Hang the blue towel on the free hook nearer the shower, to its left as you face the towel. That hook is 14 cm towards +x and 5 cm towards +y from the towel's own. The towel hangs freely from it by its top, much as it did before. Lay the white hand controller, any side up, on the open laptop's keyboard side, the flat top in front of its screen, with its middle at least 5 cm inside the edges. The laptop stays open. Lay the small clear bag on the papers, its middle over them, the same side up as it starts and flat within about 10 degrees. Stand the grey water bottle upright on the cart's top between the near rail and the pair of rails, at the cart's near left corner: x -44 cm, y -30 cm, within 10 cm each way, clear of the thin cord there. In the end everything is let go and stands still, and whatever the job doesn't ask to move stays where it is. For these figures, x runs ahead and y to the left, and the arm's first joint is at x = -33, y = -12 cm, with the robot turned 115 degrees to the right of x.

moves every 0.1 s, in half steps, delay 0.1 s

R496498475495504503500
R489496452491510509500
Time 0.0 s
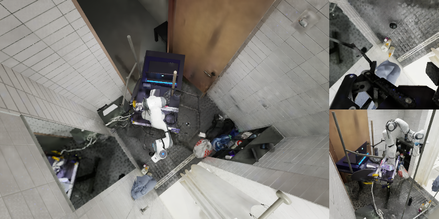C576 R479946228479598496598521493088e475847345

R479490402479520517500
R469486360470528524500
R465484324461534526500
R461486306455536527500
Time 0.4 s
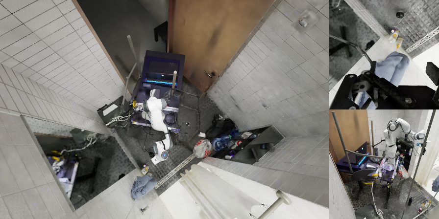C576 R476944217470594487594528482088e476847338

R458486299450538525500
R458484299444538522500
R456482305440536519500
R453482310438532519500
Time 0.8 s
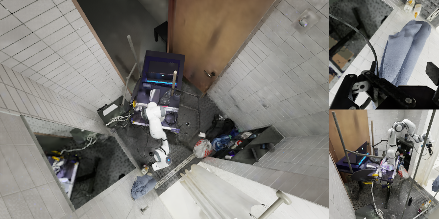C576 R468941191452582471584534457088e474848320

R451482318435530516500
R448482326433528516500
R445484336433526516500
R441484345433526516500
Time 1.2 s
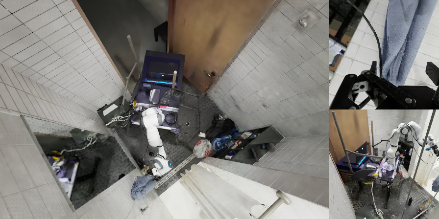C576 R460938166439564453573524436088e470852302

R447486362439522515500
R454488378443520513500
R466488404456514509500
R476488423464512509500
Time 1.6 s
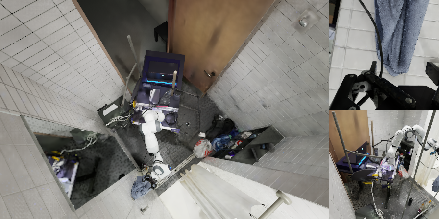C576 R452938148430544444565508425088e467859289

R486486449477508506500
R493486469487506504500
R497486481491504503500
R498484488493502503500
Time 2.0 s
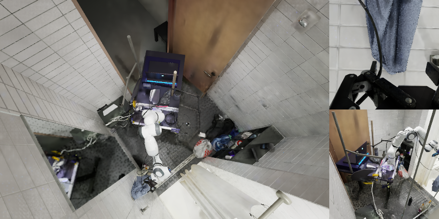C576 R450938142427537442563501422088e466863283

R498486490495502503500
R497488491495502505500
R497492491
R499496494
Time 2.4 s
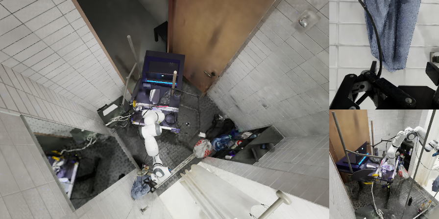C576 R450936141427535442562500422088e467864283

R499502496
hold
hold
hold
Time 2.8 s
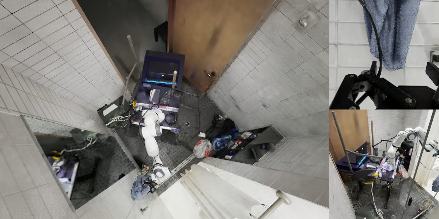C576 R449936140426534442562500421088e467864282

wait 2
R480502487
R460506471
R438512456
R428520442
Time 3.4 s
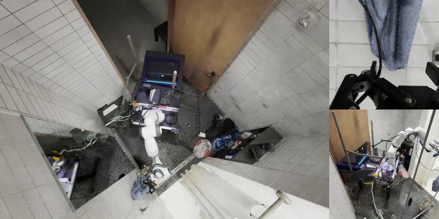C576 R446936139425533442561500421088e466865281

R434522441503496496500
R442522444505494495500
R466516460505494497500
R486508472507494497500
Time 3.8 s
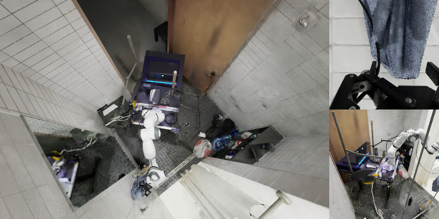C576 R436938133424532443559499420088e464869276

R501504482506492499460
R506502487507492497460
R505502491507492497460
R505502493506494499460
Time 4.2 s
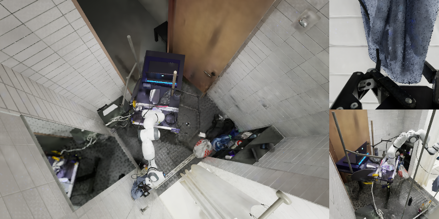C576 R434938131424532443560499420069e463871275

R501504496504496499460
R498506500504498499460
R498504500502498498460
R498504500502500498460
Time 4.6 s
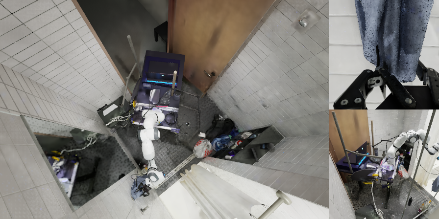C576 R435938130426533442562500421052e462871275

R500504502502500498460
R500504502
hold
hold
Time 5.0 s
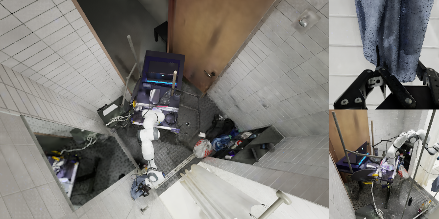C576 R435939130426534442562501422051e462871275

hold
hold
hold
hold
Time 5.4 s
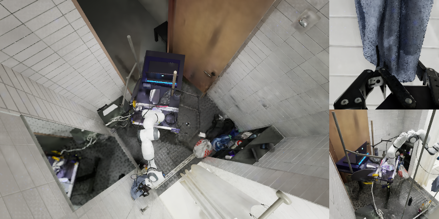C576 R435939130426534442562500422051e462871275

hold
R502474502
R502450502
R511440510
R522432518
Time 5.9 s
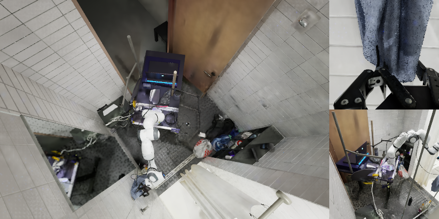C576 R435938130426536443562501421051e462871275

R550444544
R574458568
R593470579497500506490
R601474580495500505490
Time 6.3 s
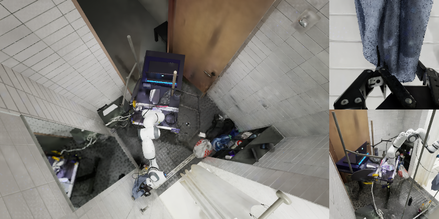C576 R440935133427538443562501422051e464868278

R598472546493500505490
R592470506491500505490
R601470449490500502490
R597472410490504502490
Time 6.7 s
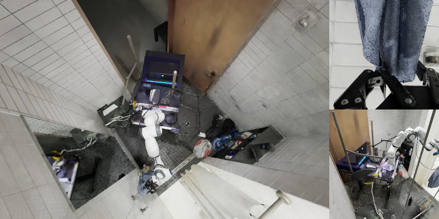C576 R455934138428538442563502423051e468866280

R593478381491506503490
R588488366495506505490
R565492381497508506490
R544492398497508506490
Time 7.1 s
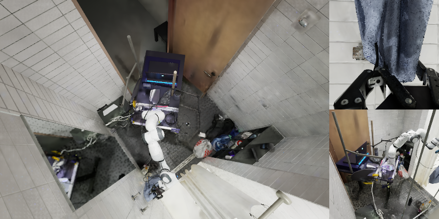C576 R471933124429537440565500424051e474876270

R510488421497508504490
R484482437495508505490
R476476460495508505490
R483472477495506505490
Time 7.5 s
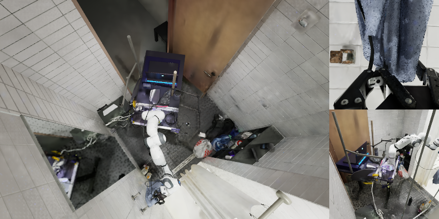C576 R473935113429537441564500423051e477889262

R494472489495504505490
R501470494495504505490
R505472497497504506490
R504474499497504506490
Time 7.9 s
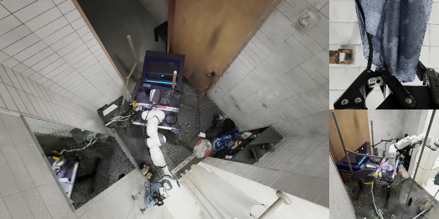C576 R471935111428537441563500422051e478892260

R504478501497504506490
R502486500497502506490
R500492500
R496498499
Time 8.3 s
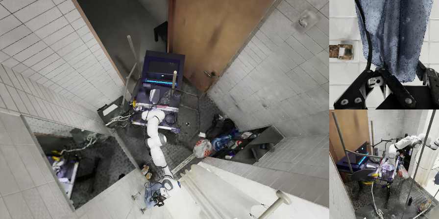C576 R472932111427535442562500422051e479893260

R496498499
R496498499
hold
hold
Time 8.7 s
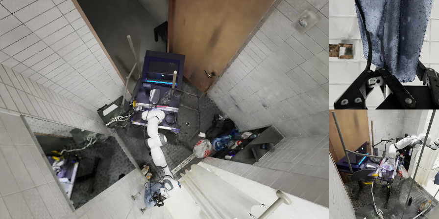C576 R472932111426535442562500421051e479893260

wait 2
R484498487
R466498472
R448500457
R436504445
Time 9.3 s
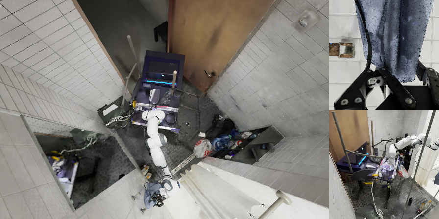C576 R470931110426534442561501421051e479894259

R431508439
R429510436
R445526449
R463544462
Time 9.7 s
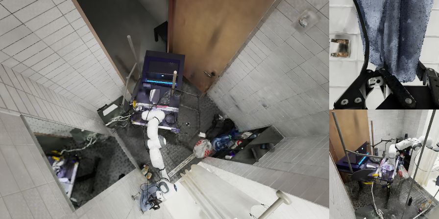C576 R461931103425533443561501421051e478902256

R482554475
R493558483
R496538485
R500522488
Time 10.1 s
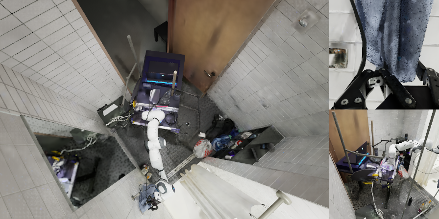C576 R457937101425534443561502421051e478910254

R502518488
R502518490
R504516490
R504514490
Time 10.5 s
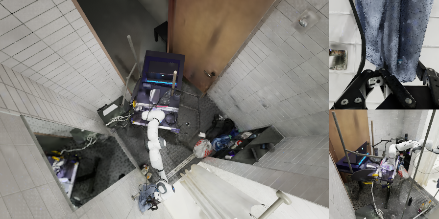C576 R457938100425533443561502421051e478911253

R504514490
R503514492
R503514496
R500514498
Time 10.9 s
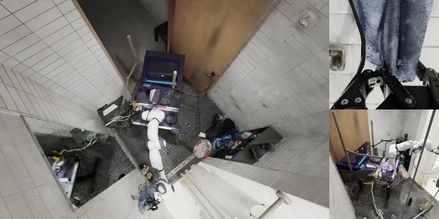C576 R457938099426533442562501422051e478912253

R500514500
R500512500
R500512500501502496537
R500512500501502496537
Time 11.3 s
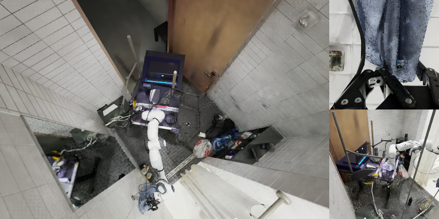C576 R457938099426533442562501422051e478912253

R500512502501502496537
R500506502500502498529
R500494502500502498519
R502486502500500500509
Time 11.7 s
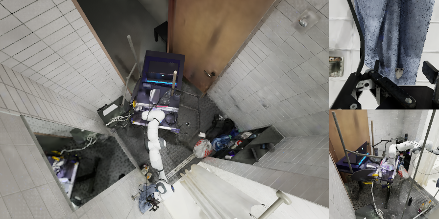C576 R457941099426534442562500422083e478914253

R502488502
R503492505
R503496505
R501496504
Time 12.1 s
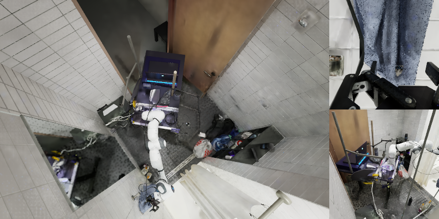C576 R457940099426534442562500422087e478914253

R499496504
R499496504
R499498504
R499500504
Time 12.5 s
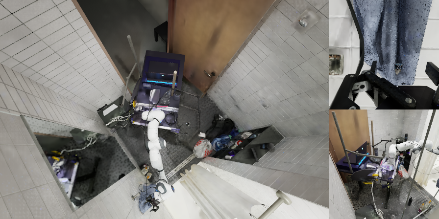C576 R457940099426534441562499422087e478914253

R497502504
R495502503
R495502503
R493500503
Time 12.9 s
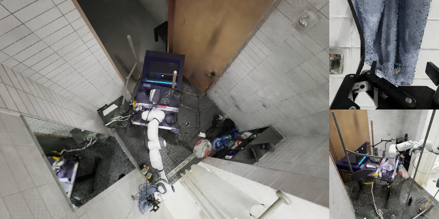C576 R458940099427534441562500422087e478913253

R496500501
hold
hold
hold
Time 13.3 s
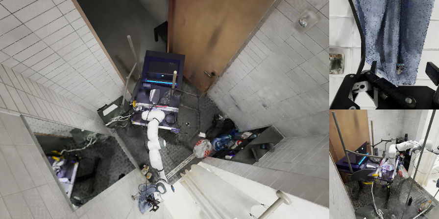C576 R457940099426534442562501422087e477911253

hold
R522490518
R543480533
R553468551500502498500
R553460563
R517456572504508490500
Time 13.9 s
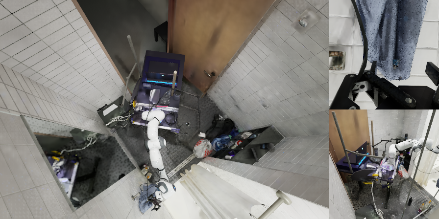C576 R462938102427535441563502423087e477905255

R482458576509512483500
R437450591516518474500
R405440605521522467500
R390432621526520464500
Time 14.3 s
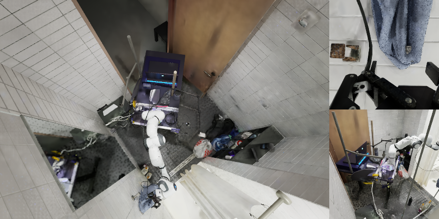C576 R460931112426544448558501418087e475891261

R389428630528518464500
R393430641528518466500
R400434646525516468500
R408440650523516469500
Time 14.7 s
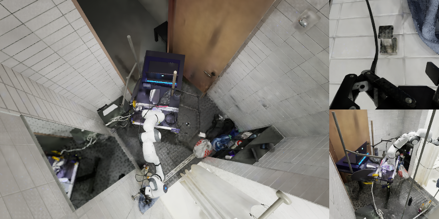C576 R441920130432564464548502412087e464874272

R410442650521514471500
R412442652518514473500
R413442652518514473500
R417442653516514474500
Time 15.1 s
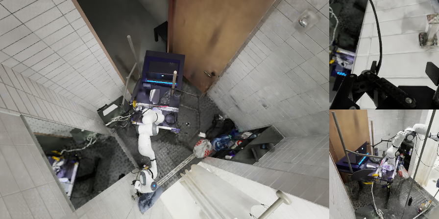C576 R425911151441577477541504409087e459862286

R419442653514514476500
R423444654510512477500
R423444654510512477500
R425444658507512479500
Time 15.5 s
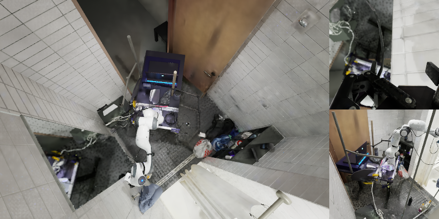C576 R411903175451586489533507406087e460853301

R429444659505512479500
R433446658503512480500
R437448658501510482500
R443450659501510482500
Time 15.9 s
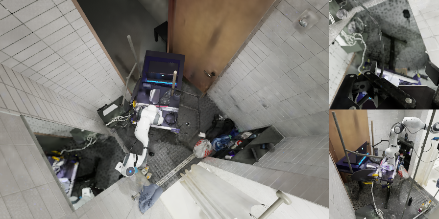C576 R398895200460592496526507404087e464848316

R447450660499508484500
R451452658496508485500
R453452659494508485500
R457456659494508487500
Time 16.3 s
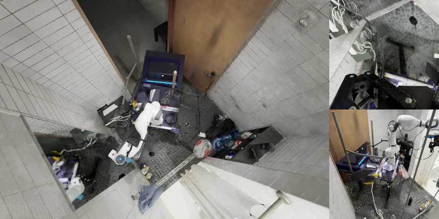C576 R389889226469595499520506402087e471847328

R459456660494508487500
R467462647491508491500
R471464631491506493500
R481470596493504495500
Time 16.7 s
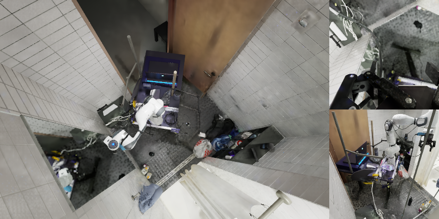C576 R382884252476597498514502401087e477847339

R485474569494502497500
R491480531
R493484505
R493484491
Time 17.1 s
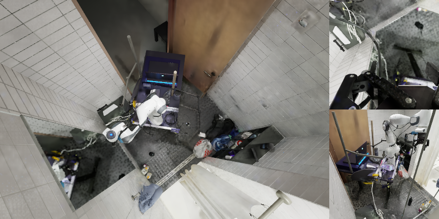C576 R381883265478598496512499401087e481848345

R492484487
R490482486
R490482486
R490482486
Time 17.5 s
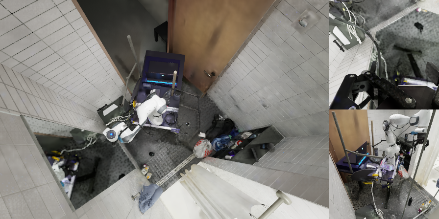C576 R381883265478598496512499401087e482848345

R490486488
R491492491
R493498495
R494502499
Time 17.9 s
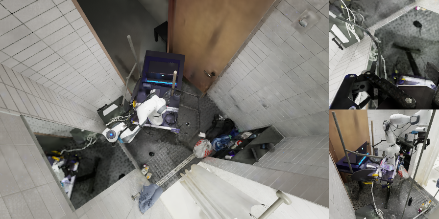C576 R380881264477597495513498401087e481848344

R498502502
hold
R504498503
R506498503
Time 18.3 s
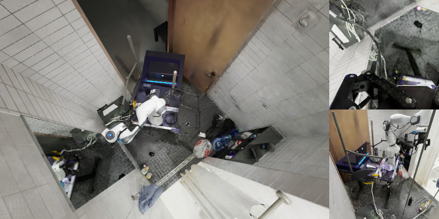C576 R379881263478597496513499401087e480848343

R506500503
R504500503
R504500503
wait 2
R499496532498502498500
R494492562496504497500
R486486613493508495500
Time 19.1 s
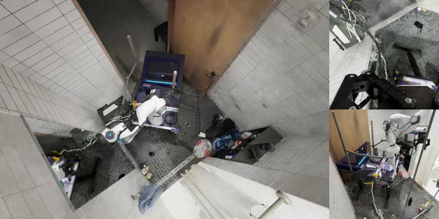C576 R379880265478598496512499401087e481848344

R485482651491510495500
R489486676488512496500
R495490686486512496500
R506496685486510498500
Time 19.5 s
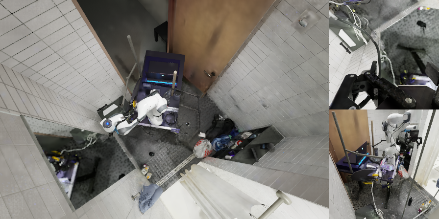C576 R376876287481598494506495400087e485850350

R510500684486510498500
R514506682486512500500
R516508683488512502500
R520514683489514504500
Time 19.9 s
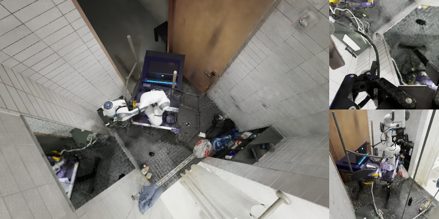C576 R377873316482597487499486401087e494854358

R522516682491514505500
R529528681489514504500
R533538679490514502500
R538560672490514502500
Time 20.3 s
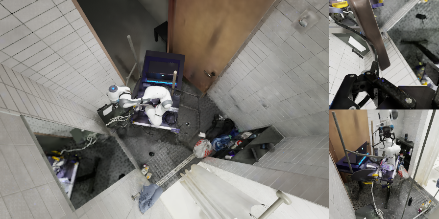C576 R381872344479596481491479403087e502860364

R543576665492514501500
R549604641492512499500
R554624620495510495500
R559650588495506493500
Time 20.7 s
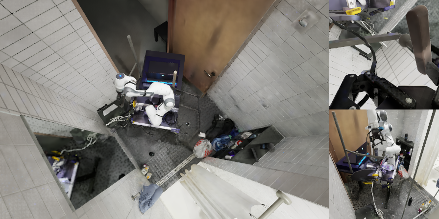C576 R389881370477595477483473405087e511867367

R563668564495504491500
R563682536498502490500
R562690520497500491500
R556694507499500494500
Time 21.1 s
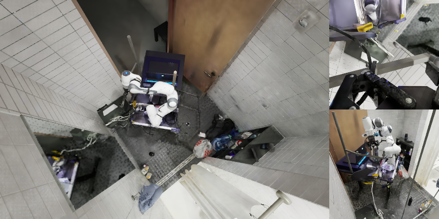C576 R401903382485595474477471407087e520875368

R553694500499500496500
R552694492500500498500
R552692488500500498500
R547694481500496498500
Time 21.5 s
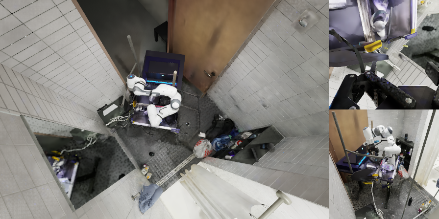C576 R413929384492596472474470408087e530883364

R542694476503494496500
R515688468505488495500
R492682460507482493500
R464658458510476489500
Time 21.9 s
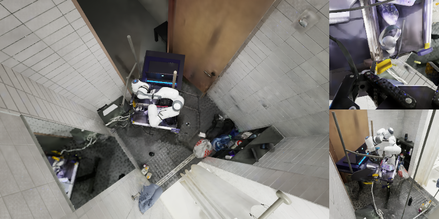C576 R422956383498596471474471408087e535889360

R450638460512474486500
R448608470512478486500
R455588479512482488500
R469560489511492492500e438460549
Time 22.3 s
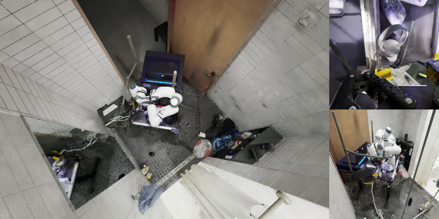C576 R418974377506596473483474405087e529885367

R478540497509496495500e463480529
R482524497506500501500
R480518497506502503500
R480516497505502505500
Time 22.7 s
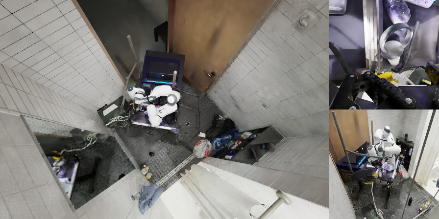C576 R417979376511596476485477404087e523881371

R478514497503502505500
R483514491
R487510490
R493506491
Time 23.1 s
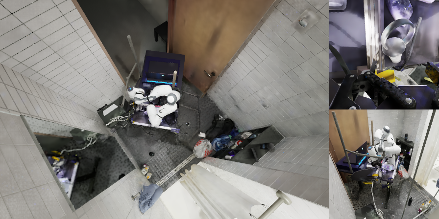C576 R415980377509597477485478404087e523881372

R497502493
hold
hold
hold
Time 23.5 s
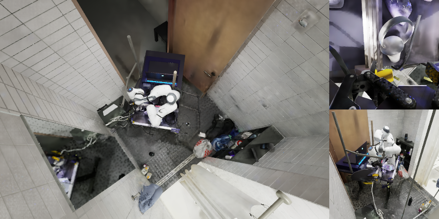C576 R414981376509597477485478404087e522881373

hold
R505524497500498498500
R505548493500494498500
R508572485500494498500
R509584481
R511586479
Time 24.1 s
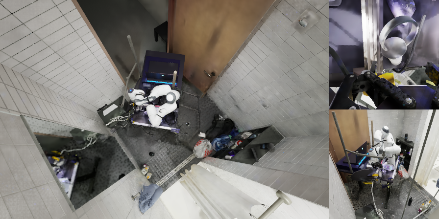C576 R415987375509597477487478403087e521881375

R511586481
R512576486
R512566490
R509542497
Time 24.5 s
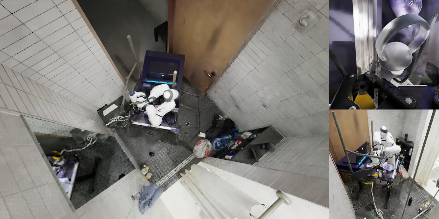C576 R416999371509597476488477403087e516880378

R506524503
R503510507
R503506509
R503504509503500496460
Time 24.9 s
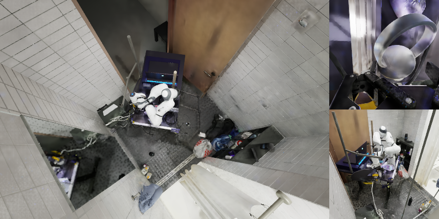C576 R417999370510597476488478403087e513879380

R503504507503500496460
R501502506503500496460
R501502506502500498460
R499500506502500498460e499502504
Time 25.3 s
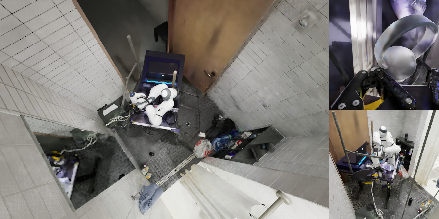C576 R417999370511597477487479403059e512878380

R499500506500500500460
R499500506500500500460
R499500506500500500460
R499500506
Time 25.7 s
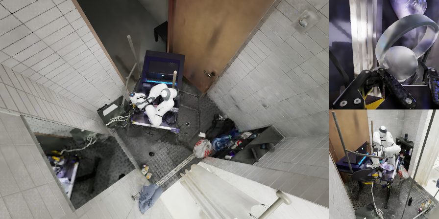C576 R417999370511597478487479403055e512878380

R499500506
R499500506
R499500504
R499500504
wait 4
R502470500
R502440500
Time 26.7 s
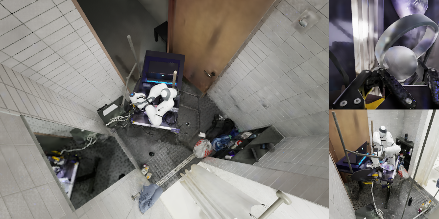C576 R417999371511597478487479403055e512878380

R504402501
R505374497498502502460
R512372502497502504460
R519380509497500504460
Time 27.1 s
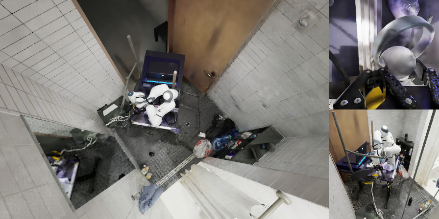C576 R416993372512597481486482403053e517878376

R539404532497502504490
R556424555500502502490
R580428583504504499490
R597424602509506497490
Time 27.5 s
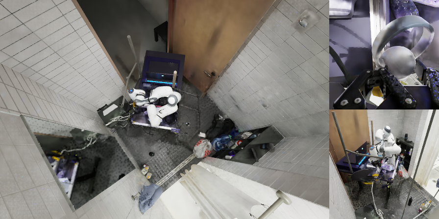C576 R421980380512598484482486403053e526881367

R611406606513508494490
R617392605519508493490
R618374589522508487490
R614362574525506482490
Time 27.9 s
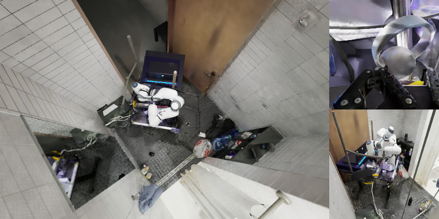C576 R436968398515598491474495403053e533883355

R605344555526506474490
R595334541528508466490
R572322531525510455490
R555314525522514449490
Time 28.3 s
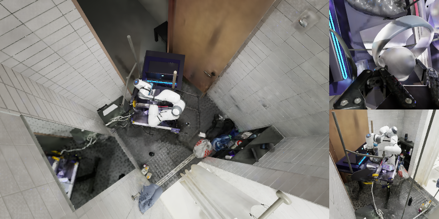C576 R451946409527596505468514406053e534881345

R526320528515520440490
R499326534510526435490
R474348553500532435490
R461364567494534436490
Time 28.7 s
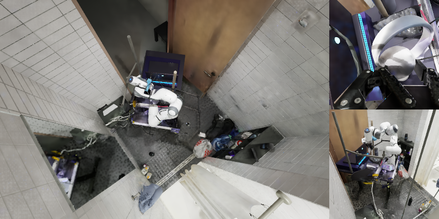C576 R458922417549586513466533412053e523869345

R468386588486536445490
R482402602481534454490
R513414611476530472490
R537420613476524486490
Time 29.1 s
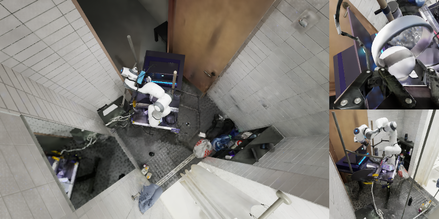C576 R455908432569572503461540417053e494853350

R565428615479516507490
R585438618480506521490
R597452616485498530490
R602462615489490535490
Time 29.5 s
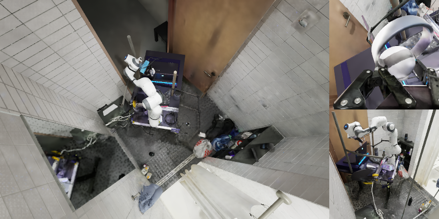C576 R467901451567574490452532418053e472849352

R588482621491478531490
R575498631492470523490e336542564
R558540637487462516490
R545582641481458515490
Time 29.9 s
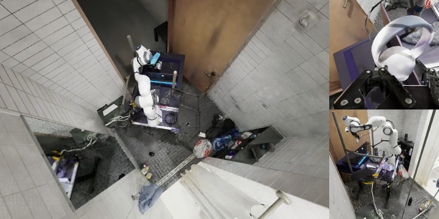C576 R483897469551586495454522414053e457850355

R533626625477460521490
R530650608474462526490
R516672592471464532490
R503682582470464536490
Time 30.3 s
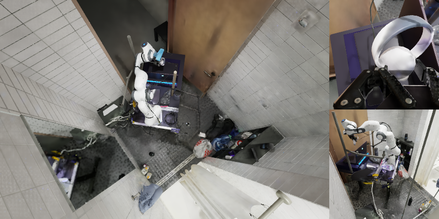C576 R488912486543590495468510406053e446859369

R486688575472464538490
R473692571472462538490
R462686565474462538490
R456678560476462539490
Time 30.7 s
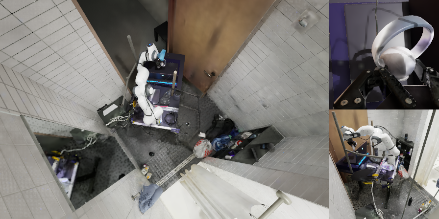C576 R486938495530595488483493402053e446869384

R462654551480468535490
R467632541483472532490
R479606529488482524490
R485588518493488519490
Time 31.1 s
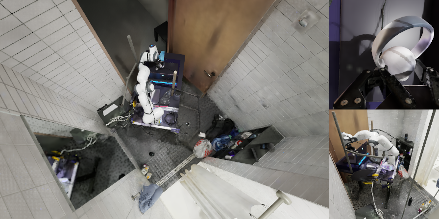C576 R481960501522596482499482402053e447880395

R490560511495494517490
R493538509498496516490
R495524507500496516490
R497520508500496516490
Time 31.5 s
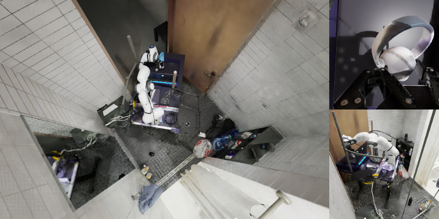C576 R480966502521596480502479402053e447884398

R497520506500498516490
R497522504500498516490
R500520502500498514490
R500514502498500510490
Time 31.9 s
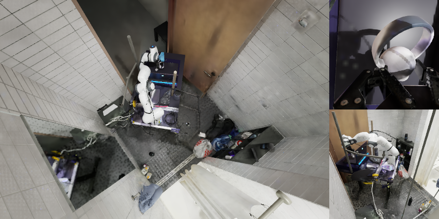C576 R480968502517597480504480402053e448884398

R498508502
R496502501
R494500501
R496500499
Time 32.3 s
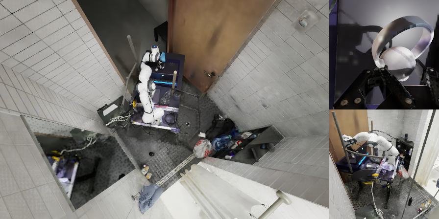C576 R480969503513597481505480402053e450884399

hold
R501500496
R501500494
R501498494
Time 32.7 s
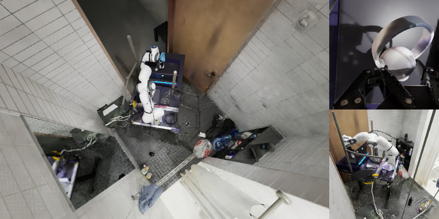C576 R479969503514597481505480402053e449885399

R501498494
R501498494
R501496496
R503496496
R500498498
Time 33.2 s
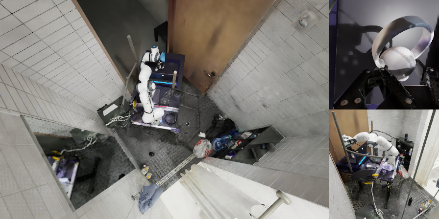C576 R479969503514597480505479402053e449885399

hold
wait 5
R502506500508500501490
R500512500514500502490
R500518502520500503490
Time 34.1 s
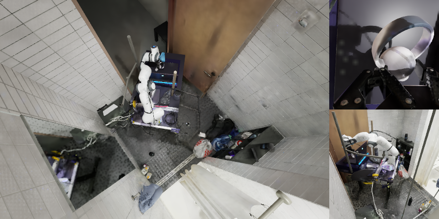C576 R480969503514597481505480402053e449885399

R496522497521500505490
R493518491517500507490
R492512487513498508490
R494504487509498507490
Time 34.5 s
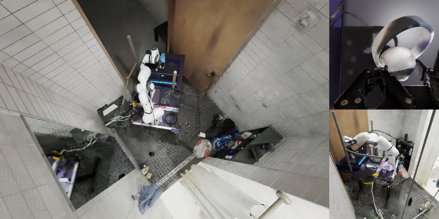C576 R480973504515598488504487401053e447883397

R494502489507498507490
R493502491505496505535
R493502491505496505535
R491500493505496505535
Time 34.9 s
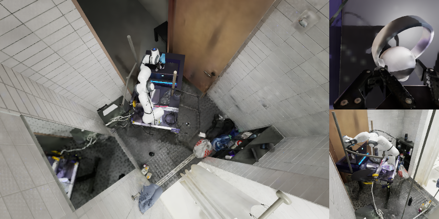C576 R480973504514598489503488401057e447881396

R493500493505496505527
R493502491503496505518
R498504490501496504508
R499504492
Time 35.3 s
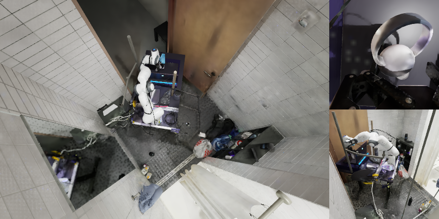C576 R479972504513599491504490401088e446880395

R499504496
hold
hold
R501502504
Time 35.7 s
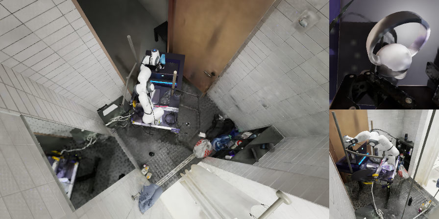C576 R479973502512599491505491401088e447878394

R503500505
R505500505
R505500505
R505500505
R503500505
R503500505
R501500504
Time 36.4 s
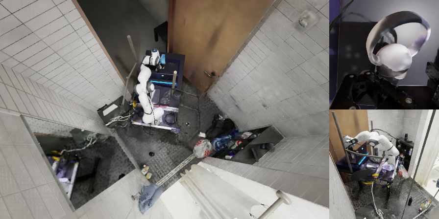C576 R479973502512599491505491401088e447878394

R501500504
R501500504
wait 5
R497472506
R490442513
R483404518
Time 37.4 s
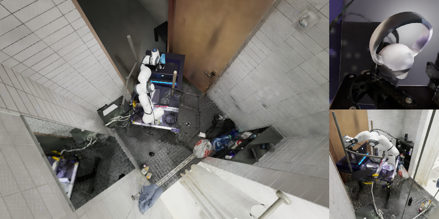C576 R479972504512599492506491401088e447879394

R479376519
R483368505497502504489
R487370490499502506489
R497368453498498514492
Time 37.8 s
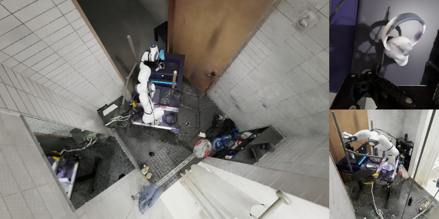C576 R476956508512599493509492401081e449878394

R504364422499494520500
R507356390498488526500
R507352363499484530500
R502368332499480532500
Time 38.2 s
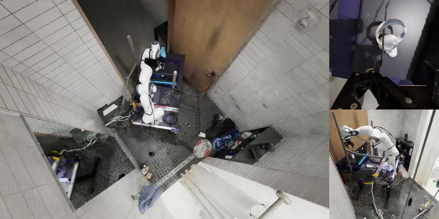C576 R479936502506600495513494401077e454869387

R493388311497478534500
R484422289495476534500
R478450278492474535500
R473474269491474533500
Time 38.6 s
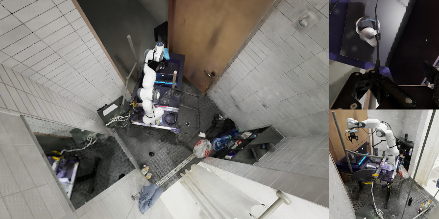C576 R483915481496600496522497402077e463855367

R468486266493474531500
R461492267496476526500
R453492268497478522500
R449492267500480514500
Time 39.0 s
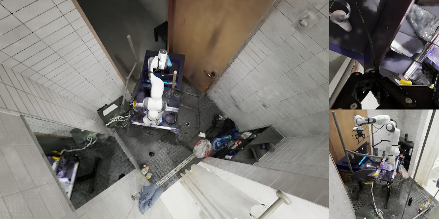C576 R484909453489599492533496406077e480848340

R451494270501482508500
R456498275504486503500
R460504277504488499500
R461510281505490493500
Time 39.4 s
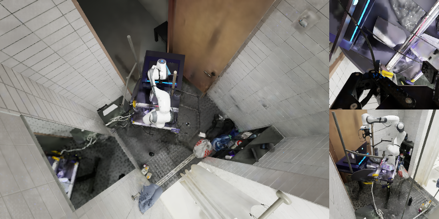C576 R480903423488599491542497409077e496854312

R463514286506492489500
R460518289506494485500
R457520295507494483500e562640372
R458526315507496483500e556632397
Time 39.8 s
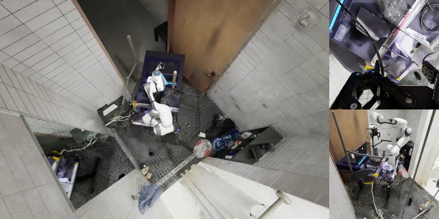C576 R475899393496600494547496412077e502868289

R459530334507498483500
R463532371504498488500
R467532402
R475532439
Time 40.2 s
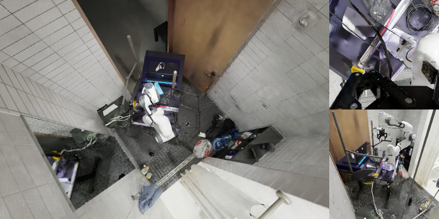C576 R471898370508600500547496412077e505882276

R481532465493500503500e534528503
R485530479491500505500e533516511
R486528484491500505500
R486526484491498505500
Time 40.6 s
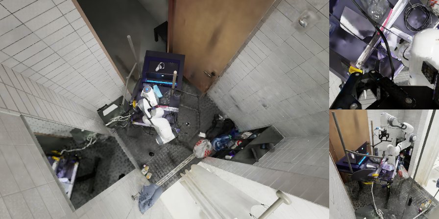C576 R470898366509600501547497412077e506886273

R488524484491498505500
R490522488493498507500
R493514491495498505500
R497508493
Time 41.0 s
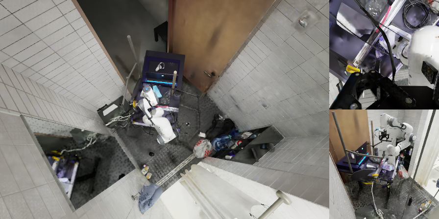C576 R468901365508600498547495412077e508887274

R499502496
hold
hold
hold
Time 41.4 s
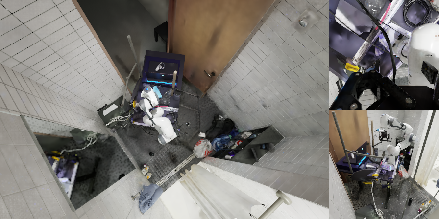C576 R468902364507600498548495412077e510888275

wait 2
R492498474501500494500
R486498449504500490500
R466498404507500481500
R454498369510498473500
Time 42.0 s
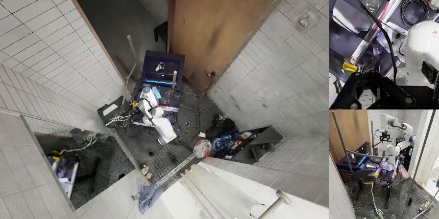C576 R466902359509600497548493413077e510889274

R436508350515498470500e499554467
R426516349517500466500e498544473
R417532358517500466500
R411544367515498468500
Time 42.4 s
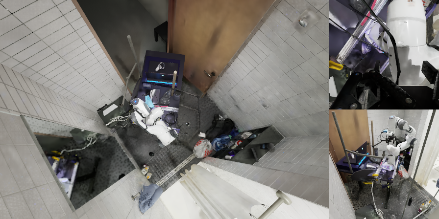C576 R456903337524597502548490413077e508896269

R407562382515498468500e485504490
R405574392515498470500e481494491
R417598412515498470500
R428618428513498468500
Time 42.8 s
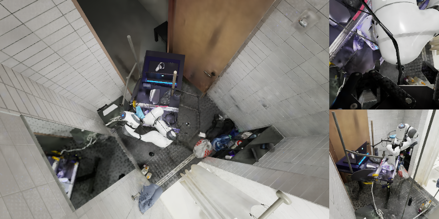C576 R441915317539592509547489412077e505900265

R444640455513500470500e488486500
R457658477513502470500e490482502
R475670502514502474500
R489674517514502476500
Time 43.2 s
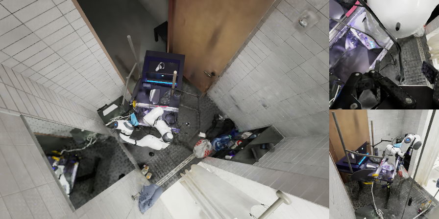C576 R433936308552584515545488411077e502903262

R500674538515502482500e497480506
R507672556517500484500e491476505
R514664577516500488500
R518658590516500490500
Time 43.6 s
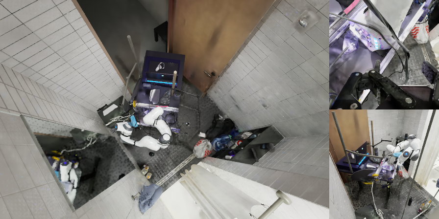C576 R432963313560577521542491410077e500905261

R521640613513502492500
R522626629513502492500e424484478
R523604649511502494500e401484472
R526586658505500493500
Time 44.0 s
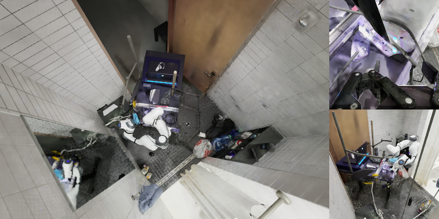C576 R435984330563573528541500409077e495906259

R528564646501500494500
R528550634499498494500
R533554600497496495500
R537566573497494495500
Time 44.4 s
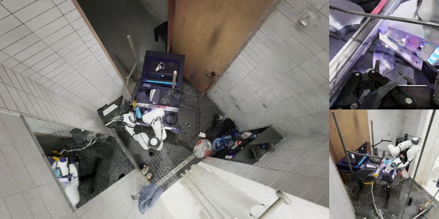C576 R440994352565570529537503407077e479907254

R535568546495492495500
R534562530495490495500e479532493
R520542517494490497500e495526493
R510522514496488497500
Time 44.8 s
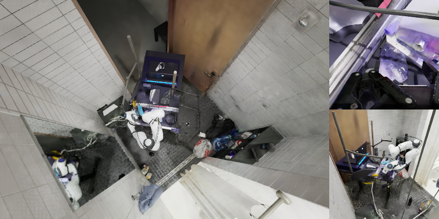C576 R445999358566570527536502407077e470910253

R500506516498488498500
R495500517498490500500
R496500516498490500500
R496500516498490500500
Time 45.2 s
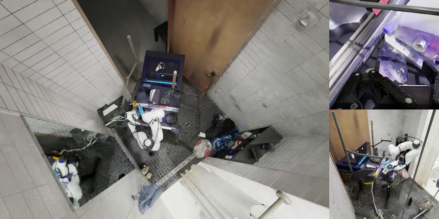C576 R446999358566570527537501407077e471911253

R498500514500492498500
R500500510500494498500
R501500508
hold
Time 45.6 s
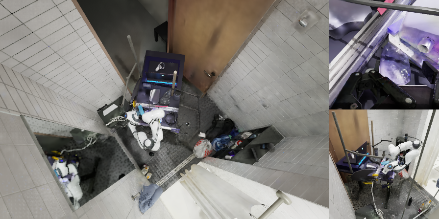C576 R446999359566570529540500408077e471912253

hold
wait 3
R498506500
R495510503500504500500
R495512505e487548492
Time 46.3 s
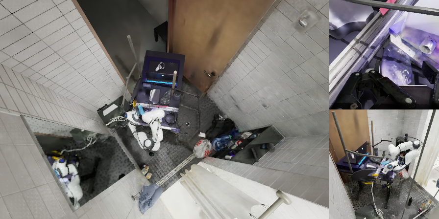C576 R446999360565570530541501409077e471913252

R495516503e491562491
R493518503
R494516499
R495516495e503572494
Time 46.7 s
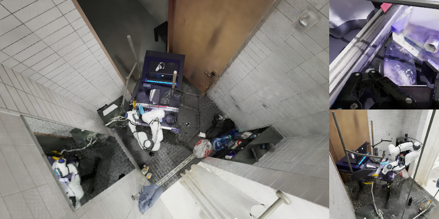C576 R446999361564571530540502409077e470917252

R495518491497504495500e503570494
R495518491499504496500
R497518495
R497518493
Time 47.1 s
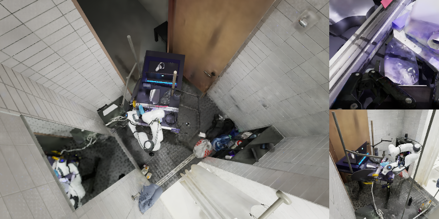C576 R446999362565571529540501408077e471924251

R498520490e502546500
R498518488497504495500e502544500
R498516490
R497514491
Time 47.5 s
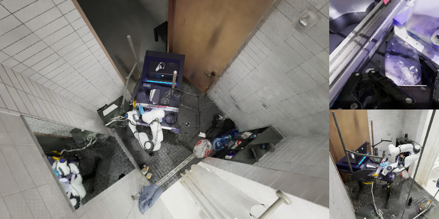C576 R446999362565570529540502408077e472928251

R497514491
R498514490
R498514488e502530502
R498518486e502530502
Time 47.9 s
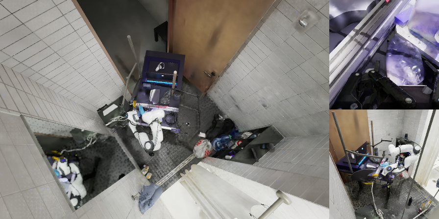C576 R445999362565570530540502409077e472931251

R500500500500500500500
hold
R500498498
R501498494
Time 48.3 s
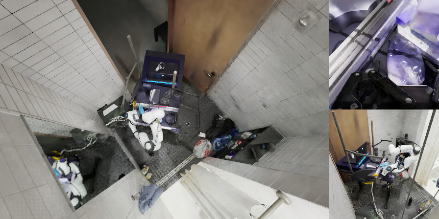C576 R445999363565570530541502409077e472933251

R502498490
R502498488e502492500
R500496488498502498493e502494500
R500496488498502498493
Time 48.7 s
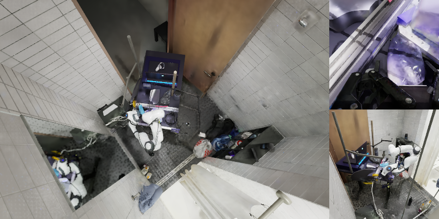C576 R445999363564570531541502409076e472933251

R498496488498502498491
R498496488
R498496488500502500493
R498498488
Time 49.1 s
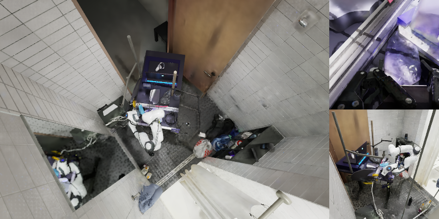C576 R445999363564570530541502409066e472933251

R498498488
R498492486
R498492486
R498492486
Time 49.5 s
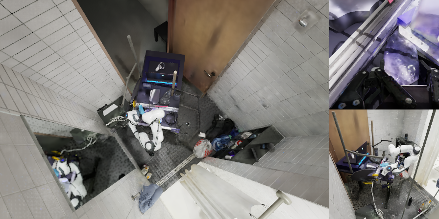C576 R445999363564570531542502409062e473933251

R498492488
R500492488
R502494488
R505494491
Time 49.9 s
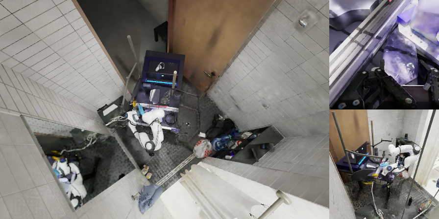C576 R444999363564571530542501409062e473933251

R505494495501504496460
R505496497501502496460
R502498498500502498460
R498504498500500500460
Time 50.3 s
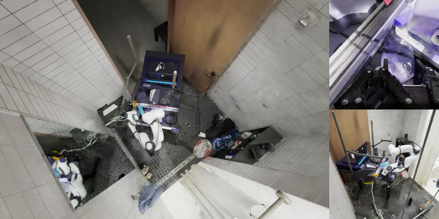C576 R445999362565570530540502408049e474932251

R498508500500500500460
R496514497498500502465
R494522499497498504474
R494526497495498503484
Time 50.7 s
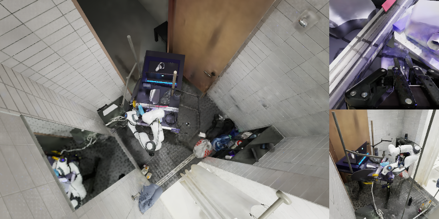C576 R445999362566568531540503408008e474932251

R495530491495500503500
R495530491495500503500
R495530491495500503500
R495530491495500503500
R495530491495500503500
R495530491495500503500
R495530491495500503500
R495530491495500503500
R495530491495500503500
R495530491495500503500
R495530491495500503500
R495530491495500503500
R495530491495500503500
R495530491495500503500
R495530491495500503500
R495524491495500503500
R495516491495500503500
R493514491491500503540
R489510492487500504540
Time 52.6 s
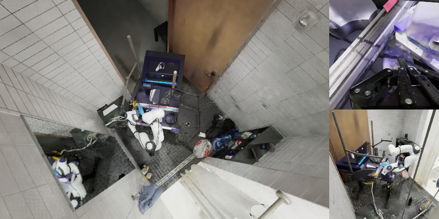C576 R445999363566568531540503408001e474932251

R489510492488500502540
R493510493488500502540
R495512495488500500540
R496512497490500500540
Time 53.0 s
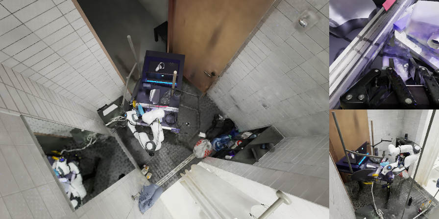C576 R444999362565570530539502408037e473932251

R496512497490500500535
R494512497490498500525
R494512497492498501515
R492510497494500501506
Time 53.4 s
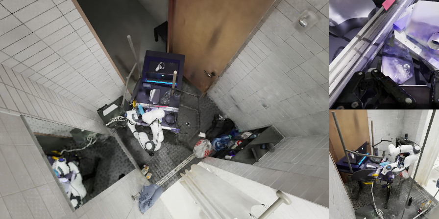C576 R445999362566570528539500408074e472932251

R494506499
R494504501
hold
hold
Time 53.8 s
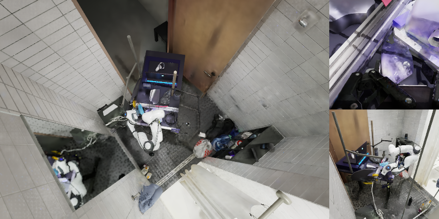C576 R444999361566571525539497408077e469931251

hold
hold
hold
hold
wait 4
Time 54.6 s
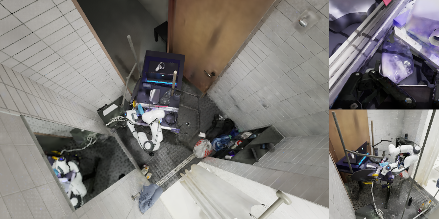C576 R444999361566571526539497408077e469931251

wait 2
R508500503504502501500
R513500506506504499500
R519500509509508497500
R519500509510508498500
R515502508508506499500
R511502508506506499500
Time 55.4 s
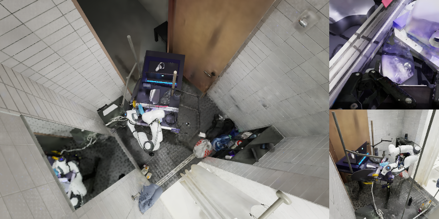C576 R445999362566570526538499407077e469932251

R507506507506504501500
R507510505506504501500
R507512505506504501500
R507512505506504501500
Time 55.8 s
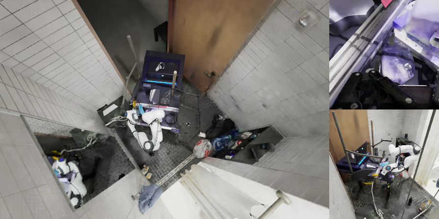C576 R445999362566570526537499407077e469932251

R505514505504504501500
R503514505
R503514505
R503514505504504499500e498522502
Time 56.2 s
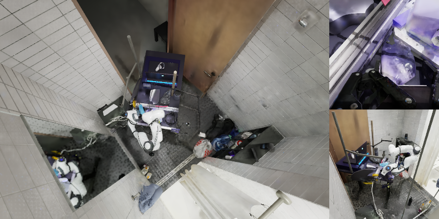C576 R446999362566570526537499407077e470932251

R501516504504504499500e496524501
R501516506504504499500
R499516506506504499500
R499516506506504499500
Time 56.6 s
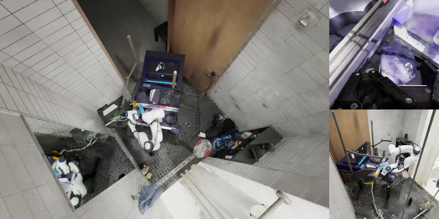C576 R446999362566570526537499407077e470933251

R497516506506504499500
R497520506
R497524504
R500500500500500500500
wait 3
R498500500
R498498500
R496498499500500500493
R496498497500500500493
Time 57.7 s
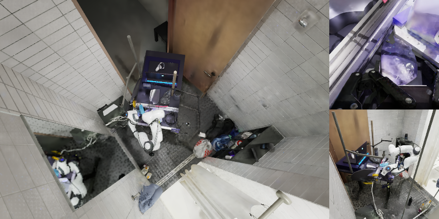C576 R446999362566570526537500407077e470933251

R494498497500500500489
R494498497500500500495
R496500497500500500493
R496498497
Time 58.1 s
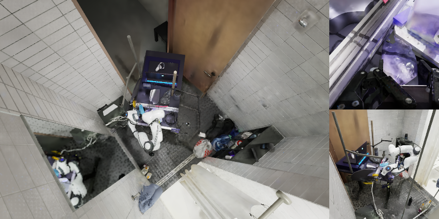C576 R446999362566570526537500407065e470933251

R498500498
hold
hold
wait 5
R498500498500500498460
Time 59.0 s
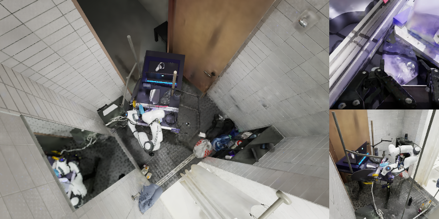C576 R446999362566570526537500407062e470933251

R498500498500500498460
R498500498500500500460
R498500498500502500460
R498500498500502500460
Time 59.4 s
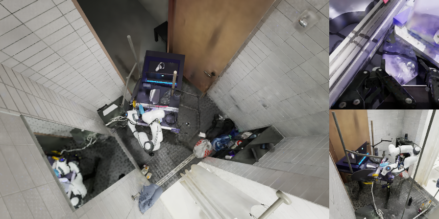C576 R446999362566570526538500407059e470933251

Re504510501
Re504510501
hold
hold
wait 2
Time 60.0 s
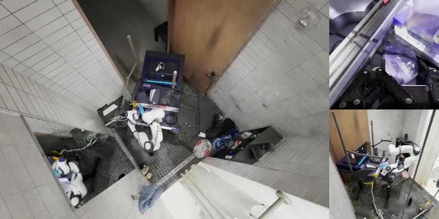C576 R446999362566570526537500407059e470934251

hold
hold
hold
hold
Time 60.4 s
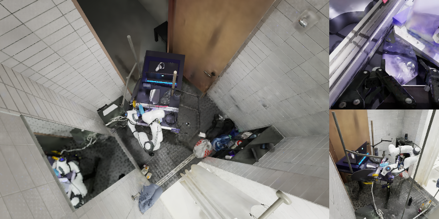C576 R445999362566570526537500407059e470935251

R478498488
R453494478500498500490
R428490467
R415484460502498498490
R423472451e476466498
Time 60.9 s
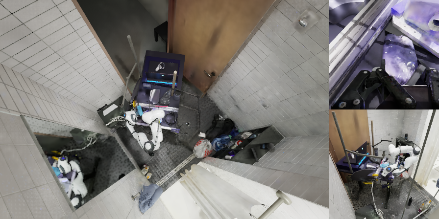C576 R438999358564572526538499407059e470935251

R435460447505500495490e482452497
R453450438505500495490
R465446426503502494490
R476434419503500494490
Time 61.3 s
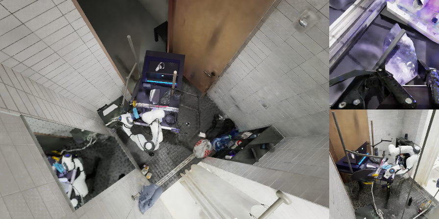C576 R427999349564572527539501408059e470932251

R482426420503496494490e540408504
R486396431501484494490e555394509
R489370440499476494490
R487336453497468493490
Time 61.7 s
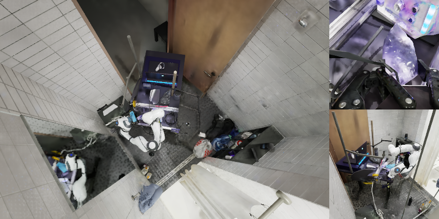C576 R422997337563571532543502410059e477925252

R483316469497464493490
R483304481499460492490e563386534
R483302489499458492490e557388539
R492302485500460490490
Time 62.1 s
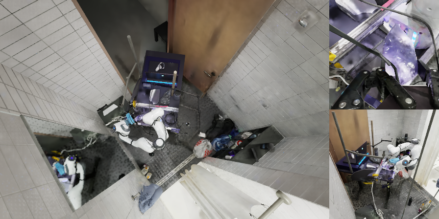C576 R418970330555571544559503419059e489914255

R497306477500460490490
R513308480500464490490e560410554
R525308486502468490490e560414558
R545322511501476492490
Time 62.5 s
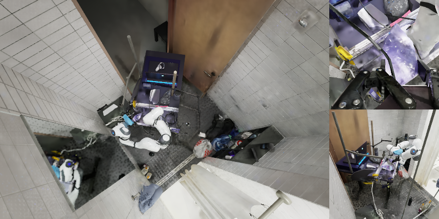C576 R419940325546570555573505432059e501905261

R558338533499484492490
R578358573497494491490
R593370602495500491490e544442557
R605388630495508491490e542448557
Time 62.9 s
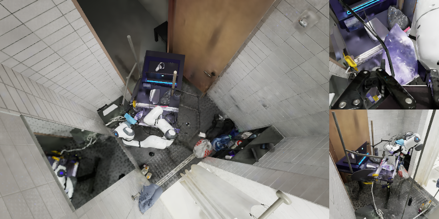C576 R429915327541570558578506438059e511899269

R615406647493510493490
R617430660493514493490
R618444666495516493490
R613474669497518491490e524472540
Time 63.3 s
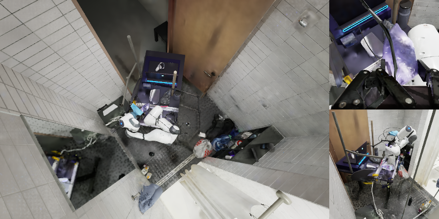C576 R447899346544573553573506432059e518895277

R607500672497520491490e520474538
R584544673500518490490
R562578674500516490490
R543614669502516488490
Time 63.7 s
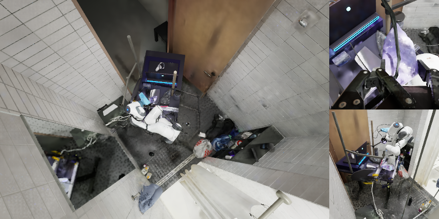C576 R464898368550574544563504423059e521892281

R533638665504518486490e472432526
R526656658504518486490e456410534
R521666653504518486490
R502672646502518486490
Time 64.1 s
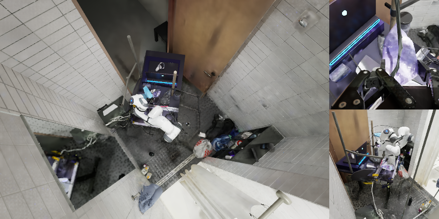C576 R471917389555573540556504417059e520887285

R488676640500518486490
R478682630497516483490e341298649
R474690626495514483490e316300694
R478702616492508485490
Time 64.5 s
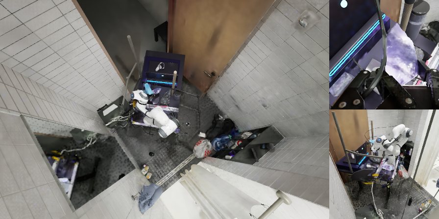C576 R469940407559572537548506412059e508868295

R483710609490504486490
R482712590488496486490
R478714574486490488490
R475704541483484491490
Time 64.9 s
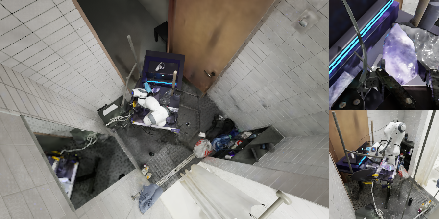C576 R466966420562571534546503411059e486850321

R475694514481480495490
R486662502482482497490
R493632495486486498490
R498590498488488498490
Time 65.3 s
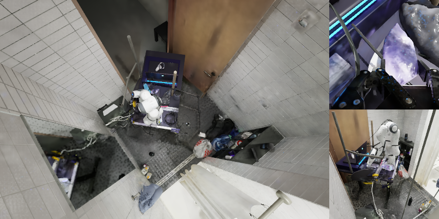C576 R462989423561571534551497414059e465847343

R500562498492490501490
R501542496492492501490
R503534494494492501490
R503530492493492503490
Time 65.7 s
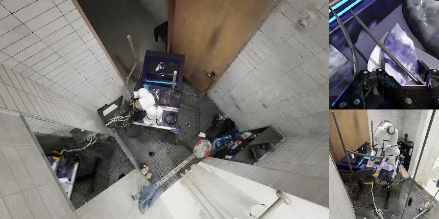C576 R461995423562571534552496415059e459849350

R504532490493492503490
R506530487494496501490
R506522487494498501490
R504514488
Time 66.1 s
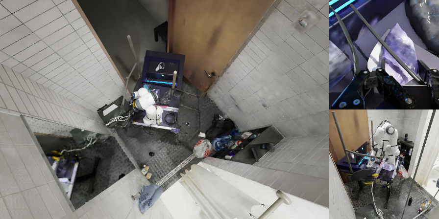C576 R461998423560572534555494416059e458849351

R501504494
hold
R500494498
R500494500
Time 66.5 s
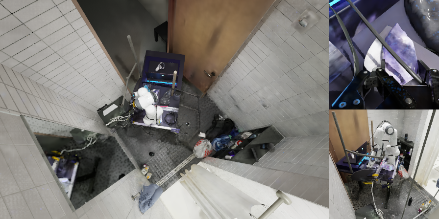C576 R462999422560573534555493417059e457850353

R500494500
R500494500
R498494500
R498494500
R500496498
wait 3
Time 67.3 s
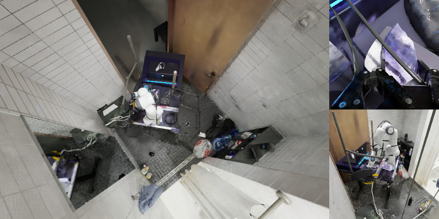C576 R462999422560573534555494417059e458849352

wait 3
R500508502
R500516502
R500522502
R500530500
R500534500
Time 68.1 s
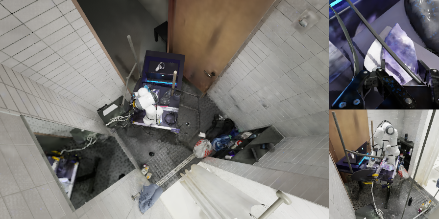C576 R462999422559573534555494417059e457849352

R500536502
R499530504
R497522508
R496518510500502498514
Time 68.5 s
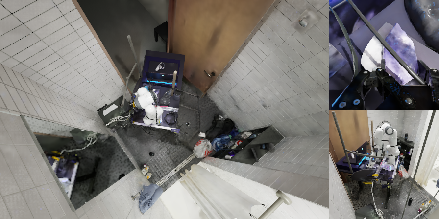C576 R462999421559573534555493417059e456850354

R494514511502502500514
R494514513502502500514
R494514513502502500508
R496512512
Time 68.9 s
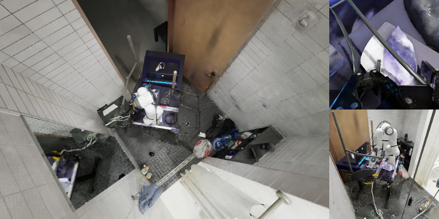C576 R462999421559573534555494417074e455850355

R497510508
R497508504
hold
hold
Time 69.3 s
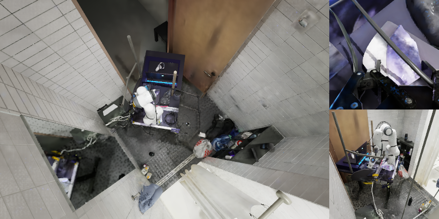C576 R462999422560573533554494416073e453852357

R498496498
R498494498
R498494498
R498494498
R498494498
R498494498
R498494498
R498496498
R500496498
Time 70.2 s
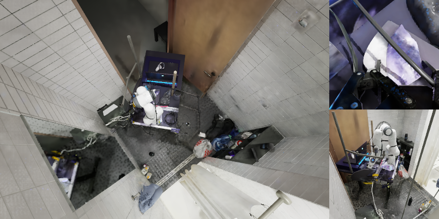C576 R462999423560573534554494416073e453852357

R501498496
R503498496
R503500494
R503500494
R503500496
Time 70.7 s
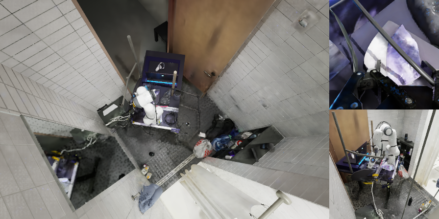C576 R461999422560573534555494416073e453852357

hold
hold
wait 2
R496472497
R493444495
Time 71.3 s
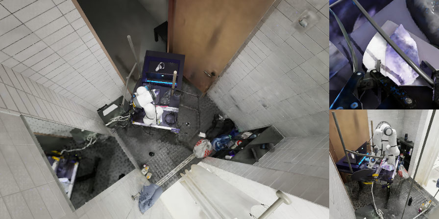C576 R462999422560573534555494416073e454851356

R491420495504502499514
R491408495508506499514
R496402499523514497511
R501400504533522495500
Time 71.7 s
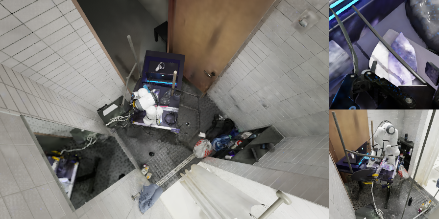C576 R460994424560571537554498416087e459849349

R501408494547526495500
R497416483559528497500
R487424466567526498500
R478428458571524501500
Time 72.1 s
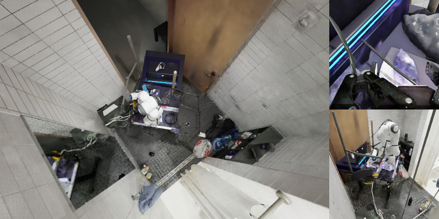C576 R460980424566559546545518412087e465847340

R466430446574518505500
R458432435574514507500
R446436405573506513500
R436440381570498517500
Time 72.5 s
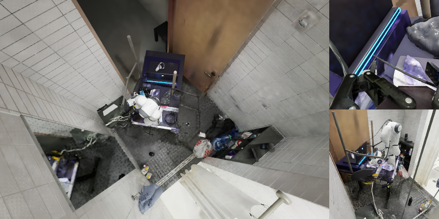C576 R454969417569540560538551423087e466846334

R425450359564492518500
R417458347558486519500e480502473
R421474346552484520500
R424488349548484520500
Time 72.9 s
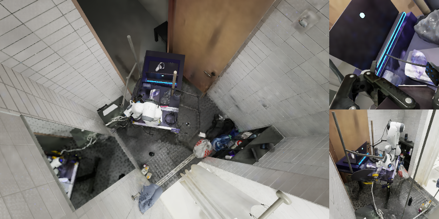C576 R442961398562523575535577447087e465847328

R443516345544482517500
R458540342542482515500
R478564329539478510500
R494578319536476506500
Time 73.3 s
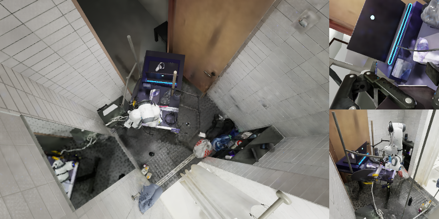C576 R433961376548511587529591472087e456848324

R511584309528476500500
R525586303525476496500
R541582302520478491500
R553576302516478488500e358636375
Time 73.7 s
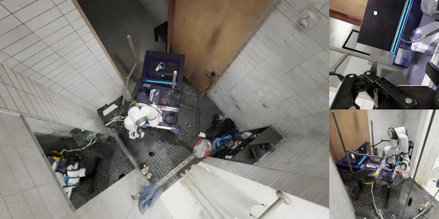C576 R434970352531501595527596490087e434857316

R562568321512482486500e396630373
R566558338511484483500
R558544375508490485500
R550534402508496487500
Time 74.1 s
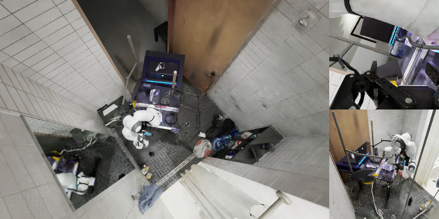C576 R441979328516497599532595498087e421870301

R536522437508502489500
R527514460507508493500
R520508475507510493500
R519504481505512495500
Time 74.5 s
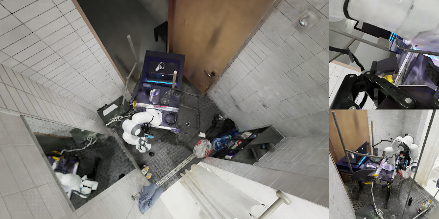C576 R444982321510495599534594501087e419877293

R519502483505510495500
R519502483505510495500
R517504484505510497500
R512504490503506496500
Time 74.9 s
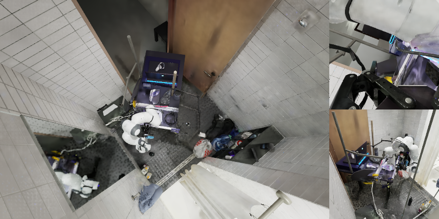C576 R445982319512494599535594502087e417878293

R507504495
hold
hold
hold
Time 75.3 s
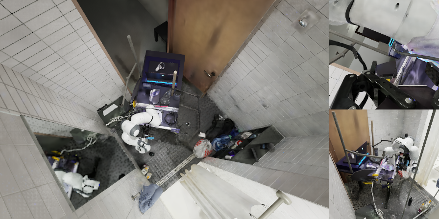C576 R446983318515492599537593502087e416881292

hold
hold
hold
hold
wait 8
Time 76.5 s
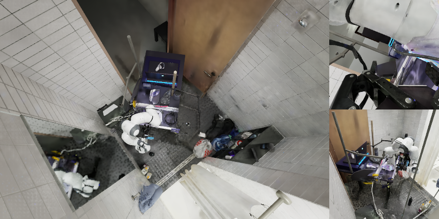C576 R446983318515492599536593502087e416881293

hold
hold
hold
hold
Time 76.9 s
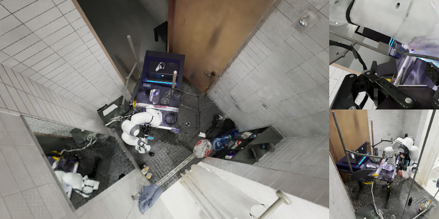C576 R446982318515492599536593502087e416880293

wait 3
R522506487499496496500
R544512475499490492500
R589518459501480482500
R625526451502470474500
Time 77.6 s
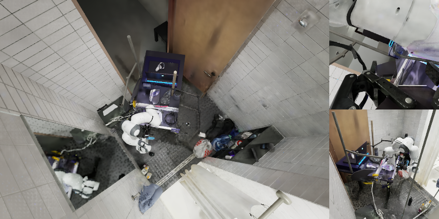C576 R449982317513492599538592502087e417881291

R657524466503462466500
R674520485504460464500e563582380
R680510516502460460500e573570392
R676498540500462460500
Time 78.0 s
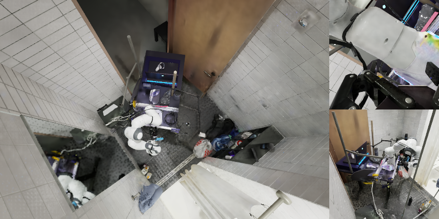C576 R471982313493492599552585511087e424887278

R659486573497464457500
R643478597495466455500
R611466620493470454500e553498474
R584456635491474456500e542480492
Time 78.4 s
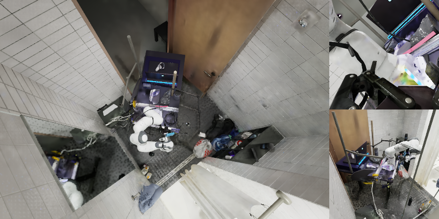C576 R495979323470498595565572522087e436891267

R558450635487478453500
R543448628484480449500
R549450603477486442500
R560450580473492437500
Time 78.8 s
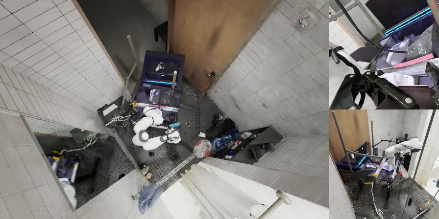C576 R504970344457512589576558529087e440888267

R576446560470500431500e434484544
R590438548471504429500e423506539
R601430556475506429500
R607426567476504432500
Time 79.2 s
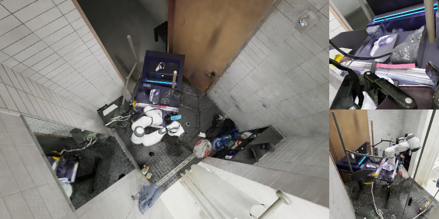C576 R513963355460541582589537525087e436883273

R615436591483504441500
R622446612488502449500
R614466627494502461500
R607482634499502469500
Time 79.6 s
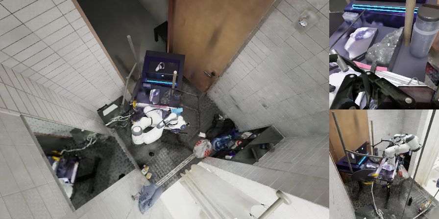C576 R526957369474559576596512523087e439883272

R589512617503506480500
R580540597506512487500
R570562572509516493500
R562570556511518496500
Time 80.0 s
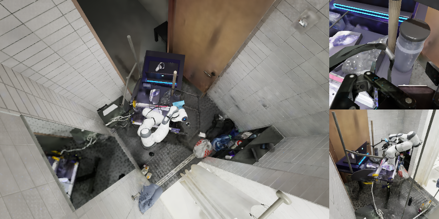C576 R535960388480561577597503523087e461880267

R549554546509514495500
R542536545507510493500
R536514532505506493500
R534500517505504493500
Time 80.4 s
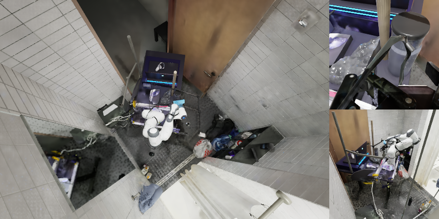C576 R538970396484559579598503518087e477878268

R534492505505504495500
R537488498505504495500
R537488498505506493500
R537488498505504493500
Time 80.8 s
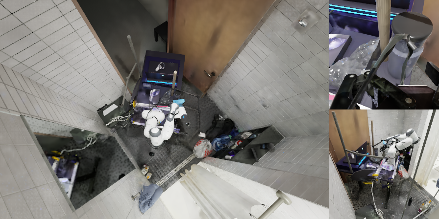C576 R538971398484559579598503518087e481878269

R531488499505504495500
R522488501
R514490504
R505492507
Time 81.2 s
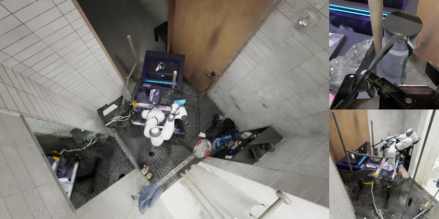C576 R542970397487559580599500516087e481878269

R499494506
R497496506
R498498502e500496502
hold
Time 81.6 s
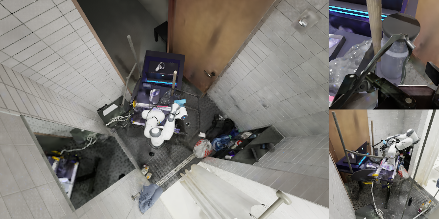C576 R542970398487558581599500516087e481879269

hold
hold
hold
R503504521
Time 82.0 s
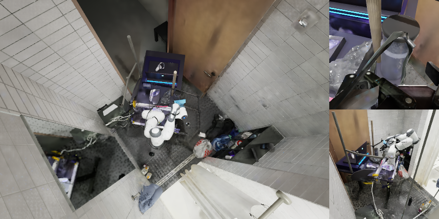C576 R542969398487557581599500516087e482879269

R507508544
R504512563
R500518575
R499520573
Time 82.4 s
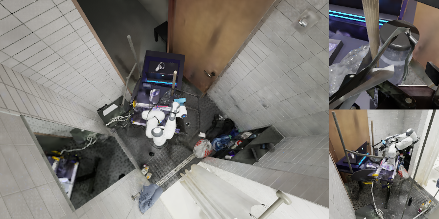C576 R542969404488556582599498516087e488879270

R497522568
R499520561495500503500
R500518555495502505500
R501514535495502505500
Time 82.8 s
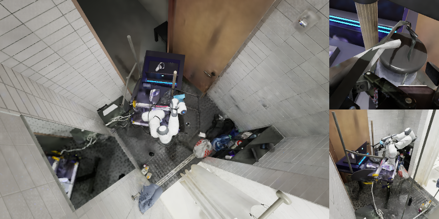C576 R541971415487556582598498518087e501880275

R500510516495504505500
R500508502495504505500
R501508494495504505500
R501508494495504505500
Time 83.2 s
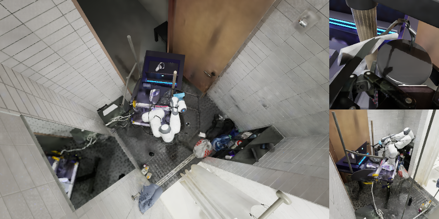C576 R540972419486556582598498518087e506880278

R501508494495504505500
R501508494495504505460
R501508494495504505460
R501508494495504503460
R499508494496502501460
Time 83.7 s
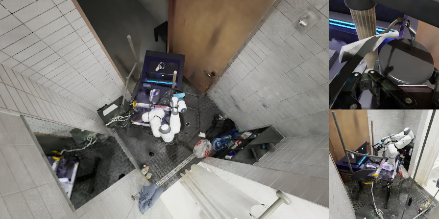C576 R540972419486556582599499517079e506880278

R499508494496502501460
R499508494496502501460
R499508494
R499508494
R499508494
R499508494
R499508494
R499508494
R499508494
R499508494
R499508494
R499508494
R499508494
R499508494
R500494488
R502482484498500502490
R500468472498498500490
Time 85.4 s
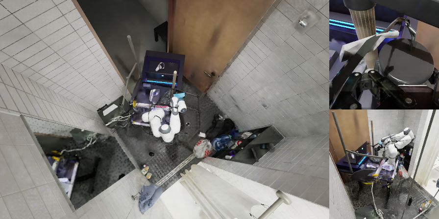C576 R540972419487556582599499517078e505880278

R496456463500494500490
R484454435500488500490
R472458409500484500490
R468456396500478500490
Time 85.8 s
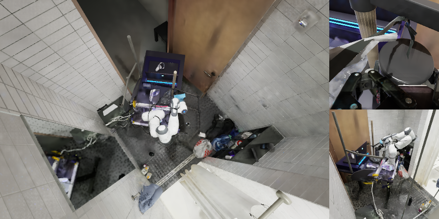C576 R541968413484557581598500519078e497878275

R466450395500474498490
R472418423505466497490
R480390448507458495490
R483358463509446495490
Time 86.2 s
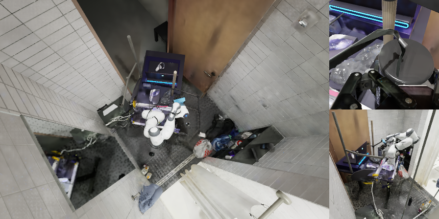C576 R536963398474558577595503530078e480877270

R485340463509440493490
R466348458509434495490e512522486
R444362455509432495490e520520487
R409394458507428497490
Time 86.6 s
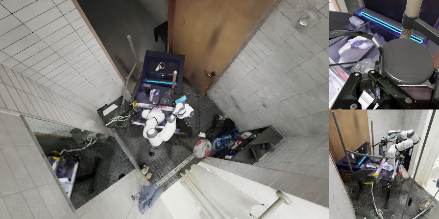C576 R531945393453557568583502556078e477879268

R383418459507426497490
R362436460508424499490
R355448459508422499490
R351452455508420499490
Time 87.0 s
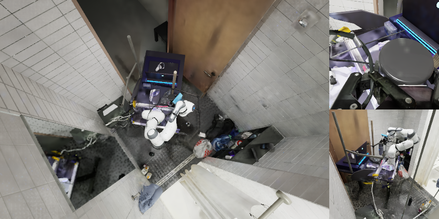C576 R513935388432557547558502582078e481880267

R349456454508420499490
R348460452508420499490e537516498
R346462450508422499490e540512504
R346464450508422501490
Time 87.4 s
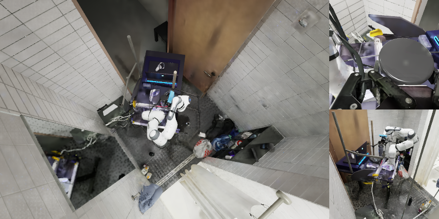C576 R491932382419557516521502598078e488882268

R346466448508422503490
R349470444507422505490
R351474440507420505490
R358482435505420505490
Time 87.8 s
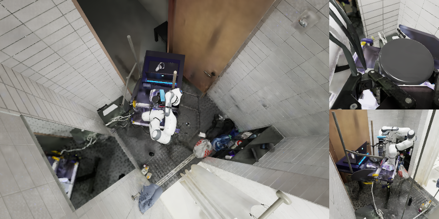C576 R467930376419557485483502598078e496881272

R365488432505420505490e571476562
R373498430503420507490e567464579
R382506429501422506490
R390520428499422504490
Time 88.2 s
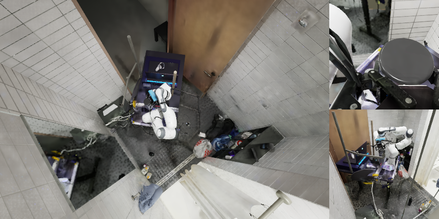C576 R445931367431557455445500584078e508879282

R393530431501422504490
R398542427501422504490
R401550424499424506490
R413558422497430506490
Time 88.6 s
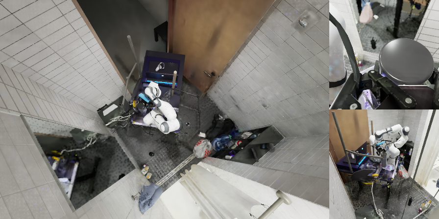C576 R429937355454557432417500556078e516871300

R425564424497434504490
R447580437497444504490
R463592450499450504490
R478598470499464504490e403438604
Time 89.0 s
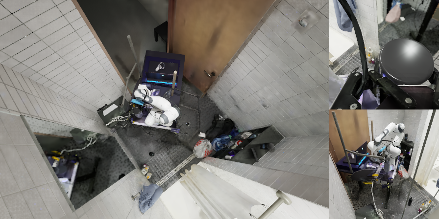C576 R418948342478557420404500527078e511860321

R486596484497474504490e399448588
R492578497497486504490
R495562503495494505490
R495534507497498506490
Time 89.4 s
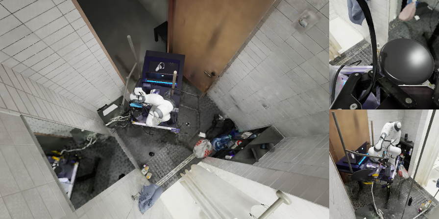C576 R416964338490557419401502514078e499852334

R495510507497498508490
R493494505497498508490
R491486505496498510490
R489484504496500510490
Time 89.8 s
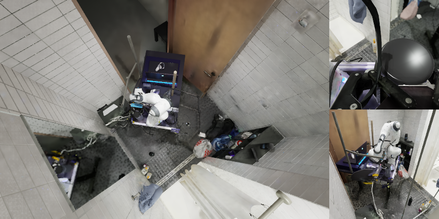C576 R417969338491557419401503513078e493850337

R489482504496500510490
R491484505497500508490
R495486505
R498488502
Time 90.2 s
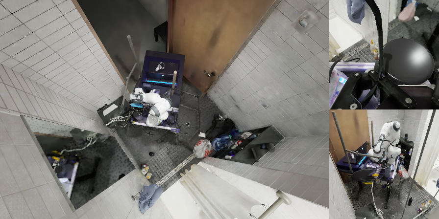C576 R416968339488556418401500514078e493850337

R500490498
R503492496
R503494496
R503496496
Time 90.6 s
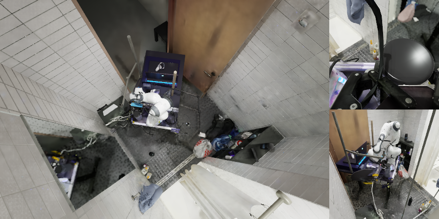C576 R415967339488556418401499513078e493850337

hold
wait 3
R500508500
R500516500
R500524500
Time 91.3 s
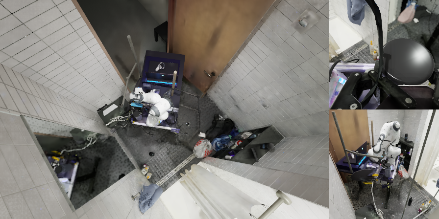C576 R415967339488555418401499513078e493850337

R500530500
R502536500
R502538502
R499536504
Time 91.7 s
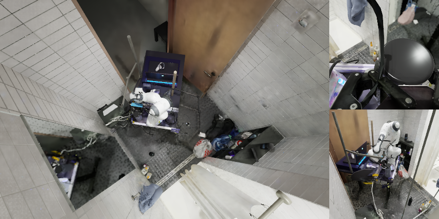C576 R416968338488554417401498513078e492850338

R499532504
R499526504504500499514
R499524504504500499510
R497522504504500499510
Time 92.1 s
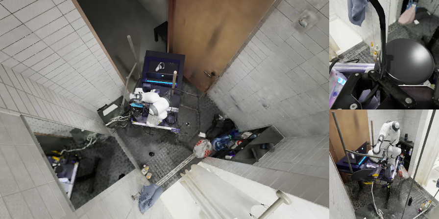C576 R416969338489554417401499513080e490849339

R499520504504500499505
R503520505
R506518503
R504512501
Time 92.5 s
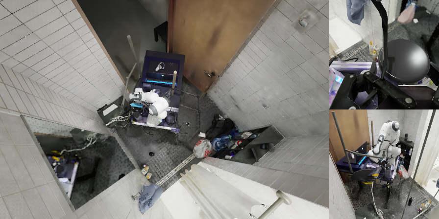C576 R415971339488555417401498513088e489849340

R504508499
hold
hold
hold
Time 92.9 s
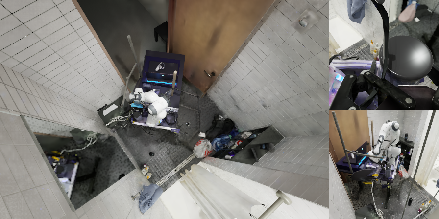C576 R415972339489555417401499513088e487849340

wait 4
R503498517
R507498533
R511498558
R514500581
R518500590
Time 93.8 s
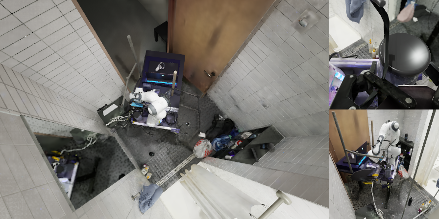C576 R415972342487556418401497514088e486849341

R523500587497496495500
R523498562497494493500
R520496540495492493500
R519494521495492493500
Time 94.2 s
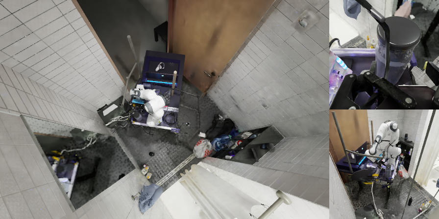C576 R416973352485557419401496515088e480848343

R516492513495494493500
R515490510495494495500
R513488508497494495500
R511490510496496497500
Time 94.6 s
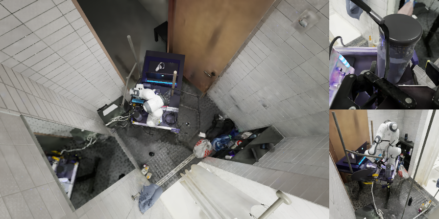C576 R417973353487556418401498514088e477848344

R509494507
R505498505
R504500501
hold
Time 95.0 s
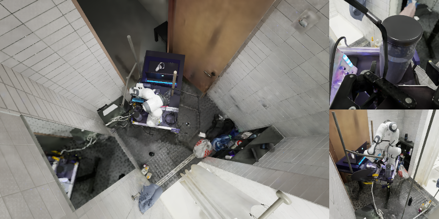C576 R418972354489555417401499512088e476847345

hold
hold
hold
hold
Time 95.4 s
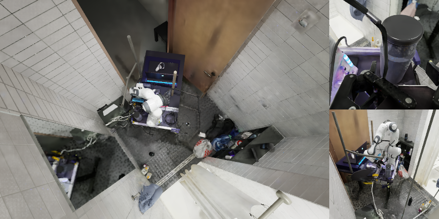C576 R418972354489555417401499512088e476847345

hold
hold
hold
hold
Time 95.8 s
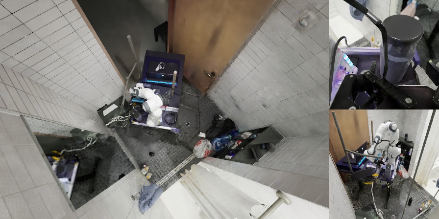C576 R418972354489555417401499512088e476847345

hold
hold
hold
hold
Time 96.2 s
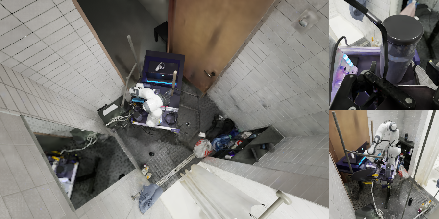C576 R418972354489555417401499512088e476847345

done
